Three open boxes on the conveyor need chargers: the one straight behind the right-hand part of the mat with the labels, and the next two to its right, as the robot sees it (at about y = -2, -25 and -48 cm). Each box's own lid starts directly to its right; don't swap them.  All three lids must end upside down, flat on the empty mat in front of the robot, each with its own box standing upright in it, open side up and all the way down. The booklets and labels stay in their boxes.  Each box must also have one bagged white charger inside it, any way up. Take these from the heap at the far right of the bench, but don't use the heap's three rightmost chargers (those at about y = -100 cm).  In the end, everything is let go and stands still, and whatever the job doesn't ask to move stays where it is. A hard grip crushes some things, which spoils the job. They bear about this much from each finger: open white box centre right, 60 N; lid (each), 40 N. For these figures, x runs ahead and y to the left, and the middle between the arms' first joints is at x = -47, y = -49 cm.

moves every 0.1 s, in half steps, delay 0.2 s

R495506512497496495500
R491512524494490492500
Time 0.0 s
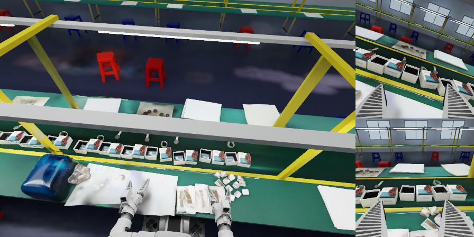C549 R576775347508536593600500491119e542739189 L447778357510536593595469502119e447735194

R479518553487480481500
R469526575483472473500
R464524597483464465500
R463526607479460462500
R462526611479460459500
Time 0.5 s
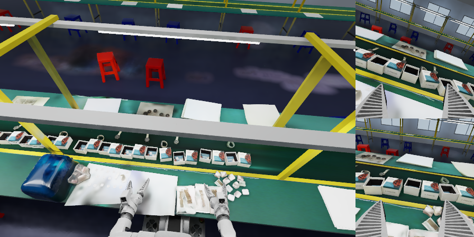C549 R569784361497550587597481514119e563757211 L447778357510536593595469502119e447735194

R471522613480460458500
R479522613485458459500
R495506574492476475500
R513488534497498487500e603444580
R487512544485488480500e630398644
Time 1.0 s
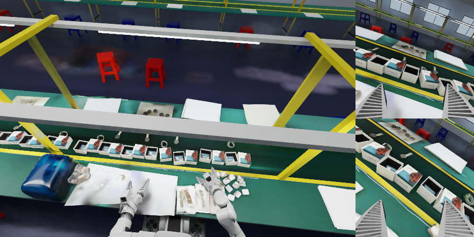C549 R560791382487563576581462545119e595766253 L447778357510536593595469502119e447735194

R485528581477474462500e636358715
R491536614470462449500e614330761
R522524648473460439500e573312772
R533522667473456436500e529302766
R529522680471452432500e487292760
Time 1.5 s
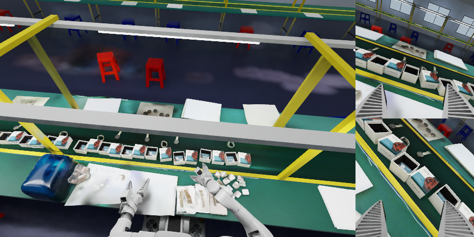C549 R546801390482575564565460565119e606754278 L447778357510536593595469502119e447735194

R532516696472450427500e444284752
R534510700473448426500e407292734
R538498701476446426500e371310708
R546474679484456435500e374346658
R542454647493468450500e388390607
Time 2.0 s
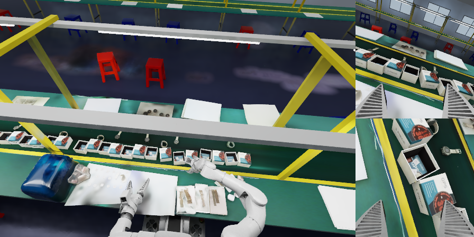C549 R540817413492592538524464590119e599731315 L447778357510536593595469502119e447735194

R517448595502482473500e432438553
R491468536505494494500
R496494505
hold
hold
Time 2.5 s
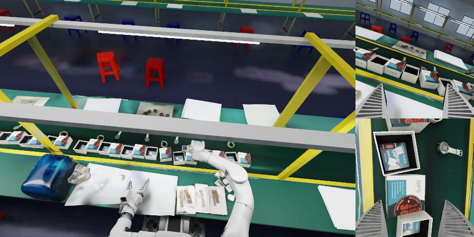C549 R543811428503593537508462592119e586718329 L447778357510536593595469502119e447735194

hold
R503518497
R505536494
R504562493
R501576496
R498572499
R497560503
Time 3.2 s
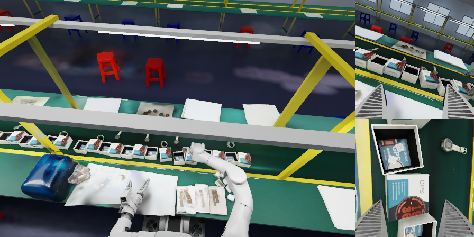C549 R544822428504592538508462592119e584722328 L447778357510536593595469502119e447735194

R498540506
R497528503
R497514500
R497508497
R498504499
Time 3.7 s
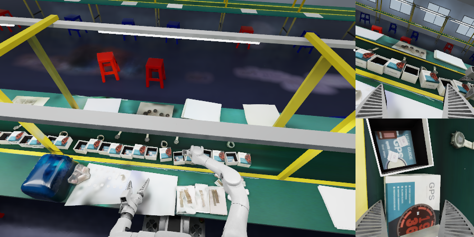C549 R544829430504593537508462592119e581727328 L447778357510536593595469502119e447735194

hold
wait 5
R500500500500502500495
R500500500500502500495
R500498500500502500492
R500498500500500500492
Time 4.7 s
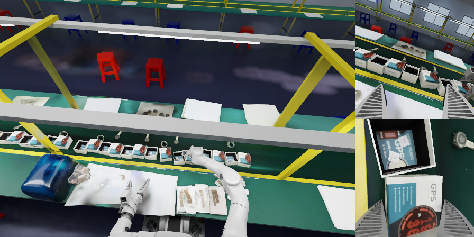C549 R544829429504593537508462592114e580727327 L447778357510536593595469502119e447735194

R497498500499500502492
R497498500499500502492
R498500499500500500495
R498500499500500500495
R498492499500500500506 L504500501502504501500
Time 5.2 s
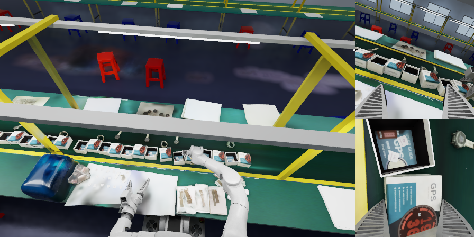C549 R544829430504593537508462592110e580727328 L447778357510536593595469502119e446735194

R500486500 L509500502503508500500
R501456498 L529500506508522499500e429506504
R503430497 L546500510514534499500e399512512
R501410493501500506500 L565502512518548500500
R496402486501500511500 L574500514521556499500
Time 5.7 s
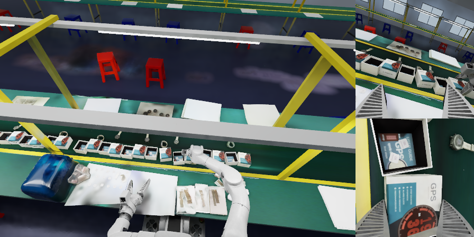C549 R543820428503593537508463593110e586723326 L453779358526530592594469484119e435738198

R486416467502498525500 L574498517523558498500
R477438450502498541500 L572498516524558499500
R475460433502498551500e613530411 L571496518524558499500
R474478419500496557500 L568496518524558499500
R474492406498496558500 L566496521524556499500
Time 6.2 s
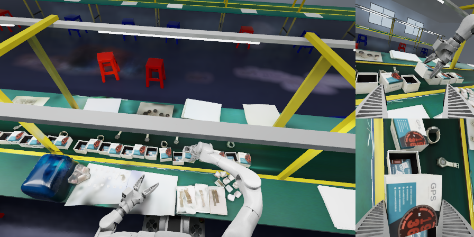C549 R535802419476589538516465592110e602719318 L470780360565515574575474439119e416749214

R472488409498496558500 L567496519525556498500
R470486410498496558500 L566494521527556499500
R469484412500496560500 L562494523526556500500e447518680
R466482412499496561500e528538401 L553494523524552502500e455502679
R467482415499496561500e512544417 L542494525524548502500
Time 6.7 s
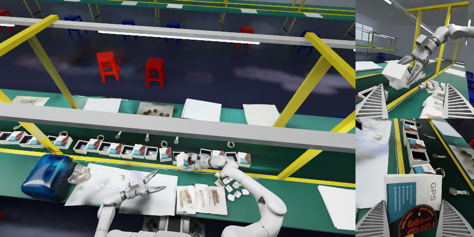C549 R522794395428559535527478594110e620729291 L490781362595501530530489405119e402759251

R464494405497494560500 L529490524518534500500
R462488408498494558500 L518488525514520502500e482472597
R462486414498496556500 L503492515509508502500
R460484420498496553500 L493496512
R469492440499496538500 L496496505e479476513
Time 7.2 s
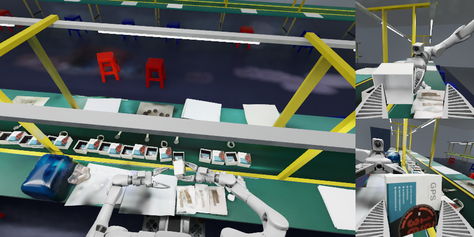C549 R513787375406515531531494595109e620740276 L497781364600500508508500400119e397757277

R479498459500496526500e473548483 L497496503e475468518
R488500480500498513500e483528489 L492502504
R493506489 L493500505
R498502496
hold
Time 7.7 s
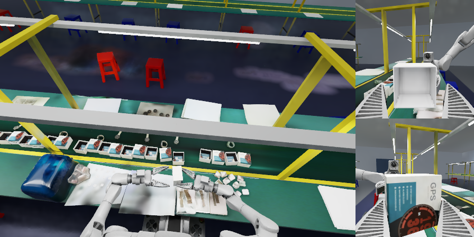C549 R510786368404500529529499596109e616748273 L496780365600500508508500400119e394754280

hold
hold
hold
hold
hold
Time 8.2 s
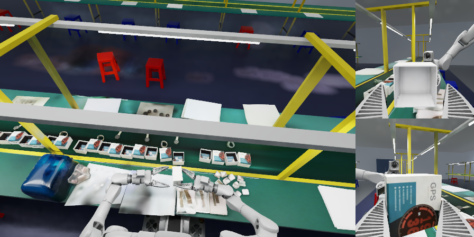C549 R510786368404500529529499596109e616748273 L496780365600500508508500400119e394754280

hold
L511494499
L521486499500498500500
L534488497e486482504
L539496496e485480511
L528496500
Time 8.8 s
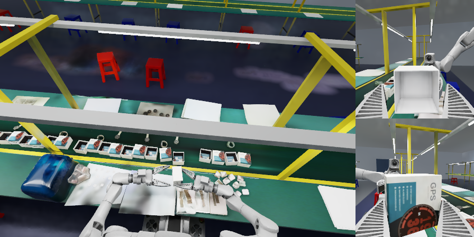C549 R510786368404500529529499596109e616748273 L500778365600499509509499400119e393753280

L522492502
L513498500
L507502498e496494502
L504504498e494494501
hold
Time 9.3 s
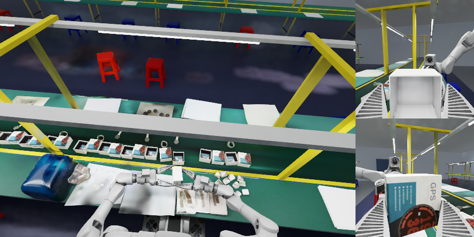C549 R510786368404500529529499596109e616748273 L505778365600500509509500400119e392751282

hold
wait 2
L500500500500498500495
L500500500500498500495
L500500497499500502492
L498500499499500502492
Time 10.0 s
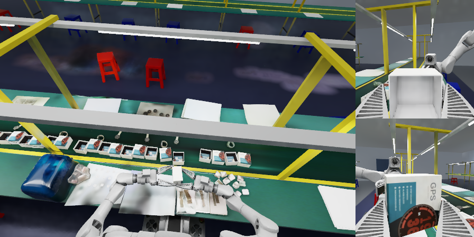C549 R510786368404500529529499596109e616748273 L505778365600500510510500400114e392751283

L500500500500500500492
L500502500500500500492
L500500500500500500492
L500500500500500500492
L501500498500500500495
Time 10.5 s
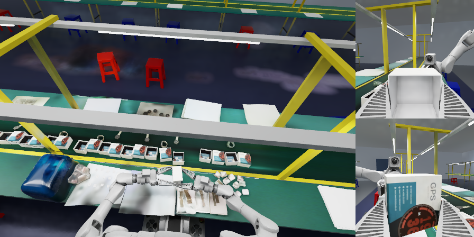C549 R510786368404500529529499596109e616748273 L505778365600500510510500400103e391750282

L500500500500500500495
L500500500500500500506
hold
hold
hold
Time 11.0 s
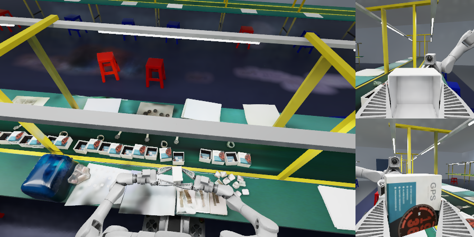C549 R510786368404500529529499596109e616748273 L505778365600500510510500400103e391750282

hold
hold
R500500500500500500514
R500500500500500500512
R500500500500500500508
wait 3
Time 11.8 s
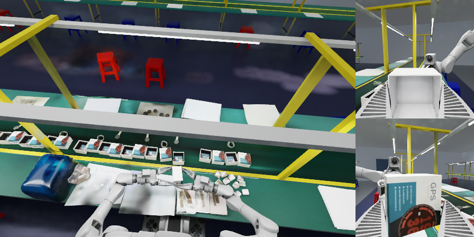C549 R510786368404500529529499596119e616748273 L505778365600500510510500400103e391750282

R507500501
R516500500
R544502503
R567502504
R585504508501500493500 L496504502499500504500e484474513
R589506509500498487500 L490508502500500510500e476462516
R585508516500494472500 L472514508501502527500
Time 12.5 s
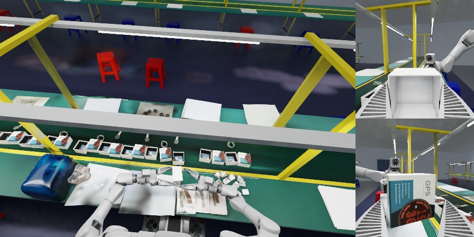C549 R520787367404501528528499596119e618745272 L505778365600501510510499400103e390748283

R578512518500490459500 L461522509502504538500
R571508520502486450500 L450534510502506551500
R569510521504484446500 L441542511501508558500
R568508525503484443500e516454521 L437540513501506561500
R566506527503484443500e510464526 L436536517503506562500
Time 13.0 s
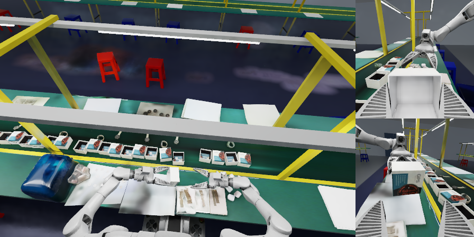C549 R538792368408535517515491599119e624734275 L496785367594534506505501400103e383732288

R573518519502484444500 L436536517503506562500
R580514522502484444500 L437530520503506559500
R598514532504484446500 L437524523504506558500
R611516538504484446500 L439518527504506558500
R622522541504484446500 L444514529505506556500
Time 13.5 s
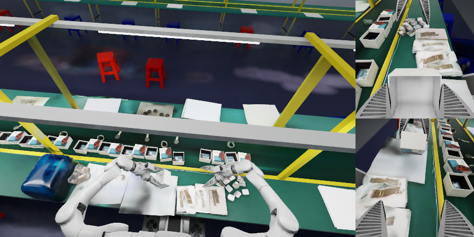C549 R559799372436577504492487599119e625726283 L480797368563578500498502400103e382717299

R624524538504484446500 L453506534506506555500
R626526540504484446500 L458508532506506552500
R628514546507482448500 L459506534506506552500
R626504555508486460500 L459508544510506545500e560420591
R625510550506490468500 L463516550512504539500e564444579
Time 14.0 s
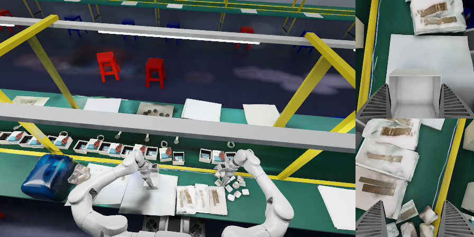C549 R596810379484599498471497596119e621721295 L464810368514599495492496400103e391710319

R619520539502494478500 L485524550511502522500
R608526530502496486500 L500542528506502508500
R577520523502498491500e484492528 L502546510
R548512514e488488524 L503542497e512500510
R521490522 L501528498e509488510
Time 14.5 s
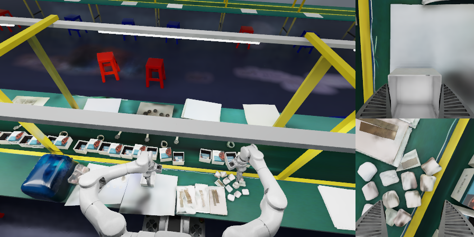C549 R621817385500600498466501594119e618719302 L461818374500600500491500400103e400704330

R503492513 L504506508
R496498505 L505504509
R497498503 L504502508
R499498504e499490504 L504502508
R499498504e499490504 L504502508
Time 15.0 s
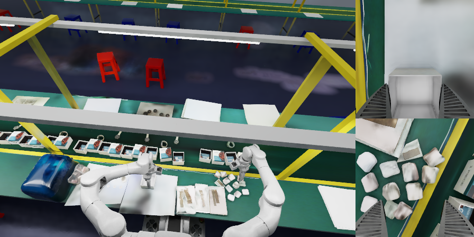C549 R624816387500600500466500594119e617718304 L460821373500600499491499400103e401704331

R500490510 L504502508
R499498504 L504502508
R501502498 L504502508
L504502508
L504502508
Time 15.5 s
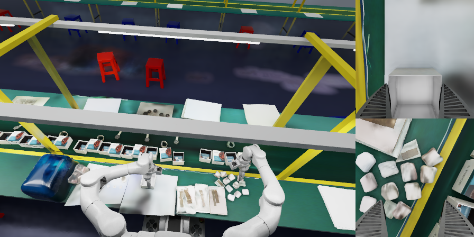C549 R624815387500600500466500594119e617717304 L460821373500600499491499400103e401704331

L504502508
L504502508
L504502508
L504502508
R496514499498494499460 L504502508503502500518
R493528496498488499460 L504502508503502500518
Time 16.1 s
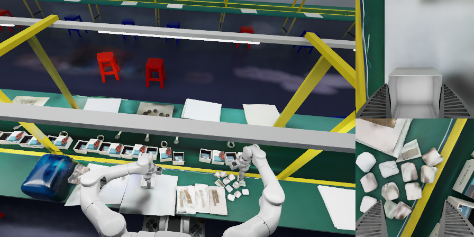C549 R624815387500600500466500594119e617717305 L460821373500600499491499400103e401704331

R489548494498486499460 L502494504500502500511
R491562492500488500484 L503486503e506470508
R495562491498492499492 L509466508e509454510
R499556492 L519440527506498499500
R499548494e485510511 L545444543507496498500
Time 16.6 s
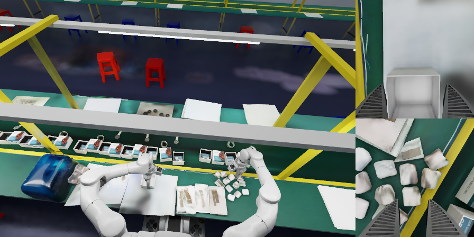C549 R622827388500600501458499591058e614720307 L461818375500600499491499400119e404701334

R499542494e488508511 L568458549506494499500
R498518506 L593480564507494501500e592482555
R496514502 L610494571507492501500e612488556
R498512496 L617496584510492500500
R499506494 L619500578508492499500
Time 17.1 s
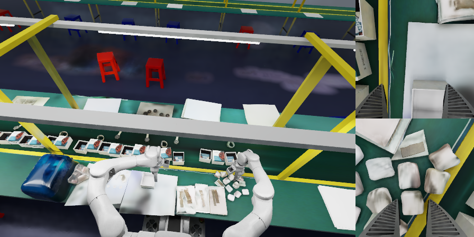C549 R622834387501600500458500591058e612723308 L477812388500600505496505400119e418697341

R501504496 L619504570508492499500
R501504496 L619506573508492499500
R501504496 L611504569508494499500e644498502
R501502496 L605504561508496499500e646496486
R500502497 L581496546506496499500
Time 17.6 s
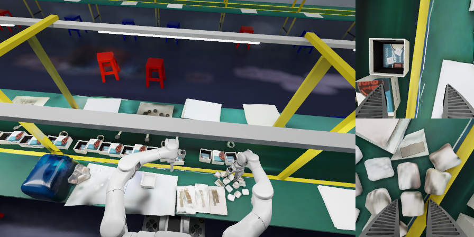C549 R622834387501600500458500591058e612723309 L504812408499599512505512401119e448698347

L558496527
Re503490503 L528498510
Re503490503 L510500503
R499494507
R499496504
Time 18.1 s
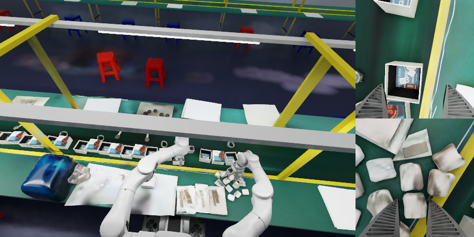C549 R622835386501600499457501590058e612723308 L516812415500599514507514401119e468697344

hold
hold
hold
R499498504
hold
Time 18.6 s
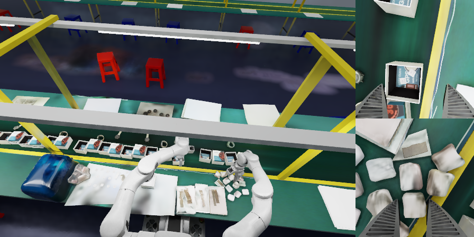C549 R622835386501600499457501590058e612722309 L516812415499599515507515401119e468698344

hold
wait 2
R500500500502500501493 L495508496503504500493
R500500500500500500493 L491518492503508500493
R501500498500500500486 L481532495500506500486
R501500498500500500486 L480542499500506500486
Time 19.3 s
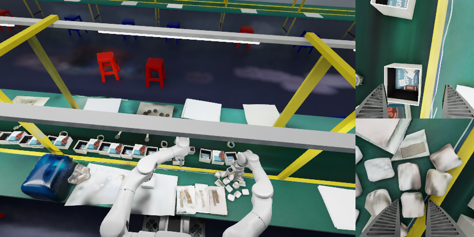C549 R622835387500600500457500590051e612722309 L517814413500599516503516401111e467699345

R501500498500500500486 L486544501500504500486
R500500500500500500486 L489540501500500500486
R500500500500500500493 L492528504500498500486
R500500500500500500493 L500518500500500500486
R500492500500500500493 L502508501500500500486
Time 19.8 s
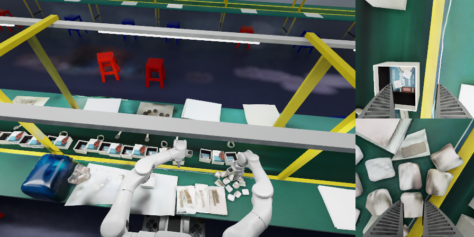C549 R622835387500600500457500590040e612721308 L514823413500599515500515401078e464703345

R500486500 L502502501500500500486
R503462500 L500500503500500500486
R503442500 L500500500500500500486
R503424503 L500498500500500500486
R502418504e522450489 L500498500500500500486
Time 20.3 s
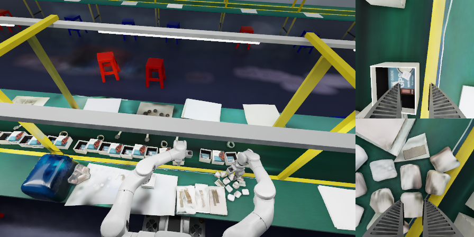C549 R622827386500600499457501590040e615717307 L514824413501599515500515401048e465704345

R502436507e515456494 L499500502500498500486
R503450513 L499500502500498500486
R502474507 L500500500500500500492
R502492501
hold
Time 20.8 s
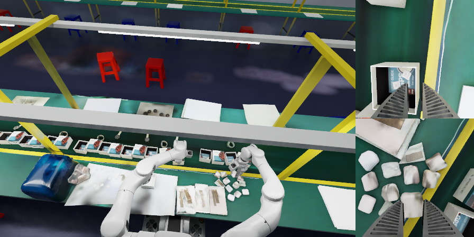C549 R622815387500600500457500590040e618711305 L514824413500599515500515401024e465704345

hold
hold
L499500502500500500481
L499500502500500500481
hold
hold
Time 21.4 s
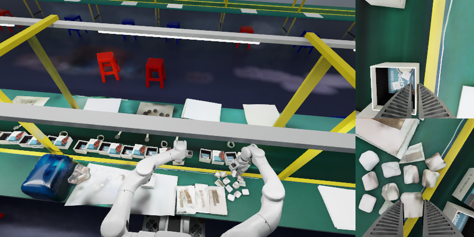C549 R622815387500600500457500590040e618710305 L514824413500599515500515401005e465704345

hold
hold
L500494497500500500506
L500488497
L495462496
L494438492
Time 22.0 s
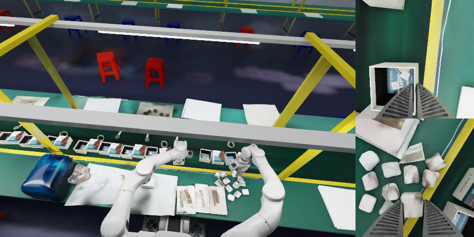C549 R622815387500600500457500590040e618710305 L515823413501599515499515401005e464702345

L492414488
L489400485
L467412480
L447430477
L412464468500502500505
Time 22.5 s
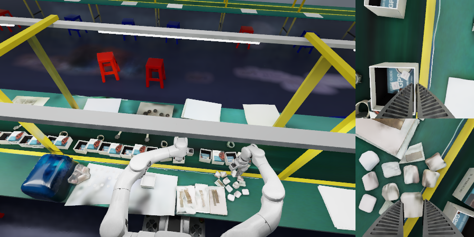C549 R622815387500600500457500590040e618710305 L511803407500599515499515401000e450693346

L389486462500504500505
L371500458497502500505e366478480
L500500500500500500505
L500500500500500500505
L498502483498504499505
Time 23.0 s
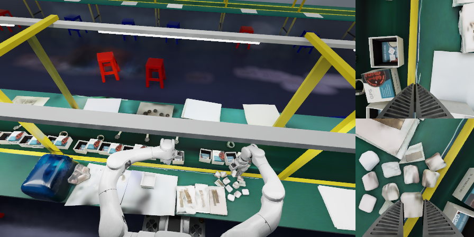C549 R622815387500600500457500590040e618710305 L496801401500599515496515401000e433688346

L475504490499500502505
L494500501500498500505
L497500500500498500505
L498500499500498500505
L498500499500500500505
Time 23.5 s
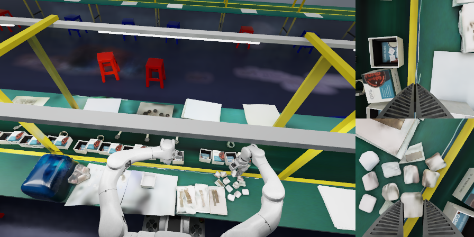C549 R622815387500600500457500590040e618710305 L494801400500599514495514401000e433688346

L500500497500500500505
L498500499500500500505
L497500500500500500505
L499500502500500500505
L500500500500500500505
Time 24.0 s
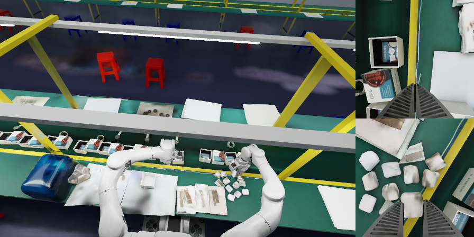C549 R622815387500600500457500590040e618710305 L494801399500599514495514401000e433688346

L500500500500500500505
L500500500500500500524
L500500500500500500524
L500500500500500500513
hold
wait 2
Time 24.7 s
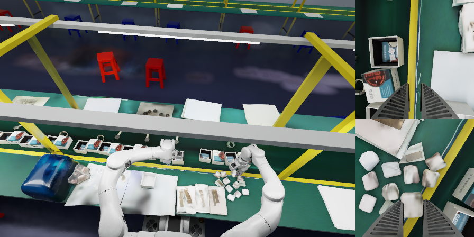C549 R622815387500600500457500590040e618710305 L494801400500599514496514401023e435688346

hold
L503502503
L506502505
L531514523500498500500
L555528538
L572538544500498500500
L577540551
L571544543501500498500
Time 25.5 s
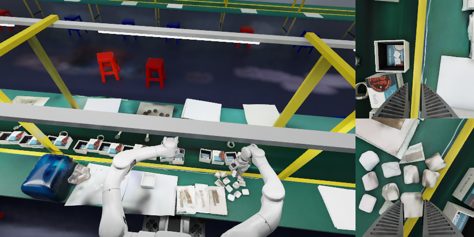C549 R622815387500600500457500590040e618710305 L503806409500599515499515401023e446691347

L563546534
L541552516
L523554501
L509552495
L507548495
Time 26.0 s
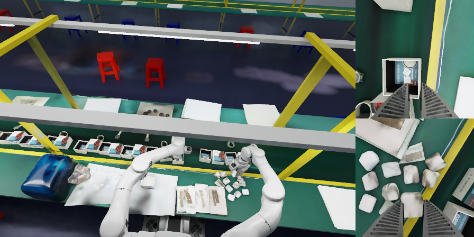C549 R622815387500600500457500590040e618710305 L512816415501599515500515401023e461698346

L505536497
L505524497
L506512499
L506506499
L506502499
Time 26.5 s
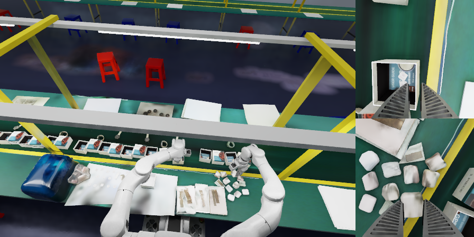C549 R622815387500600500457500590040e618710305 L512823415501599515500515401023e464703345

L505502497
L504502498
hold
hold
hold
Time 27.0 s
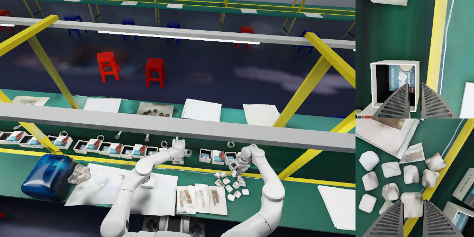C549 R622815387500600500457500590040e618710305 L512823415501599515499515401023e464703345

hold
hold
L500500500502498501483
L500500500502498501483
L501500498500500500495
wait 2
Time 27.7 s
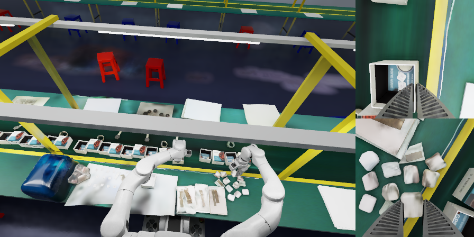C549 R622815387500600500457500590040e618710305 L512824415500599516500516401005e465703345

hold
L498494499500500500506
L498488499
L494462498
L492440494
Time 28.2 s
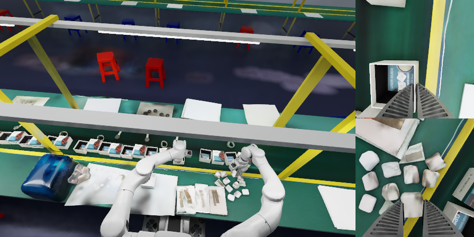C549 R622815387500600500457500590040e618710305 L513822414500599515498515401005e463700345

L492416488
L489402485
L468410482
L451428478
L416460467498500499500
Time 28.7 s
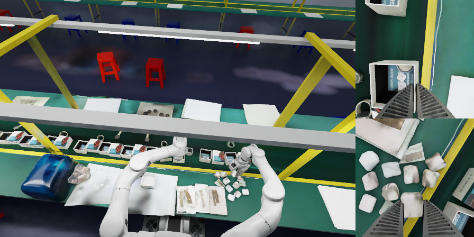C549 R622815387500600500457500590040e618710305 L512805410500599516498516401005e453693347

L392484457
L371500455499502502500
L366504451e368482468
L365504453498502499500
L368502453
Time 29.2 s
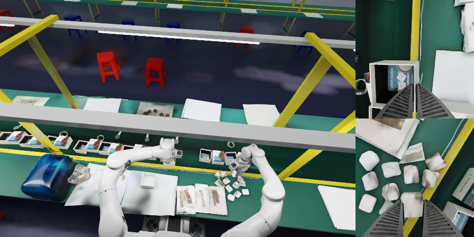C549 R622815387500600500457500590040e618710305 L484802397500599514494514401005e424686342

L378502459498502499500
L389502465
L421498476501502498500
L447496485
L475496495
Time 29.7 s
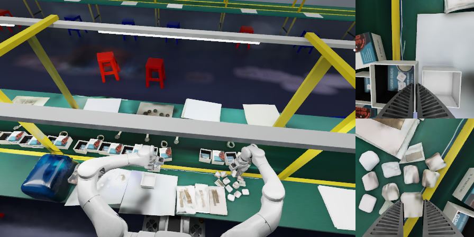C549 R622815387500600500457500590040e618710305 L459803387501599513491514401005e403684332

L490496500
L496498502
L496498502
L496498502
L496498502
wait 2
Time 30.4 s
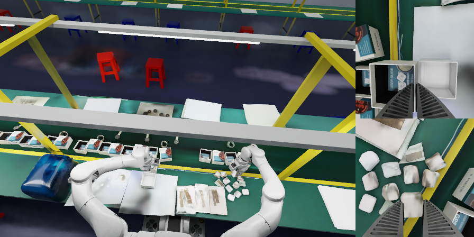C549 R622815387500600500457500590040e618710305 L457803387502599514491514401005e398684328

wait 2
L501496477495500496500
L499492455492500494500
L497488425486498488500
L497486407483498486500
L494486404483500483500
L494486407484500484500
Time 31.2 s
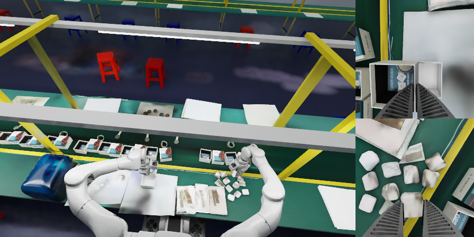C549 R622815387500600500457500590040e618710305 L456801371509599504492505400005e392683321

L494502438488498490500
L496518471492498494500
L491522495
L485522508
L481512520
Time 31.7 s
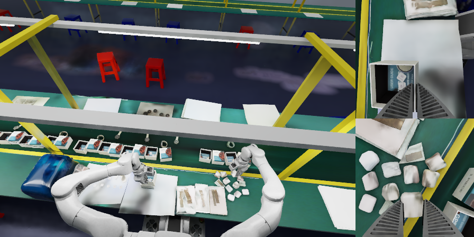C549 R622815387500600500457500590040e618710305 L455802362516599498492499400005e386684313

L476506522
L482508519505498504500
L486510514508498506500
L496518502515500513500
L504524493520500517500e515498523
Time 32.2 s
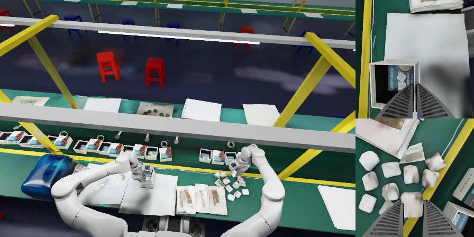C549 R622815387500600500457500590040e618710305 L450804367513599502493503400005e386685314

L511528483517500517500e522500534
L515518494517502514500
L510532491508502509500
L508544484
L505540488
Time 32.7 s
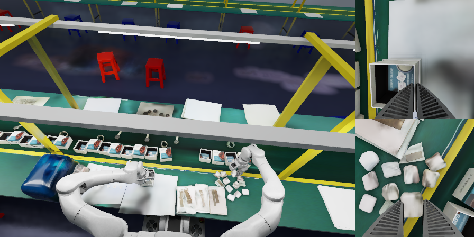C549 R622815387500600500457500590040e618710305 L452811366502599515492516402005e389687318

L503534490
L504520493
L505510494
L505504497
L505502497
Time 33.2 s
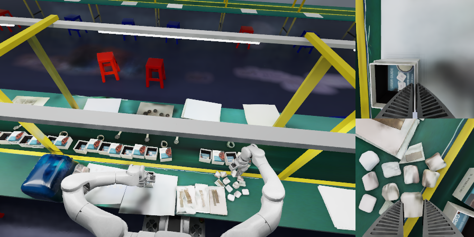C549 R622815387500600500457500590040e618710305 L451816365501599515492515401005e390690321

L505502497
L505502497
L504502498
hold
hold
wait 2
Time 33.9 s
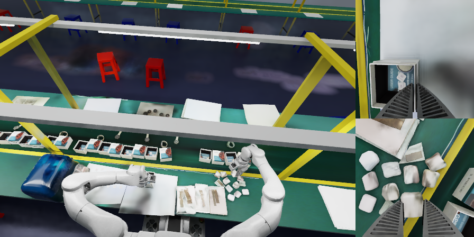C549 R622815387500600500457500590040e618710305 L452816364501599514492514401005e390690321

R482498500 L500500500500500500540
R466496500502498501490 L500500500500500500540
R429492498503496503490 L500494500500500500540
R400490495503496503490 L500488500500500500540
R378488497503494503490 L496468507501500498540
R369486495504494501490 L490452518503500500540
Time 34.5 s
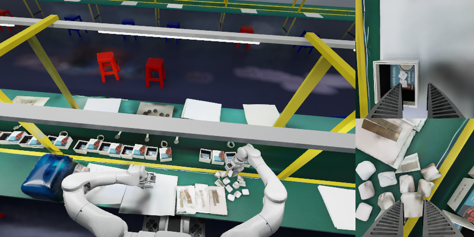C549 R608814386499600502456498590040e619709304 L453816364502599514491514401068e390689321

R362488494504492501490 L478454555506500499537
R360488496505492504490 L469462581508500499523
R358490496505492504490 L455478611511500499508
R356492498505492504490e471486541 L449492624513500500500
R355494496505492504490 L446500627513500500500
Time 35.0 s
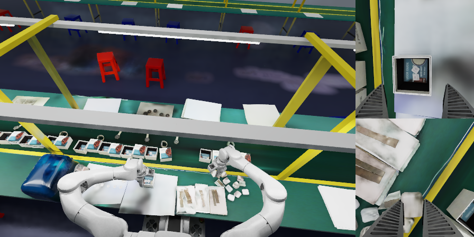C549 R571811385496600505450494587040e616706309 L447807381503598519490519402119e390685319

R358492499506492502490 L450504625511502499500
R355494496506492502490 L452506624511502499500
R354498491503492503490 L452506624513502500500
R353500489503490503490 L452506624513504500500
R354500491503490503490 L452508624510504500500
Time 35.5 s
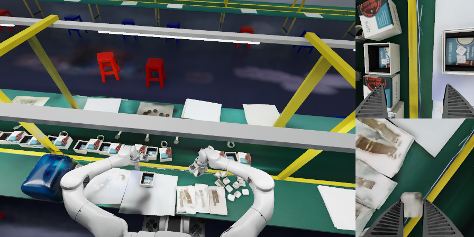C549 R540809385494599509447489584040e605706319 L436808410504596528490529405119e393686323

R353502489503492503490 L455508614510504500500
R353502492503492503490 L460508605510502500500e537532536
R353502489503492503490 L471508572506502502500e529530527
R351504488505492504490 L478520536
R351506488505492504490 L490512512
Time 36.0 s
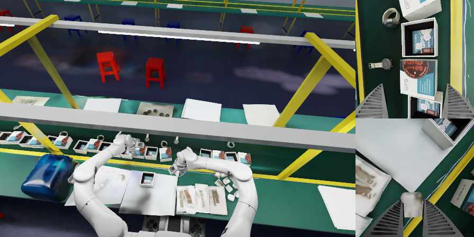C549 R505808384491599512442485580040e584709331 L426808437506593537489538408119e400690331

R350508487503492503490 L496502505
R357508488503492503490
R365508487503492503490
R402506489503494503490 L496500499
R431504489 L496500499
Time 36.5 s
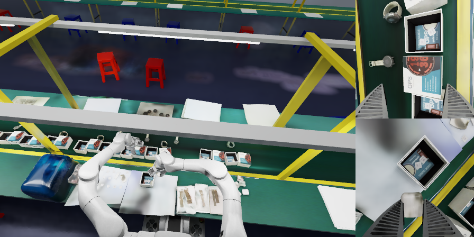C549 R470809383488598516438480576040e560713335 L425809439506593536488537408119e403692333

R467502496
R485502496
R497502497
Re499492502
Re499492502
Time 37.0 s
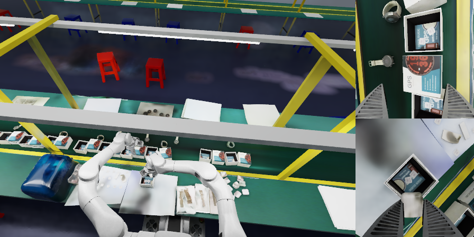C549 R462810382487598516437479575040e550715334 L425809439505593536488537408119e403692333

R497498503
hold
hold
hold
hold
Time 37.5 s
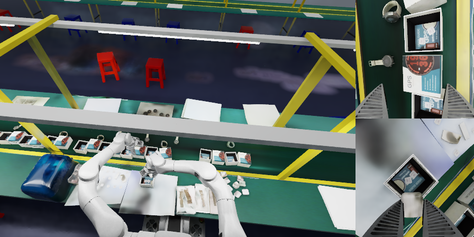C549 R462810382487598516437479575040e549714334 L425809439505593536488537408119e403692333

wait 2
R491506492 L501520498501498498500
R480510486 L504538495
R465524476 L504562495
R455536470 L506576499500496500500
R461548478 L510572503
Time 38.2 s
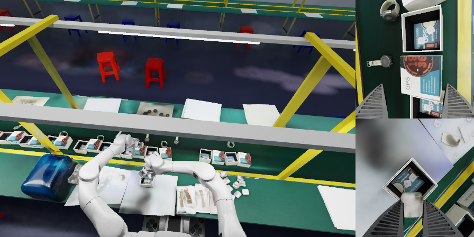C549 R458812380487598516437479574040e546716333 L424815439505593538488538408119e404695334

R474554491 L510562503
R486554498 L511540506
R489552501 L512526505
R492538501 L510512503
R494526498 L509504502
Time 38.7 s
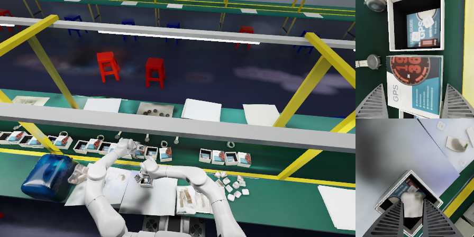C549 R452824379487598516437479575040e539722329 L425828440504593537489537408119e409702337

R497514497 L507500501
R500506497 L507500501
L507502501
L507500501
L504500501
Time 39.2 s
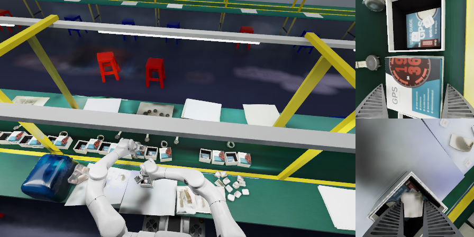C549 R451826378487598516437479575040e537725327 L425828440504593537489537408119e410702338

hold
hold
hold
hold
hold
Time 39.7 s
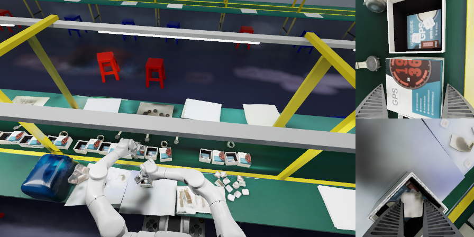C549 R452827378487598516437479575040e537725327 L426828440504593537489538408119e410702338

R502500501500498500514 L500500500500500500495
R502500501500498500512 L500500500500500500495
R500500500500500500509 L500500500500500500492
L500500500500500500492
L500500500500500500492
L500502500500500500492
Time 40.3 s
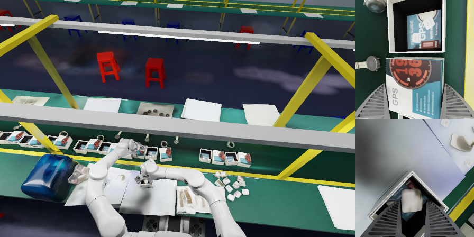C549 R452827378487598516436479574050e537725327 L426828441505593537489538408109e410702338

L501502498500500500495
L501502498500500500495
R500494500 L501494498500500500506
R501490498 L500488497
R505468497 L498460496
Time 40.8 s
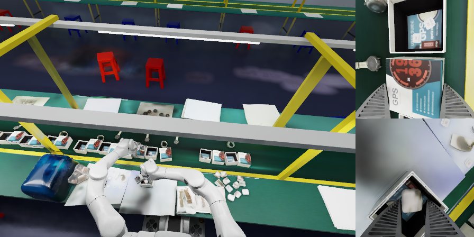C549 R452827378487598516436479574050e538724328 L426828441505593537489538408109e409701337

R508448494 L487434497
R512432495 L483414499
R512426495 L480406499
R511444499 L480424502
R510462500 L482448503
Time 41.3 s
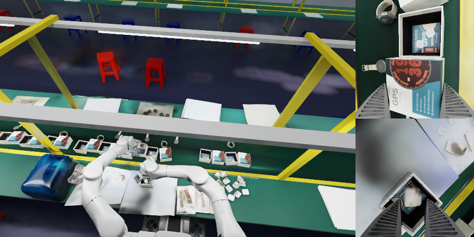C549 R453815376487598516436479574050e541719331 L428814439506593537489537408109e405695335

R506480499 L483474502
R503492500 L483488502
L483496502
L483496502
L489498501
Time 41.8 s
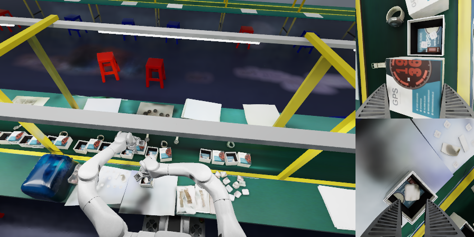C549 R454810376487598516436479574050e543715333 L427807439506593537489538408109e403691333

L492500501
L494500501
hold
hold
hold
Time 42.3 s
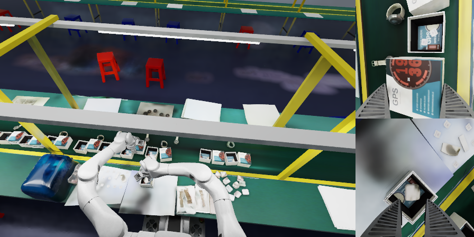C549 R454810376487598516436479574050e545715333 L426807439505593537489538408109e402691333

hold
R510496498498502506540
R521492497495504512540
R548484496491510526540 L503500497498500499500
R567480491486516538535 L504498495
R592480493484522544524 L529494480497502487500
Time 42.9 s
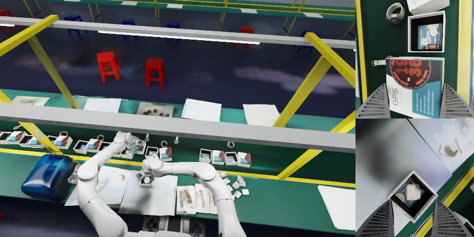C549 R458806374474596512442474578104e561718331 L426807439505593537490537408109e401691331

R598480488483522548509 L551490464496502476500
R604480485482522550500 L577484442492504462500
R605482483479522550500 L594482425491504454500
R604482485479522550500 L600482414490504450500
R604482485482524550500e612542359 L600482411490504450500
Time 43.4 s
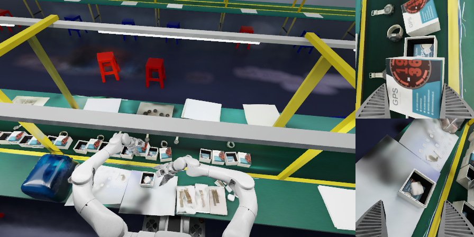C549 R479797371436577507470467590119e600727314 L442803427531590532497534406109e395691325

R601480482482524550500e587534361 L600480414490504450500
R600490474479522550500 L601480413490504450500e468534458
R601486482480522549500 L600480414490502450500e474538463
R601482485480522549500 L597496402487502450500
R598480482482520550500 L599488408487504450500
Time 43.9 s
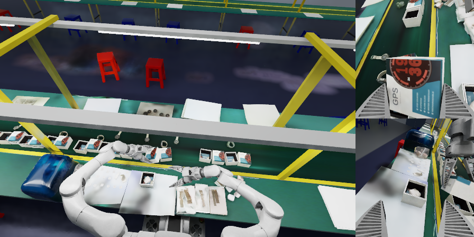C549 R502788367410542512502476597119e620734286 L468796406568570524508525404109e387697316

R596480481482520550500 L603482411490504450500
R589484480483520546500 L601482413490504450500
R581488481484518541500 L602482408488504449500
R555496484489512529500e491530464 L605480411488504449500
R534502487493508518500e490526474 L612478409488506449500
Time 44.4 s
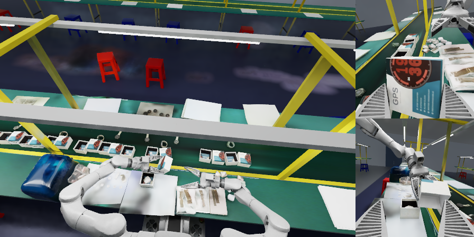C549 R522779365403507523523494597119e623737273 L489791387590540517513513402108e386707313

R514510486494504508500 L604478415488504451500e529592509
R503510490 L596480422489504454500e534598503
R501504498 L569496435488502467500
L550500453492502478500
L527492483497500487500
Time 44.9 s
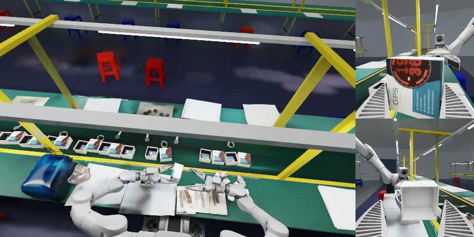C549 R527779364404500526526499596119e622740269 L511787368599504512512501401108e391724315

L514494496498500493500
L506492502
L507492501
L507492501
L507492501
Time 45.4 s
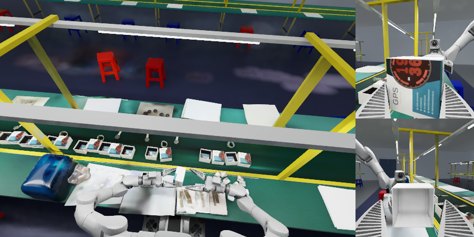C549 R527780364404500526526499596119e622740269 L513787367599501512512499401108e393728315

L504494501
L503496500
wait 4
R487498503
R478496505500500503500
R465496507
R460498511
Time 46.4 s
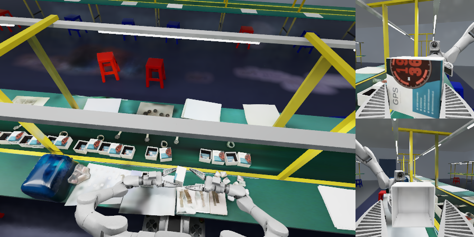C549 R525780364404500527527499596119e621740269 L514786366599500512512499401108e394729315

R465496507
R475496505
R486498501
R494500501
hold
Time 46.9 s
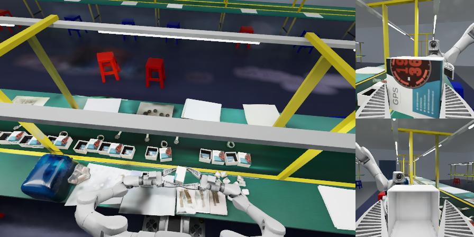C549 R518779366404499527527499596119e620742271 L514786366599500512512499401108e394729315

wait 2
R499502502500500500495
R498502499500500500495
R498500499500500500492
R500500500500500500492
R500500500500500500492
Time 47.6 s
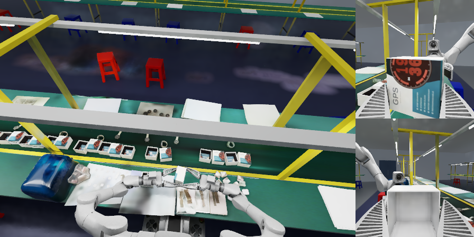C549 R518779366404499527527499596109e620742271 L514786367599500512512499401108e394729315

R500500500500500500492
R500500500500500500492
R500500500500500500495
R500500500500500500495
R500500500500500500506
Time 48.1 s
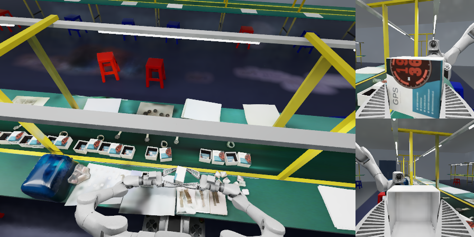C549 R518779366404499527527499596105e620742271 L514786366599500512512499401108e394729315

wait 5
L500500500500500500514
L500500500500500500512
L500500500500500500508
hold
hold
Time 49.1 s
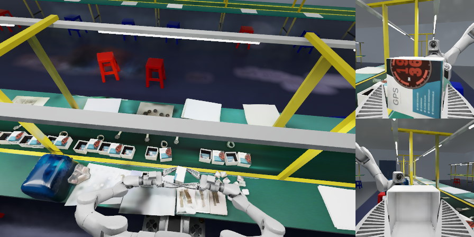C549 R518779366404499527527499596105e620742271 L514786366599500512512499401119e394728315

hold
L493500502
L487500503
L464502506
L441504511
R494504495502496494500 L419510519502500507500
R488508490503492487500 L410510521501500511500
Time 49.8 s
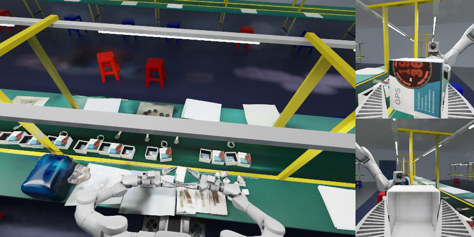C549 R518779366404499527527499596105e620742271 L509785368599498511511499401119e392726314

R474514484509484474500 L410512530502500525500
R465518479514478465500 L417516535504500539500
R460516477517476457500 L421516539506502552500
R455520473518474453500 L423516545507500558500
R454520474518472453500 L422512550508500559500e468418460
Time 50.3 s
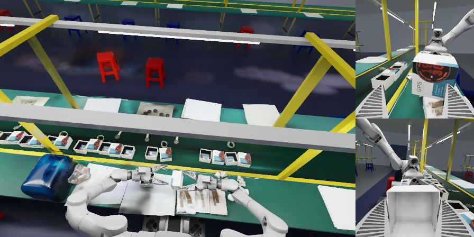C549 R510785359403522512509487599105e622737276 L491789373597523509509503400119e386715310

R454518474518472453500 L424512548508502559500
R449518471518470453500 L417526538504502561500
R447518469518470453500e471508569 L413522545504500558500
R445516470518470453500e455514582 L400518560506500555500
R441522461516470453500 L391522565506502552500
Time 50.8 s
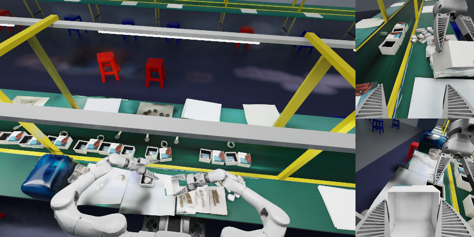C549 R499793352422562496475474593105e619733289 L473794384573567510502511401119e382699306

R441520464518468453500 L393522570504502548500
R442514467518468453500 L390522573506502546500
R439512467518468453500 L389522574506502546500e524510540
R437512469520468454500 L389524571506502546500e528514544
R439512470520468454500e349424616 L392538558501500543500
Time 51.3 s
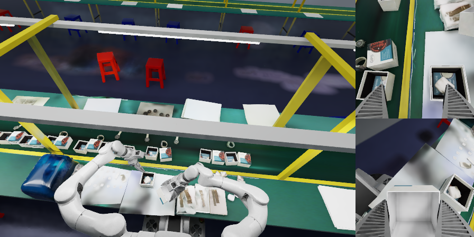C549 R487803341462592490439483577105e595729316 L441800403534593514493517402119e386696314

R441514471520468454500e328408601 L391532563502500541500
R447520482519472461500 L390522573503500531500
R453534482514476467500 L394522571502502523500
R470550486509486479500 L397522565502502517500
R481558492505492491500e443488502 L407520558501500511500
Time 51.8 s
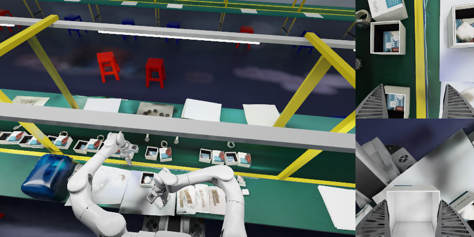C549 R477810335496600498421498561105e567719333 L416808417509598515488516402119e394698324

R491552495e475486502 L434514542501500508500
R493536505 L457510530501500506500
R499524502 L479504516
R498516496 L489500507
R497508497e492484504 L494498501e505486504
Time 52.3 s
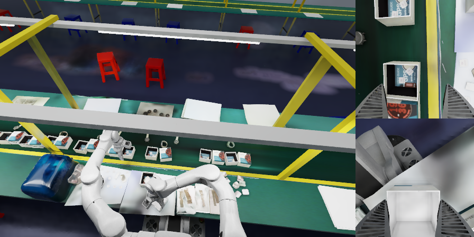C549 R475821334500600500419500558104e556717334 L402811427504599515488516402119e403700333

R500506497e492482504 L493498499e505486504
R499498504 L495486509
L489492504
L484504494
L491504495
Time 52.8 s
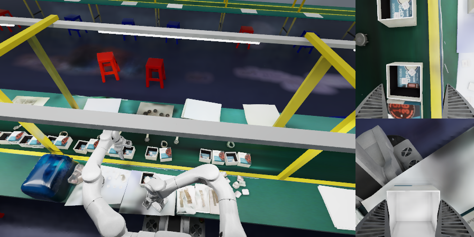C549 R475822334500600500418500558104e555716334 L403811427503599516487516402119e404698334

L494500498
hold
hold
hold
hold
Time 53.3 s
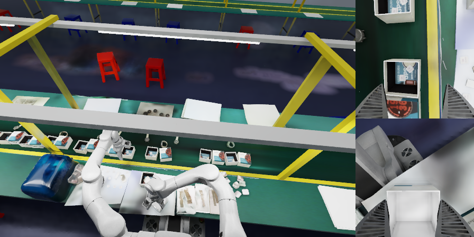C549 R475822334500600500418500558104e555716334 L401811427502599515487515402119e404698334

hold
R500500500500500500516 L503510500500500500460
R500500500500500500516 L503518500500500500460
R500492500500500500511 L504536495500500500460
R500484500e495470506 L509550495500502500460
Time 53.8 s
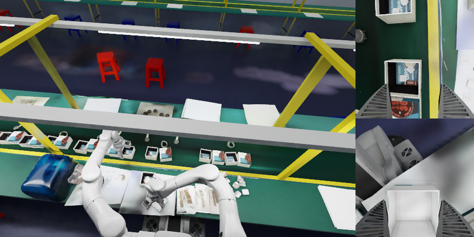C549 R475822334500600500418500558118e555714334 L400812427502599516488516402074e404699334

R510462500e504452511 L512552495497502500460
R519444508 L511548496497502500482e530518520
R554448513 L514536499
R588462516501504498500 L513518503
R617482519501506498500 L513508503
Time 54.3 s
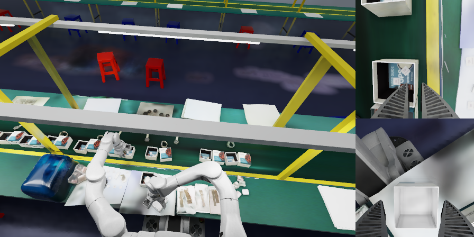C549 R482813334500600500418500558119e565706335 L400822426502599515488516402024e407703336

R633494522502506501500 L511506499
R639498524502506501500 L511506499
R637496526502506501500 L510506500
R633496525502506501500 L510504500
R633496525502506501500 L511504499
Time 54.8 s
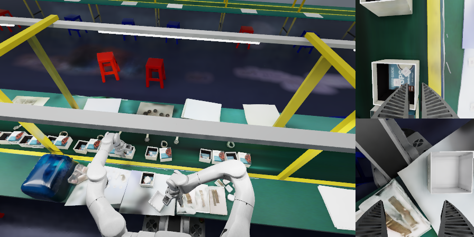C549 R512813338501600500420501560119e589699329 L400823427502599516488516402024e408703337

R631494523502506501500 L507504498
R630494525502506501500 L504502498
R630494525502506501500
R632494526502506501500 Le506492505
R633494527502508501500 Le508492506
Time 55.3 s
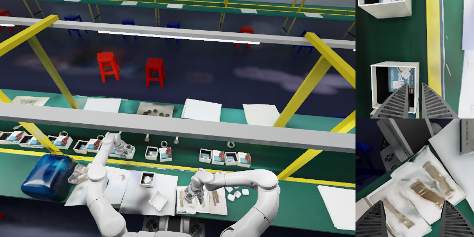C549 R546814342501600499422501563119e615693309 L402823426502599515487515402024e409703337

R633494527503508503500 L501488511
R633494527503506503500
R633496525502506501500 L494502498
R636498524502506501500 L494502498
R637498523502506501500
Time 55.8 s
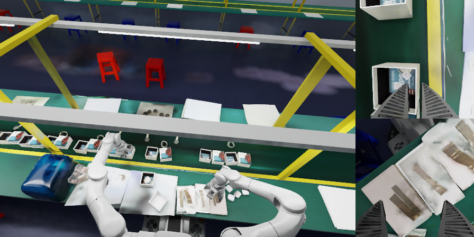C549 R579814347500600499425500566119e628695286 L402823426502599515487515402024e409703337

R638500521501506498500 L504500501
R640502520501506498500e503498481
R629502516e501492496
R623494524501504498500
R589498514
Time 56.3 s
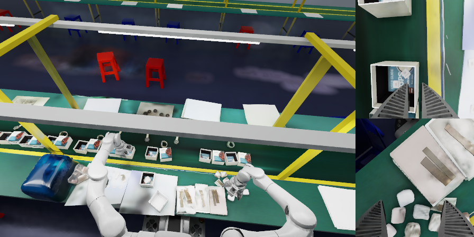C549 R613815351500600500428500569119e630697277 L401823426502599515487515402024e410702337

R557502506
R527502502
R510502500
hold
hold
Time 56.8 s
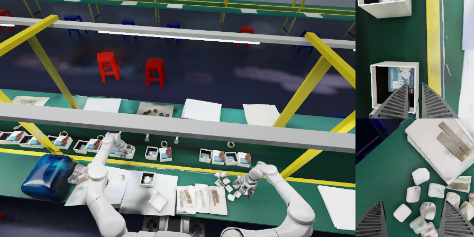C549 R626814353500600500429500570119e630697279 L402823426502599515487515402024e410702337

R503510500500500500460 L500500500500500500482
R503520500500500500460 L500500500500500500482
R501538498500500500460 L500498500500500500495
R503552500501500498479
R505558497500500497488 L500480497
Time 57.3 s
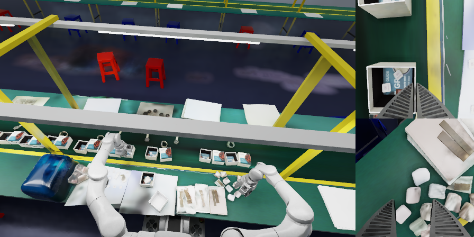C549 R626818354499600500429499570067e630697280 L402823426502599515487515402003e409702337

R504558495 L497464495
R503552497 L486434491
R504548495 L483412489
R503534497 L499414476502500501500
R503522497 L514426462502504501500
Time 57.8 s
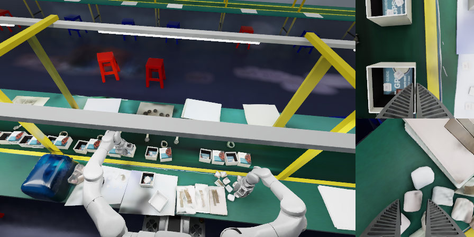C549 R626831354500600501429500570054e629700284 L404812425503599515486515402003e403697333

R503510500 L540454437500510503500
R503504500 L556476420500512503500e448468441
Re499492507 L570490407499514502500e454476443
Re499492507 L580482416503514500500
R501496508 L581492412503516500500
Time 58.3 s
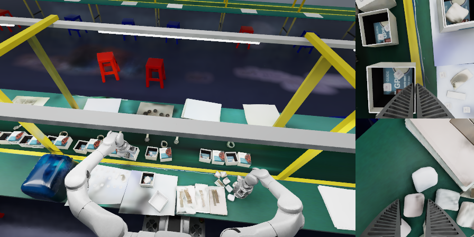C549 R626834352500600500429500570054e628700286 L421803406504599513474514404003e391689320

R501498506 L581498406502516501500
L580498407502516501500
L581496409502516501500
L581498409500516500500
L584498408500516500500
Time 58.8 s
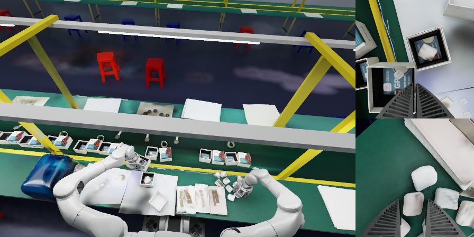C549 R626834353501600500429500570054e628700286 L444802382507599513459514410003e386688314

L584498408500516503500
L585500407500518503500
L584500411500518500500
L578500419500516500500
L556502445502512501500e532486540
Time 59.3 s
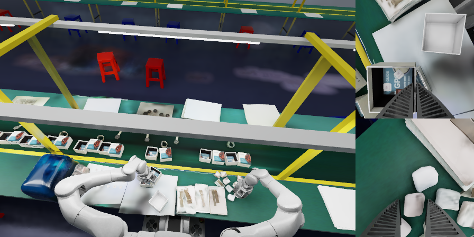C549 R626834353501600500429500570054e628700286 L464802361508599511448514416003e387688316

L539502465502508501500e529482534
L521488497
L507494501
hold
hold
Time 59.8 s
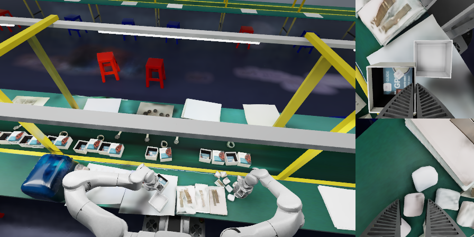C549 R626834353501600500429500570054e628700286 L472802352508599511443514419003e392687323

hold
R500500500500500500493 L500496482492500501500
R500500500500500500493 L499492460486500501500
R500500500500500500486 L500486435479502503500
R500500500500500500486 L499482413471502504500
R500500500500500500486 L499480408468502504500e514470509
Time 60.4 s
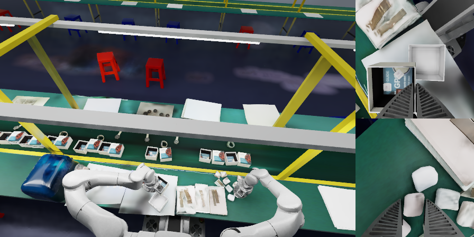C549 R626834353501600500429500570041e628700286 L472801344507600501443505418003e393685323

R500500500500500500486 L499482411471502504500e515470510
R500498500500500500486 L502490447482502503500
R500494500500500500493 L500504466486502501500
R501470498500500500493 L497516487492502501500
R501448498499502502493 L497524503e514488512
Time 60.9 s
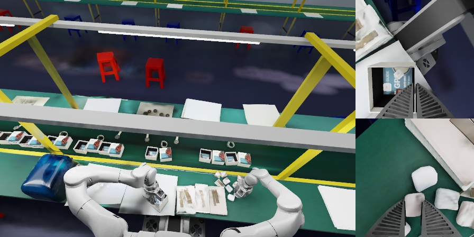C549 R626833354501600500429500570033e628699285 L472798326504598479442485420003e395681325

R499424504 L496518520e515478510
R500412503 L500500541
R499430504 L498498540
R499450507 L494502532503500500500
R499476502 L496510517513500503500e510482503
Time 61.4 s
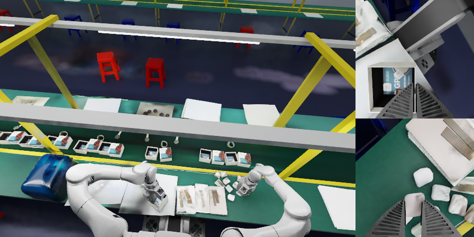C549 R626817353500600500429500571033e630696281 L471802330504597477442484420003e398679327

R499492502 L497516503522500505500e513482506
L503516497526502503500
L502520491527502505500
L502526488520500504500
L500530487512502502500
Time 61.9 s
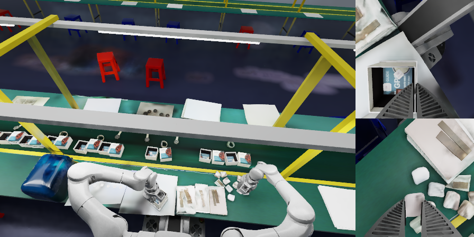C549 R626814354500600500429500571033e630695279 L471806331501600495442496418003e400679329

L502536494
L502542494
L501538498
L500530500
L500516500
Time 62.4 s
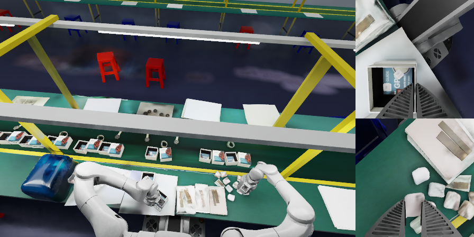C549 R626814354500600500429500571033e630695279 L471815329500600500442500419003e404684333

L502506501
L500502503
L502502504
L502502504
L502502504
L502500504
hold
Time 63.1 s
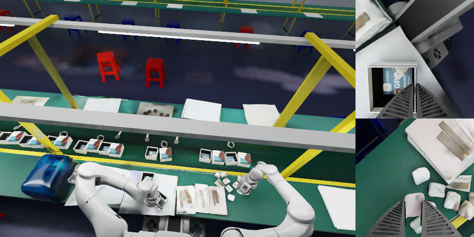C549 R626814353500600500429500571033e630695279 L471816329500600499442499419003e404686334

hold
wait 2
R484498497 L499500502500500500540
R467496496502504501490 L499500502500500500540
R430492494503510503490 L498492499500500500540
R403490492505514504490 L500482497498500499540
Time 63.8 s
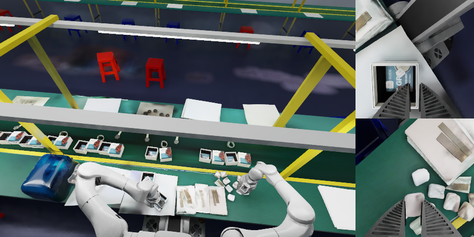C549 R623814353500600500430500571033e630695278 L471816329500600500442500419039e404685333

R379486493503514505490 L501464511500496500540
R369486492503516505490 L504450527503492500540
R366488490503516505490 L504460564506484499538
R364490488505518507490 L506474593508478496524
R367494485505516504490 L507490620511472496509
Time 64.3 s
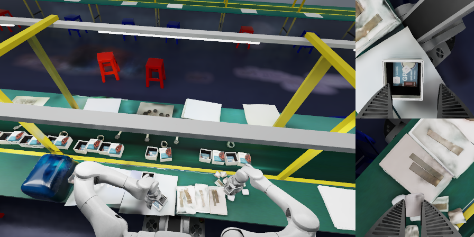C549 R594811351496600502440495580033e630695277 L473808336501600503445503416111e404683333

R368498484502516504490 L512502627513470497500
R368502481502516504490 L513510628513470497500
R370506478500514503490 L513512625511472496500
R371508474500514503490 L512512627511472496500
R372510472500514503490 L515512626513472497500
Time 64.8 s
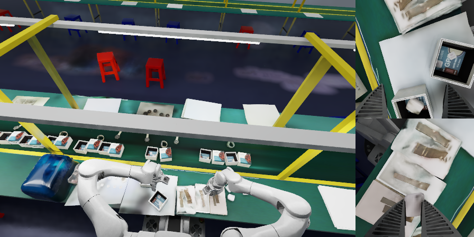C549 R556808349491599508456489589032e624694293 L477806374503598518470518406118e409685336

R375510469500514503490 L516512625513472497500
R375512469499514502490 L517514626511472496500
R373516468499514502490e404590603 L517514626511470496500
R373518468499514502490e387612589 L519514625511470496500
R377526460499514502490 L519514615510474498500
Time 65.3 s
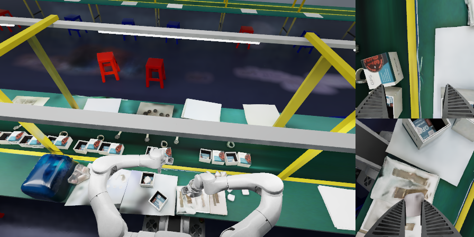C549 R525807347488598513468484593032e609700316 L480807406500595530493530405118e420691342

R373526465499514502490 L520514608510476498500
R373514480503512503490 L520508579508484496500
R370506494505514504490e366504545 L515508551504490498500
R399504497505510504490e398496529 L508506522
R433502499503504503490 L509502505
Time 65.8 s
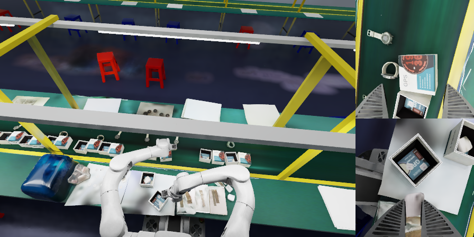C549 R496811340487598513482484597032e583712331 L482809430495593537512537408118e434696347

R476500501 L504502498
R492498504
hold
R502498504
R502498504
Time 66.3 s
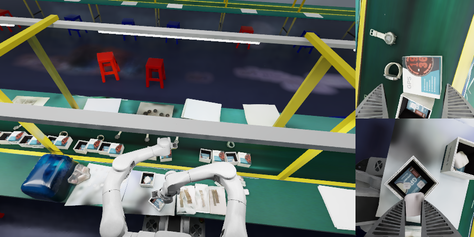C549 R488811340486598514484484597032e571712334 L483809431495593537512537408118e437697347

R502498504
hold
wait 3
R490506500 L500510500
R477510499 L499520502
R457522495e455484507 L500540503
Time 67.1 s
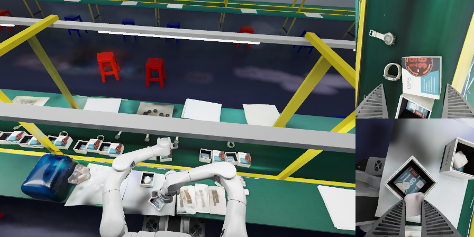C549 R487811341486598515484483597032e569712335 L483810431496593537512537408118e437698347

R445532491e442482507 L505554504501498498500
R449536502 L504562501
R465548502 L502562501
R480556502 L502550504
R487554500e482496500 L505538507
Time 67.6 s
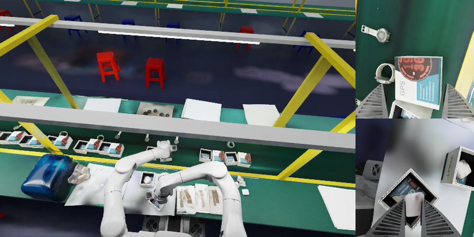C549 R477819341486598516484482597032e561711335 L483822432496593537514537408118e439704347

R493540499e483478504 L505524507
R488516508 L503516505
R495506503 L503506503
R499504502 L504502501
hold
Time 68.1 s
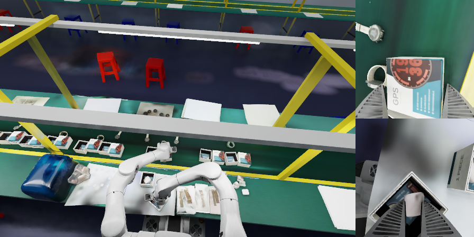C549 R476827341486598515484483597032e557711335 L483828433496593537514537408118e442708347

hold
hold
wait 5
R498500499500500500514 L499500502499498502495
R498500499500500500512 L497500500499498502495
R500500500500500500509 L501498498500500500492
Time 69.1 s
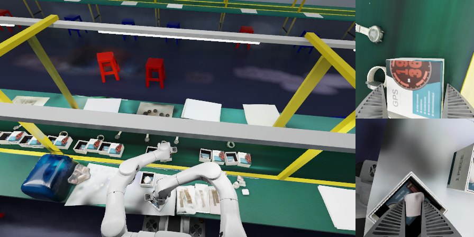C549 R476827341486598515484483597034e557711335 L483828433495593537514537408117e443708347

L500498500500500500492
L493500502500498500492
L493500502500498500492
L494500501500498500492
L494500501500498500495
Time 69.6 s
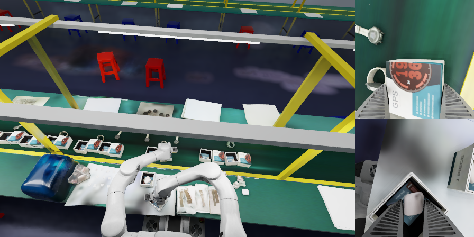C549 R476827341486598515484483597042e557712335 L484828433496593537513537408109e443708347

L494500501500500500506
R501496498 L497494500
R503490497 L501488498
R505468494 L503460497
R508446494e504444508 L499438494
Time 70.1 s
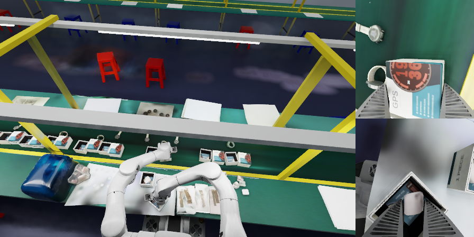C549 R476826340486598515484483597042e558708336 L483826433495593537513537408109e441705347

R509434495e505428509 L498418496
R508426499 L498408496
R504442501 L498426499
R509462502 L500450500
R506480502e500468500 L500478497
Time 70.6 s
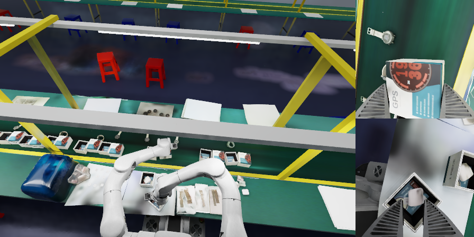C549 R477812338486598515484483597042e559699337 L483809432495593537513537408109e438698347

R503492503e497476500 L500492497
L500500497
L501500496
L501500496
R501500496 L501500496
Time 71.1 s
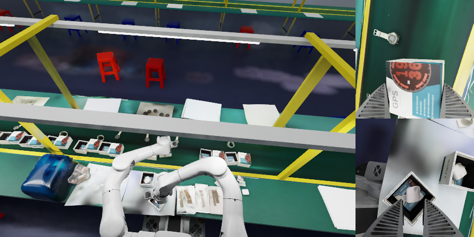C549 R478810339486598515484483597042e559695337 L483807432495593537513537408109e437695347

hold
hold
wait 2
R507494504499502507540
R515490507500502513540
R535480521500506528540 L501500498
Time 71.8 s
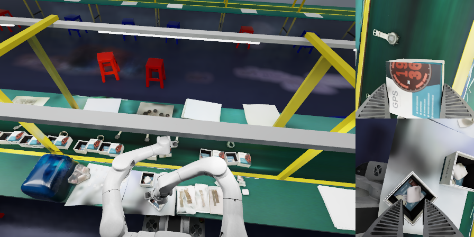C549 R479810338483597515485483597069e570696334 L483807432495593537513537408109e436695347

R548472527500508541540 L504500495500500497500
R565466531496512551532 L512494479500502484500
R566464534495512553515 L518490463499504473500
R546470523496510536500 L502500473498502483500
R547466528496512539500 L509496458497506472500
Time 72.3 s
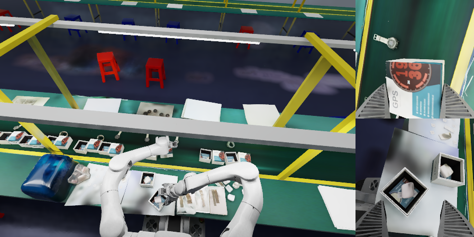C549 R489804344453587515494480598119e601699321 L486804428506593537516535408109e428696344

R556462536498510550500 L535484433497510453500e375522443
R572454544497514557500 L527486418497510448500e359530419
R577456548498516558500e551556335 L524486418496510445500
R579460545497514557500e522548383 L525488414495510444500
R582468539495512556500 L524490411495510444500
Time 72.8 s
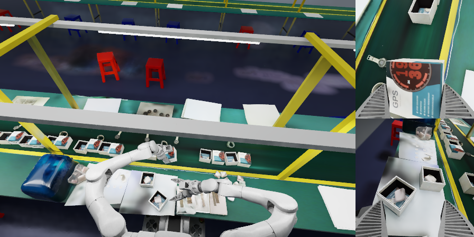C549 R502793351422560517508483598119e627709287 L495799413543584532519526406109e402701331

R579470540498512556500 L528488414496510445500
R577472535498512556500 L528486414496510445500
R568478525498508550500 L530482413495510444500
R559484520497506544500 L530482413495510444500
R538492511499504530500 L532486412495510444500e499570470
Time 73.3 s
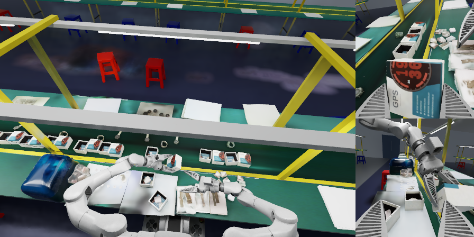C549 R522781362404512525525495597119e627721278 L505792389584549522519512403109e387712313

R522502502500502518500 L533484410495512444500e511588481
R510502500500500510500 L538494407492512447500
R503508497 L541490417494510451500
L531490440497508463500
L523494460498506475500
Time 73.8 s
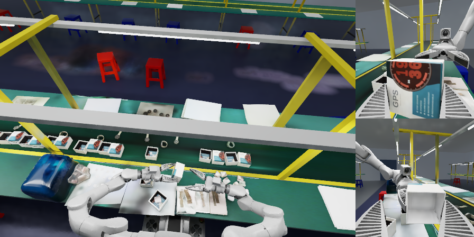C549 R527780363403500526526499597119e624728281 L511787372598511514514501401108e388725309

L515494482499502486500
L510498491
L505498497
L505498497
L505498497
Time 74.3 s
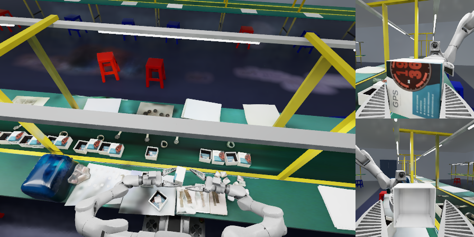C549 R527781363403500526526499597119e624729281 L513786367599500512512499401108e392733309

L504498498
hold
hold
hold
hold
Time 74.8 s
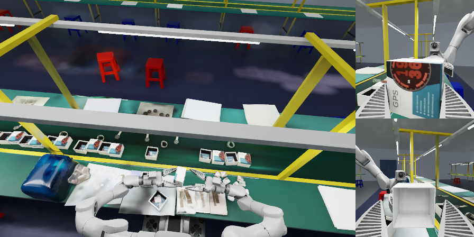C549 R527781363403500526526499597119e623729282 L514786367599499511511499401108e392734309

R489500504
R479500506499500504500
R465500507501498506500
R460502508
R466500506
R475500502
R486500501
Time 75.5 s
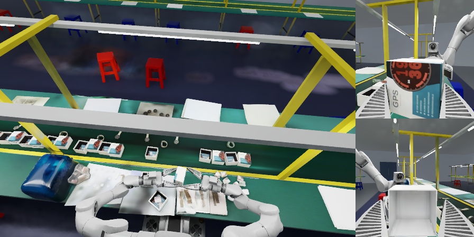C549 R520780365403497526526499597119e622731284 L514786367599499511511499401108e392734309

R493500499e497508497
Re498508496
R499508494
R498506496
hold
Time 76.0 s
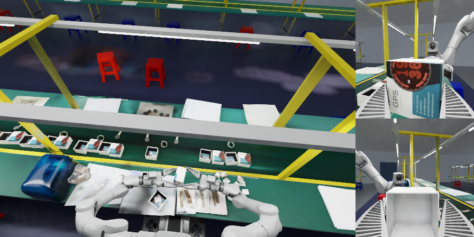C549 R518780366403497526526499597119e621732284 L514786367599499511511499401108e392734309

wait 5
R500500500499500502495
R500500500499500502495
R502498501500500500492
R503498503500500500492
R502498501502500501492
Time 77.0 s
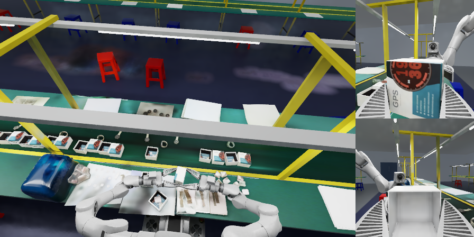C549 R518781365403497525525500597112e621732284 L514786367599499511511499401108e392734309

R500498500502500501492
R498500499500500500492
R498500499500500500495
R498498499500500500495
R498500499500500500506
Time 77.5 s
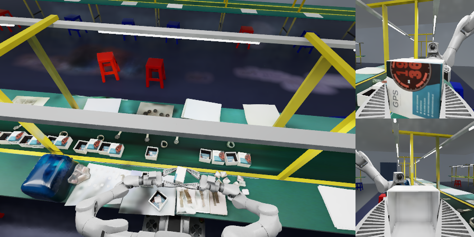C549 R518780366403497526526500597105e621732284 L514786367599499511511499401108e392734309

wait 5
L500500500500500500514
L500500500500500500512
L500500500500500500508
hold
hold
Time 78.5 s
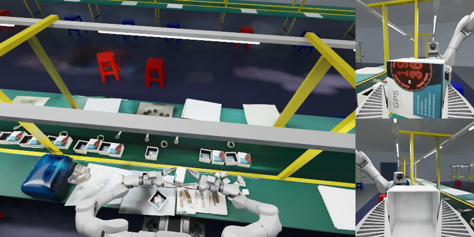C549 R518780366403497526526500597105e621732284 L514786367599499511511499401119e392734309

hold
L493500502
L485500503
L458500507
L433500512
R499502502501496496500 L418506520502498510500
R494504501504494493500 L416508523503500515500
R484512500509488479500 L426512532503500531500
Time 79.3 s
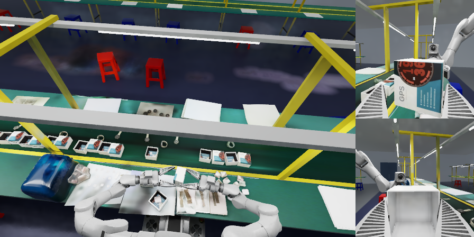C549 R518781366403498524524499597105e621731286 L502786369599502511511499401119e389728307

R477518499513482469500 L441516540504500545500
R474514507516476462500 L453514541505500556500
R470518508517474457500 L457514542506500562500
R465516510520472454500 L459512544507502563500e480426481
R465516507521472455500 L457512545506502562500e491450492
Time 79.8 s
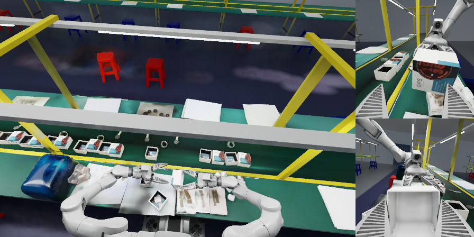C549 R511787364404527506501483598105e621723293 L491790378590542511509507401119e383713306

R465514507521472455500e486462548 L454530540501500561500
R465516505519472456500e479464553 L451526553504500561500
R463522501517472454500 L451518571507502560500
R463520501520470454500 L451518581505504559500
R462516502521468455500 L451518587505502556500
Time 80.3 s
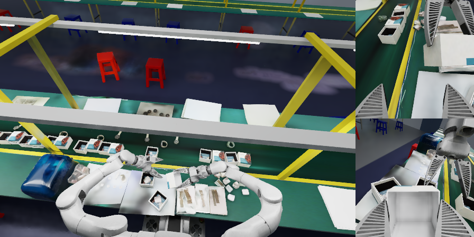C549 R504794364420560493471473592105e617713305 L479798389558580512503512401119e386705312

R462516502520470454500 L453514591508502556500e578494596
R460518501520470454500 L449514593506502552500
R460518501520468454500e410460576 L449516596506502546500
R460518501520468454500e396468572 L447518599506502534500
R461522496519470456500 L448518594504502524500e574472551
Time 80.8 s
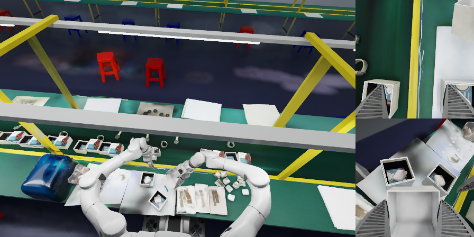C549 R495800364458590489435479573104e598700324 L462808411511598514494515401119e403704332

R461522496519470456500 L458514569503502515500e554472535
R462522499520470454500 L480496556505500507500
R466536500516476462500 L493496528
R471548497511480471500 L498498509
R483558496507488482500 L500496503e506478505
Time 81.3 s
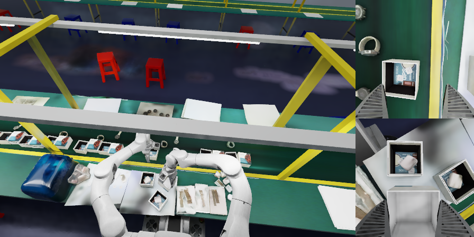C549 R488807365492600497417495555104e574695335 L454811424502599515493515401119e415700340

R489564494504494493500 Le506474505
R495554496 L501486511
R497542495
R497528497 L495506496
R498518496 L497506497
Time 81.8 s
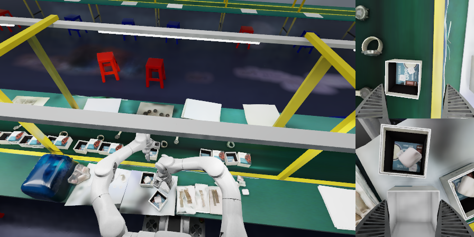C549 R486820364500600500414500550104e561700337 L455810424502599516492516402119e416698341

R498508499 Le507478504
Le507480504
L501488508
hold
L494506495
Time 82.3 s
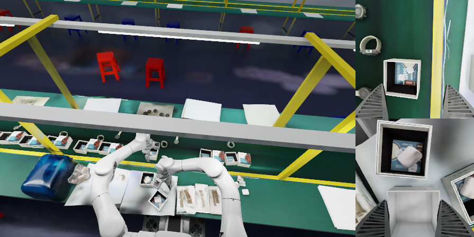C549 R486821364500600500414500550104e561702337 L455810425502599516492516402119e417696341

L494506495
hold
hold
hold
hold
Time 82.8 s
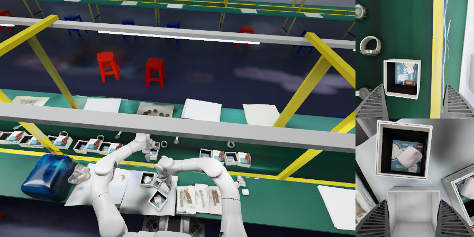C549 R486822364500600500414500550104e561702337 L454811424501599516492516402119e417696341

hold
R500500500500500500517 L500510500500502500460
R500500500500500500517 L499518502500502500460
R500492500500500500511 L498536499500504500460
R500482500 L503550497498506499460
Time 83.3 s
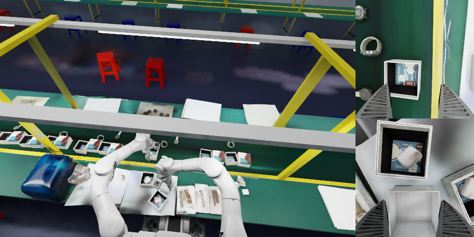C549 R486822364500600500414500550118e561701337 L454813425502599516491516402070e417697342

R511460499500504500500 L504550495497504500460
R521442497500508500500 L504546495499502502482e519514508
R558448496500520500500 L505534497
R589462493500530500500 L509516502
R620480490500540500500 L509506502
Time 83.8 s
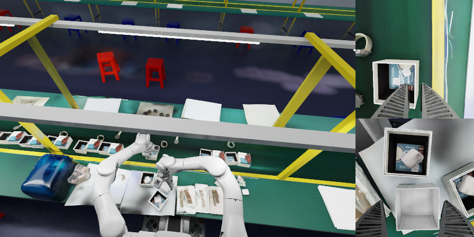C549 R491814362500600500417500555119e568697336 L453823424502599515489515402024e419700342

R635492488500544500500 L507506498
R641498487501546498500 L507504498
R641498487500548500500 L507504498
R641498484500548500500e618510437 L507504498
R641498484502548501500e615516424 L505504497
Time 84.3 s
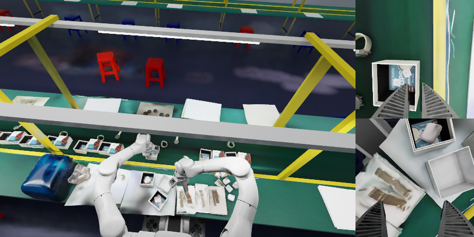C549 R527812359501600500446501584119e595691326 L454823425502599516489516402024e420700343

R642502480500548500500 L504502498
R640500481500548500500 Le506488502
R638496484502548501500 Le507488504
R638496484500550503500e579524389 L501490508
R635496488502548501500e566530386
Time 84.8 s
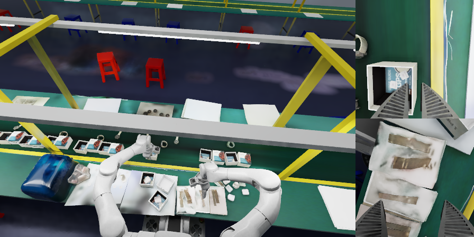C549 R559814354501600499479501598119e616694308 L454824424502599515489515402024e421700343

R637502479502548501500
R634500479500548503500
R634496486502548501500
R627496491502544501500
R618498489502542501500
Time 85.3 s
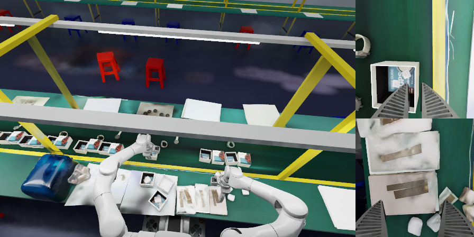C549 R597814349501600499523501597119e629700282 L454823424502599515489515402024e421699343

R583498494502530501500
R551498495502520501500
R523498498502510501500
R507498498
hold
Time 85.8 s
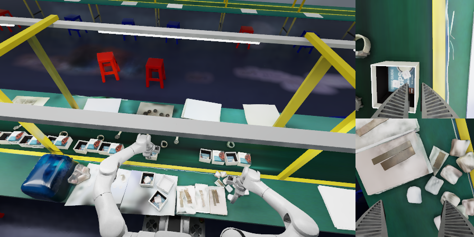C549 R613814348500600500542500591119e630704271 L454823424502599515489515402024e421699343

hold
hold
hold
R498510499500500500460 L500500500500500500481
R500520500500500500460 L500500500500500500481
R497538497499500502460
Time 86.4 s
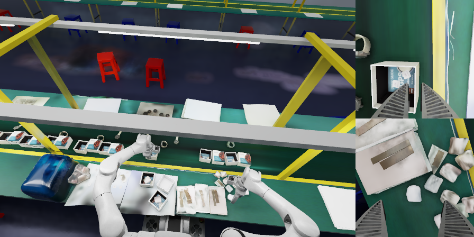C549 R613815348500600501542499591101e630704271 L454823424502599515489515402009e421699343

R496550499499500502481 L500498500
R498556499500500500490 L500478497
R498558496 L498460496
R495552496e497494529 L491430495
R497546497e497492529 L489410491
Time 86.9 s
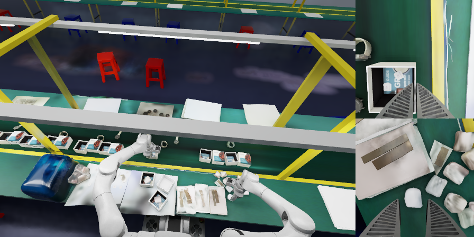C549 R613828347500600500543500590056e630704275 L456818423502599515487515402003e419695342

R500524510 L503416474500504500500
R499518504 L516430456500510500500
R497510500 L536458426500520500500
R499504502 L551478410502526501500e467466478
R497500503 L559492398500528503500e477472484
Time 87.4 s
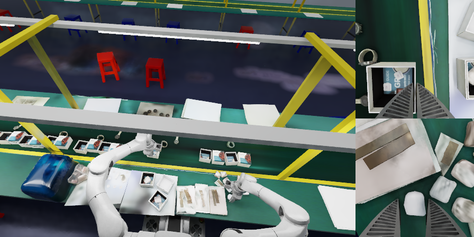C549 R613833347500600500542500591056e630703278 L463803410504599514476514404003e413687339

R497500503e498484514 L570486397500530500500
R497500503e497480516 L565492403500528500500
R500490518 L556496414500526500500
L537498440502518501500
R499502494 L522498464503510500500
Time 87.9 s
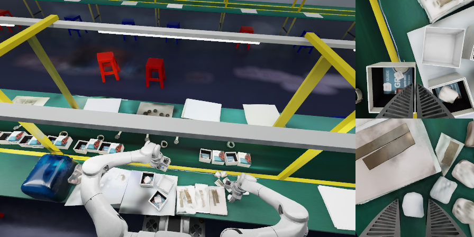C549 R613833348500600501542499591056e630702279 L480802385507599511453513413003e409683336

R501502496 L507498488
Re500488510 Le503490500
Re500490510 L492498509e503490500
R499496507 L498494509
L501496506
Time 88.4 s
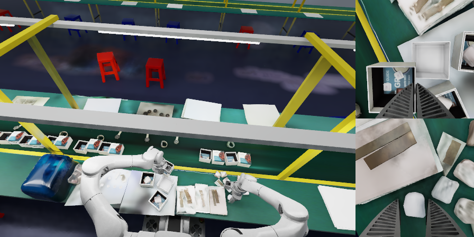C549 R613833348500600500542500591056e630701280 L482802381507599511450514414003e409682336

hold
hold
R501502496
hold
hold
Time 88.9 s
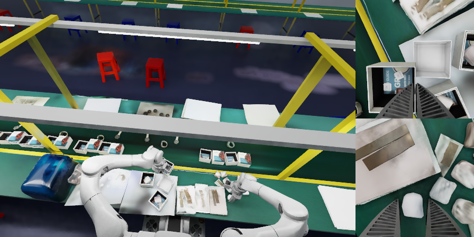C549 R613833348500600500542500591056e630700280 L482802382508599512450514414003e410681336

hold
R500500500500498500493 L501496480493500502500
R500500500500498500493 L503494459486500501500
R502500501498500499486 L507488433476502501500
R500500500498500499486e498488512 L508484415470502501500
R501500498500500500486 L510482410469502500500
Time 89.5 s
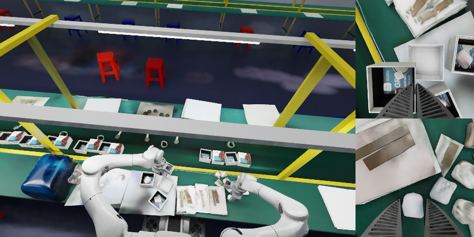C549 R613833348500600500542500591043e630700281 L482801374507600502450505413003e410680336

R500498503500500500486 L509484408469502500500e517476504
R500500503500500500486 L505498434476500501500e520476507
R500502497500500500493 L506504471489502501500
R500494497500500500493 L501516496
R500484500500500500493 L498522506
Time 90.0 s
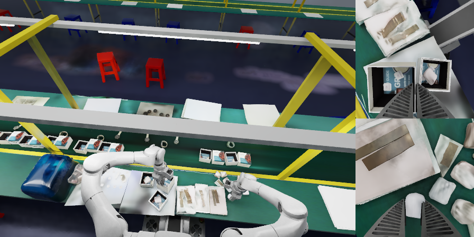C549 R613833348500600500542500591033e629699281 L484799356506598480449486415003e413677337

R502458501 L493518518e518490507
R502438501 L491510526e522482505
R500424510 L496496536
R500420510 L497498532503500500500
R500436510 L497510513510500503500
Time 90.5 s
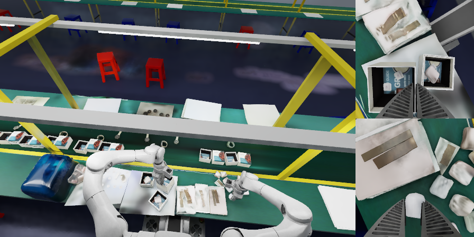C549 R613821346500600499542501591033e630696277 L482802361506598479449485415003e417675338

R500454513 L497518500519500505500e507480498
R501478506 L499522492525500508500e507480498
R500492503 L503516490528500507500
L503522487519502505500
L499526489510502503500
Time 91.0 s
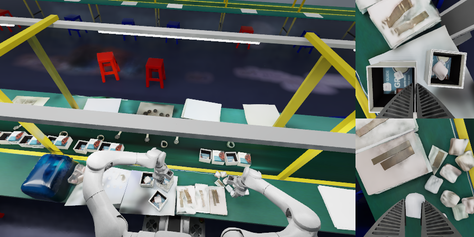C549 R613814348500600500542500591033e631694274 L483807361502600496450498413003e418674339

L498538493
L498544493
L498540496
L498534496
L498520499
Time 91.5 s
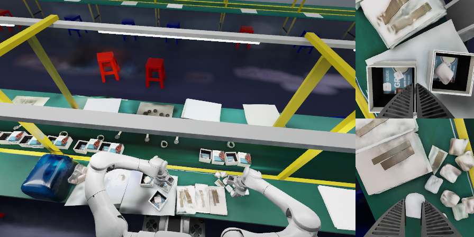C549 R613814348500600500542500591033e631694274 L483815360501600499450500414003e420677340

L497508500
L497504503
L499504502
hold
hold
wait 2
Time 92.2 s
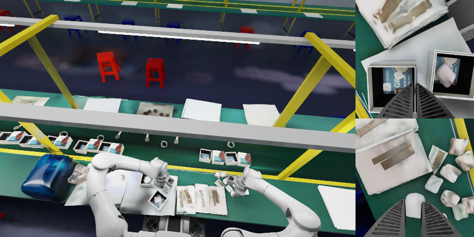C549 R613814348500600500542500591033e630694275 L483816359501600499450500414003e420679341

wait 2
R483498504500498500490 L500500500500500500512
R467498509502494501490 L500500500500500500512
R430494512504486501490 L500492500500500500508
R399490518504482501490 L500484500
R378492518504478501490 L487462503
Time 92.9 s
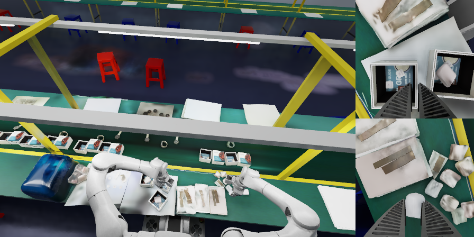C549 R605812350500600502538498593033e629692279 L483816360501600500450500414014e419678340

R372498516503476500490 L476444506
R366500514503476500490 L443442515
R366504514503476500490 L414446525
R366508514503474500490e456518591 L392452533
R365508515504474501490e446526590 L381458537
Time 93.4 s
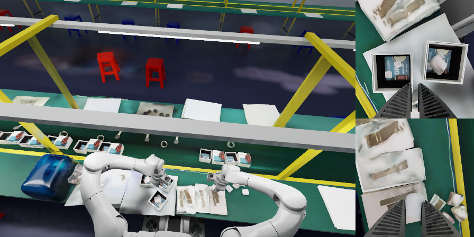C549 R572809358497600508520492598033e623690297 L472807361499600499449499414014e411673334

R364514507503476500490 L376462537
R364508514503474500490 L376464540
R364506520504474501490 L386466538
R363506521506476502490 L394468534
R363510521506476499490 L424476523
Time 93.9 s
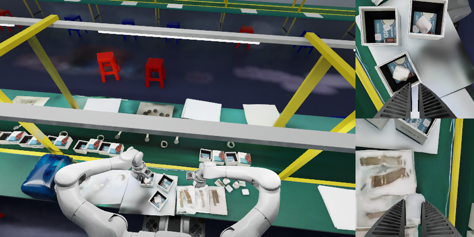C549 R538808365494599513498487599033e607693319 L440800369499600499449499414014e393670318

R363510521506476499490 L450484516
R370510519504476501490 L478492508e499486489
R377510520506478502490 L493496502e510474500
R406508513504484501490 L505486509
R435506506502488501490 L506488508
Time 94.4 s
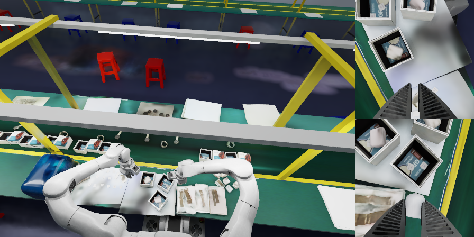C549 R504810371491598518478481596033e585696332 L428798372500600499450499413014e387671310

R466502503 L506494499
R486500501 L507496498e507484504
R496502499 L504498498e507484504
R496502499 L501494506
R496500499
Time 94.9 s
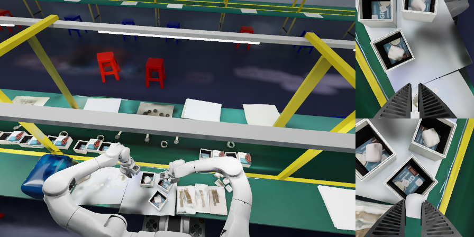C549 R499810372490598518475480595033e578697335 L429796372501600500450500414014e388668310

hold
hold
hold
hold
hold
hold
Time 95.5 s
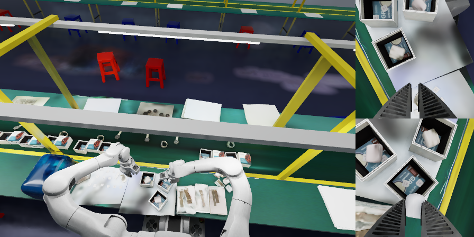C549 R498810372490598518475480595033e577697335 L429796372501600500450500414014e389668310

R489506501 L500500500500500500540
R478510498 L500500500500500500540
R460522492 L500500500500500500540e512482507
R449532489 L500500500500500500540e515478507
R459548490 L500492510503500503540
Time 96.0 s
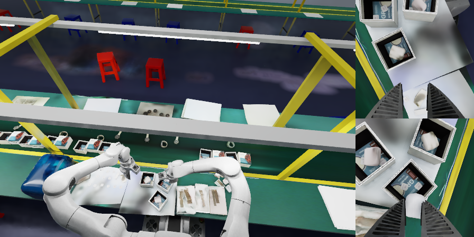C549 R494812372489598518475479595033e574700335 L429797371501600499450499413061e389667311

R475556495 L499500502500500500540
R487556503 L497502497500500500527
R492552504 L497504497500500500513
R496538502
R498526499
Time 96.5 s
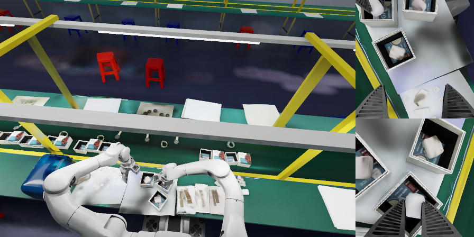C549 R487824372489598518475480595033e567707336 L429796372501600500449500414119e390665311

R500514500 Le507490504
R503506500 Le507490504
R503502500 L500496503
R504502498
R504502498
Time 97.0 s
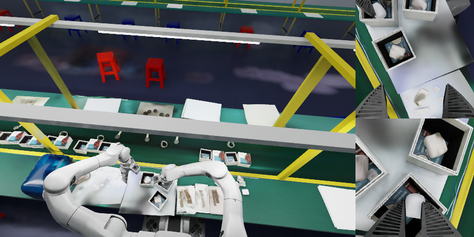C549 R487827373489598518475480595033e565710335 L429796372500600500449500414119e391664312

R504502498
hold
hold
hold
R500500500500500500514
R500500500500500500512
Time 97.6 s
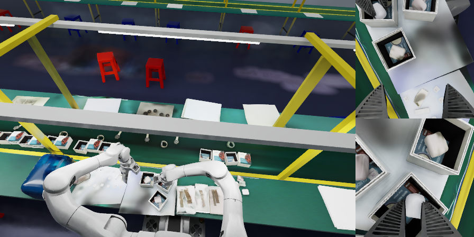C549 R487827372489598518475480595033e565710335 L429796372501600500449500414119e391664311

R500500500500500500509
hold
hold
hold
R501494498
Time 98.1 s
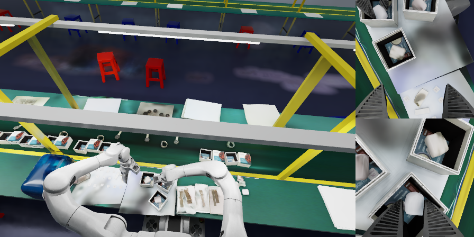C549 R487827372489598518475480595043e566709336 L429796372501600500449500414119e391663312

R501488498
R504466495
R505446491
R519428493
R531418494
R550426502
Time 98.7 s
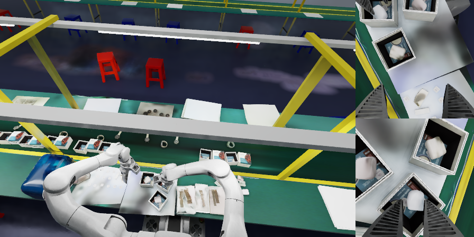C549 R489818370489598517474481595043e569704336 L429796372501600500449500414119e391663312

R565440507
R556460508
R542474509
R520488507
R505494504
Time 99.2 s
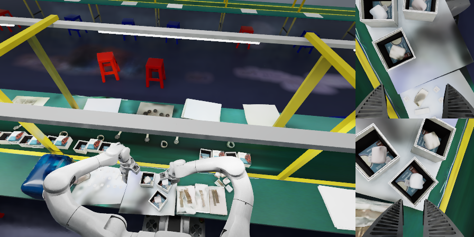C549 R501805370490598518475480595043e580694334 L429796372501600500449500414119e391663312

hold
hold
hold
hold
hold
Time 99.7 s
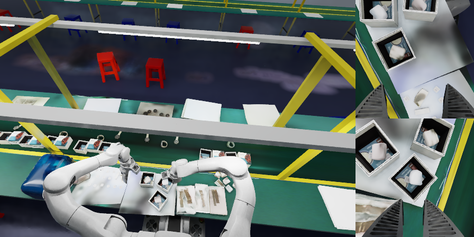C549 R502805370490598518475480595043e581693334 L429796372501600500449500414119e391663312

hold
hold
hold
hold
hold
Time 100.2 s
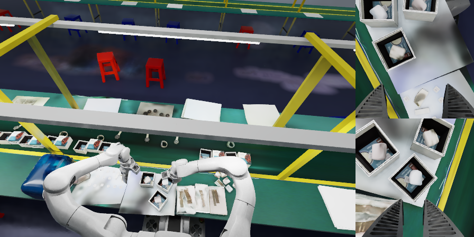C549 R502805370490598518475480595043e581693334 L429796372501600500449500414119e391663312

hold
hold
hold
hold
hold
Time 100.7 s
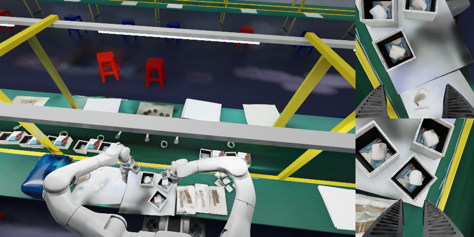C549 R502805370489598518475480595043e581693334 L429796372501600500449500414119e391663312

done
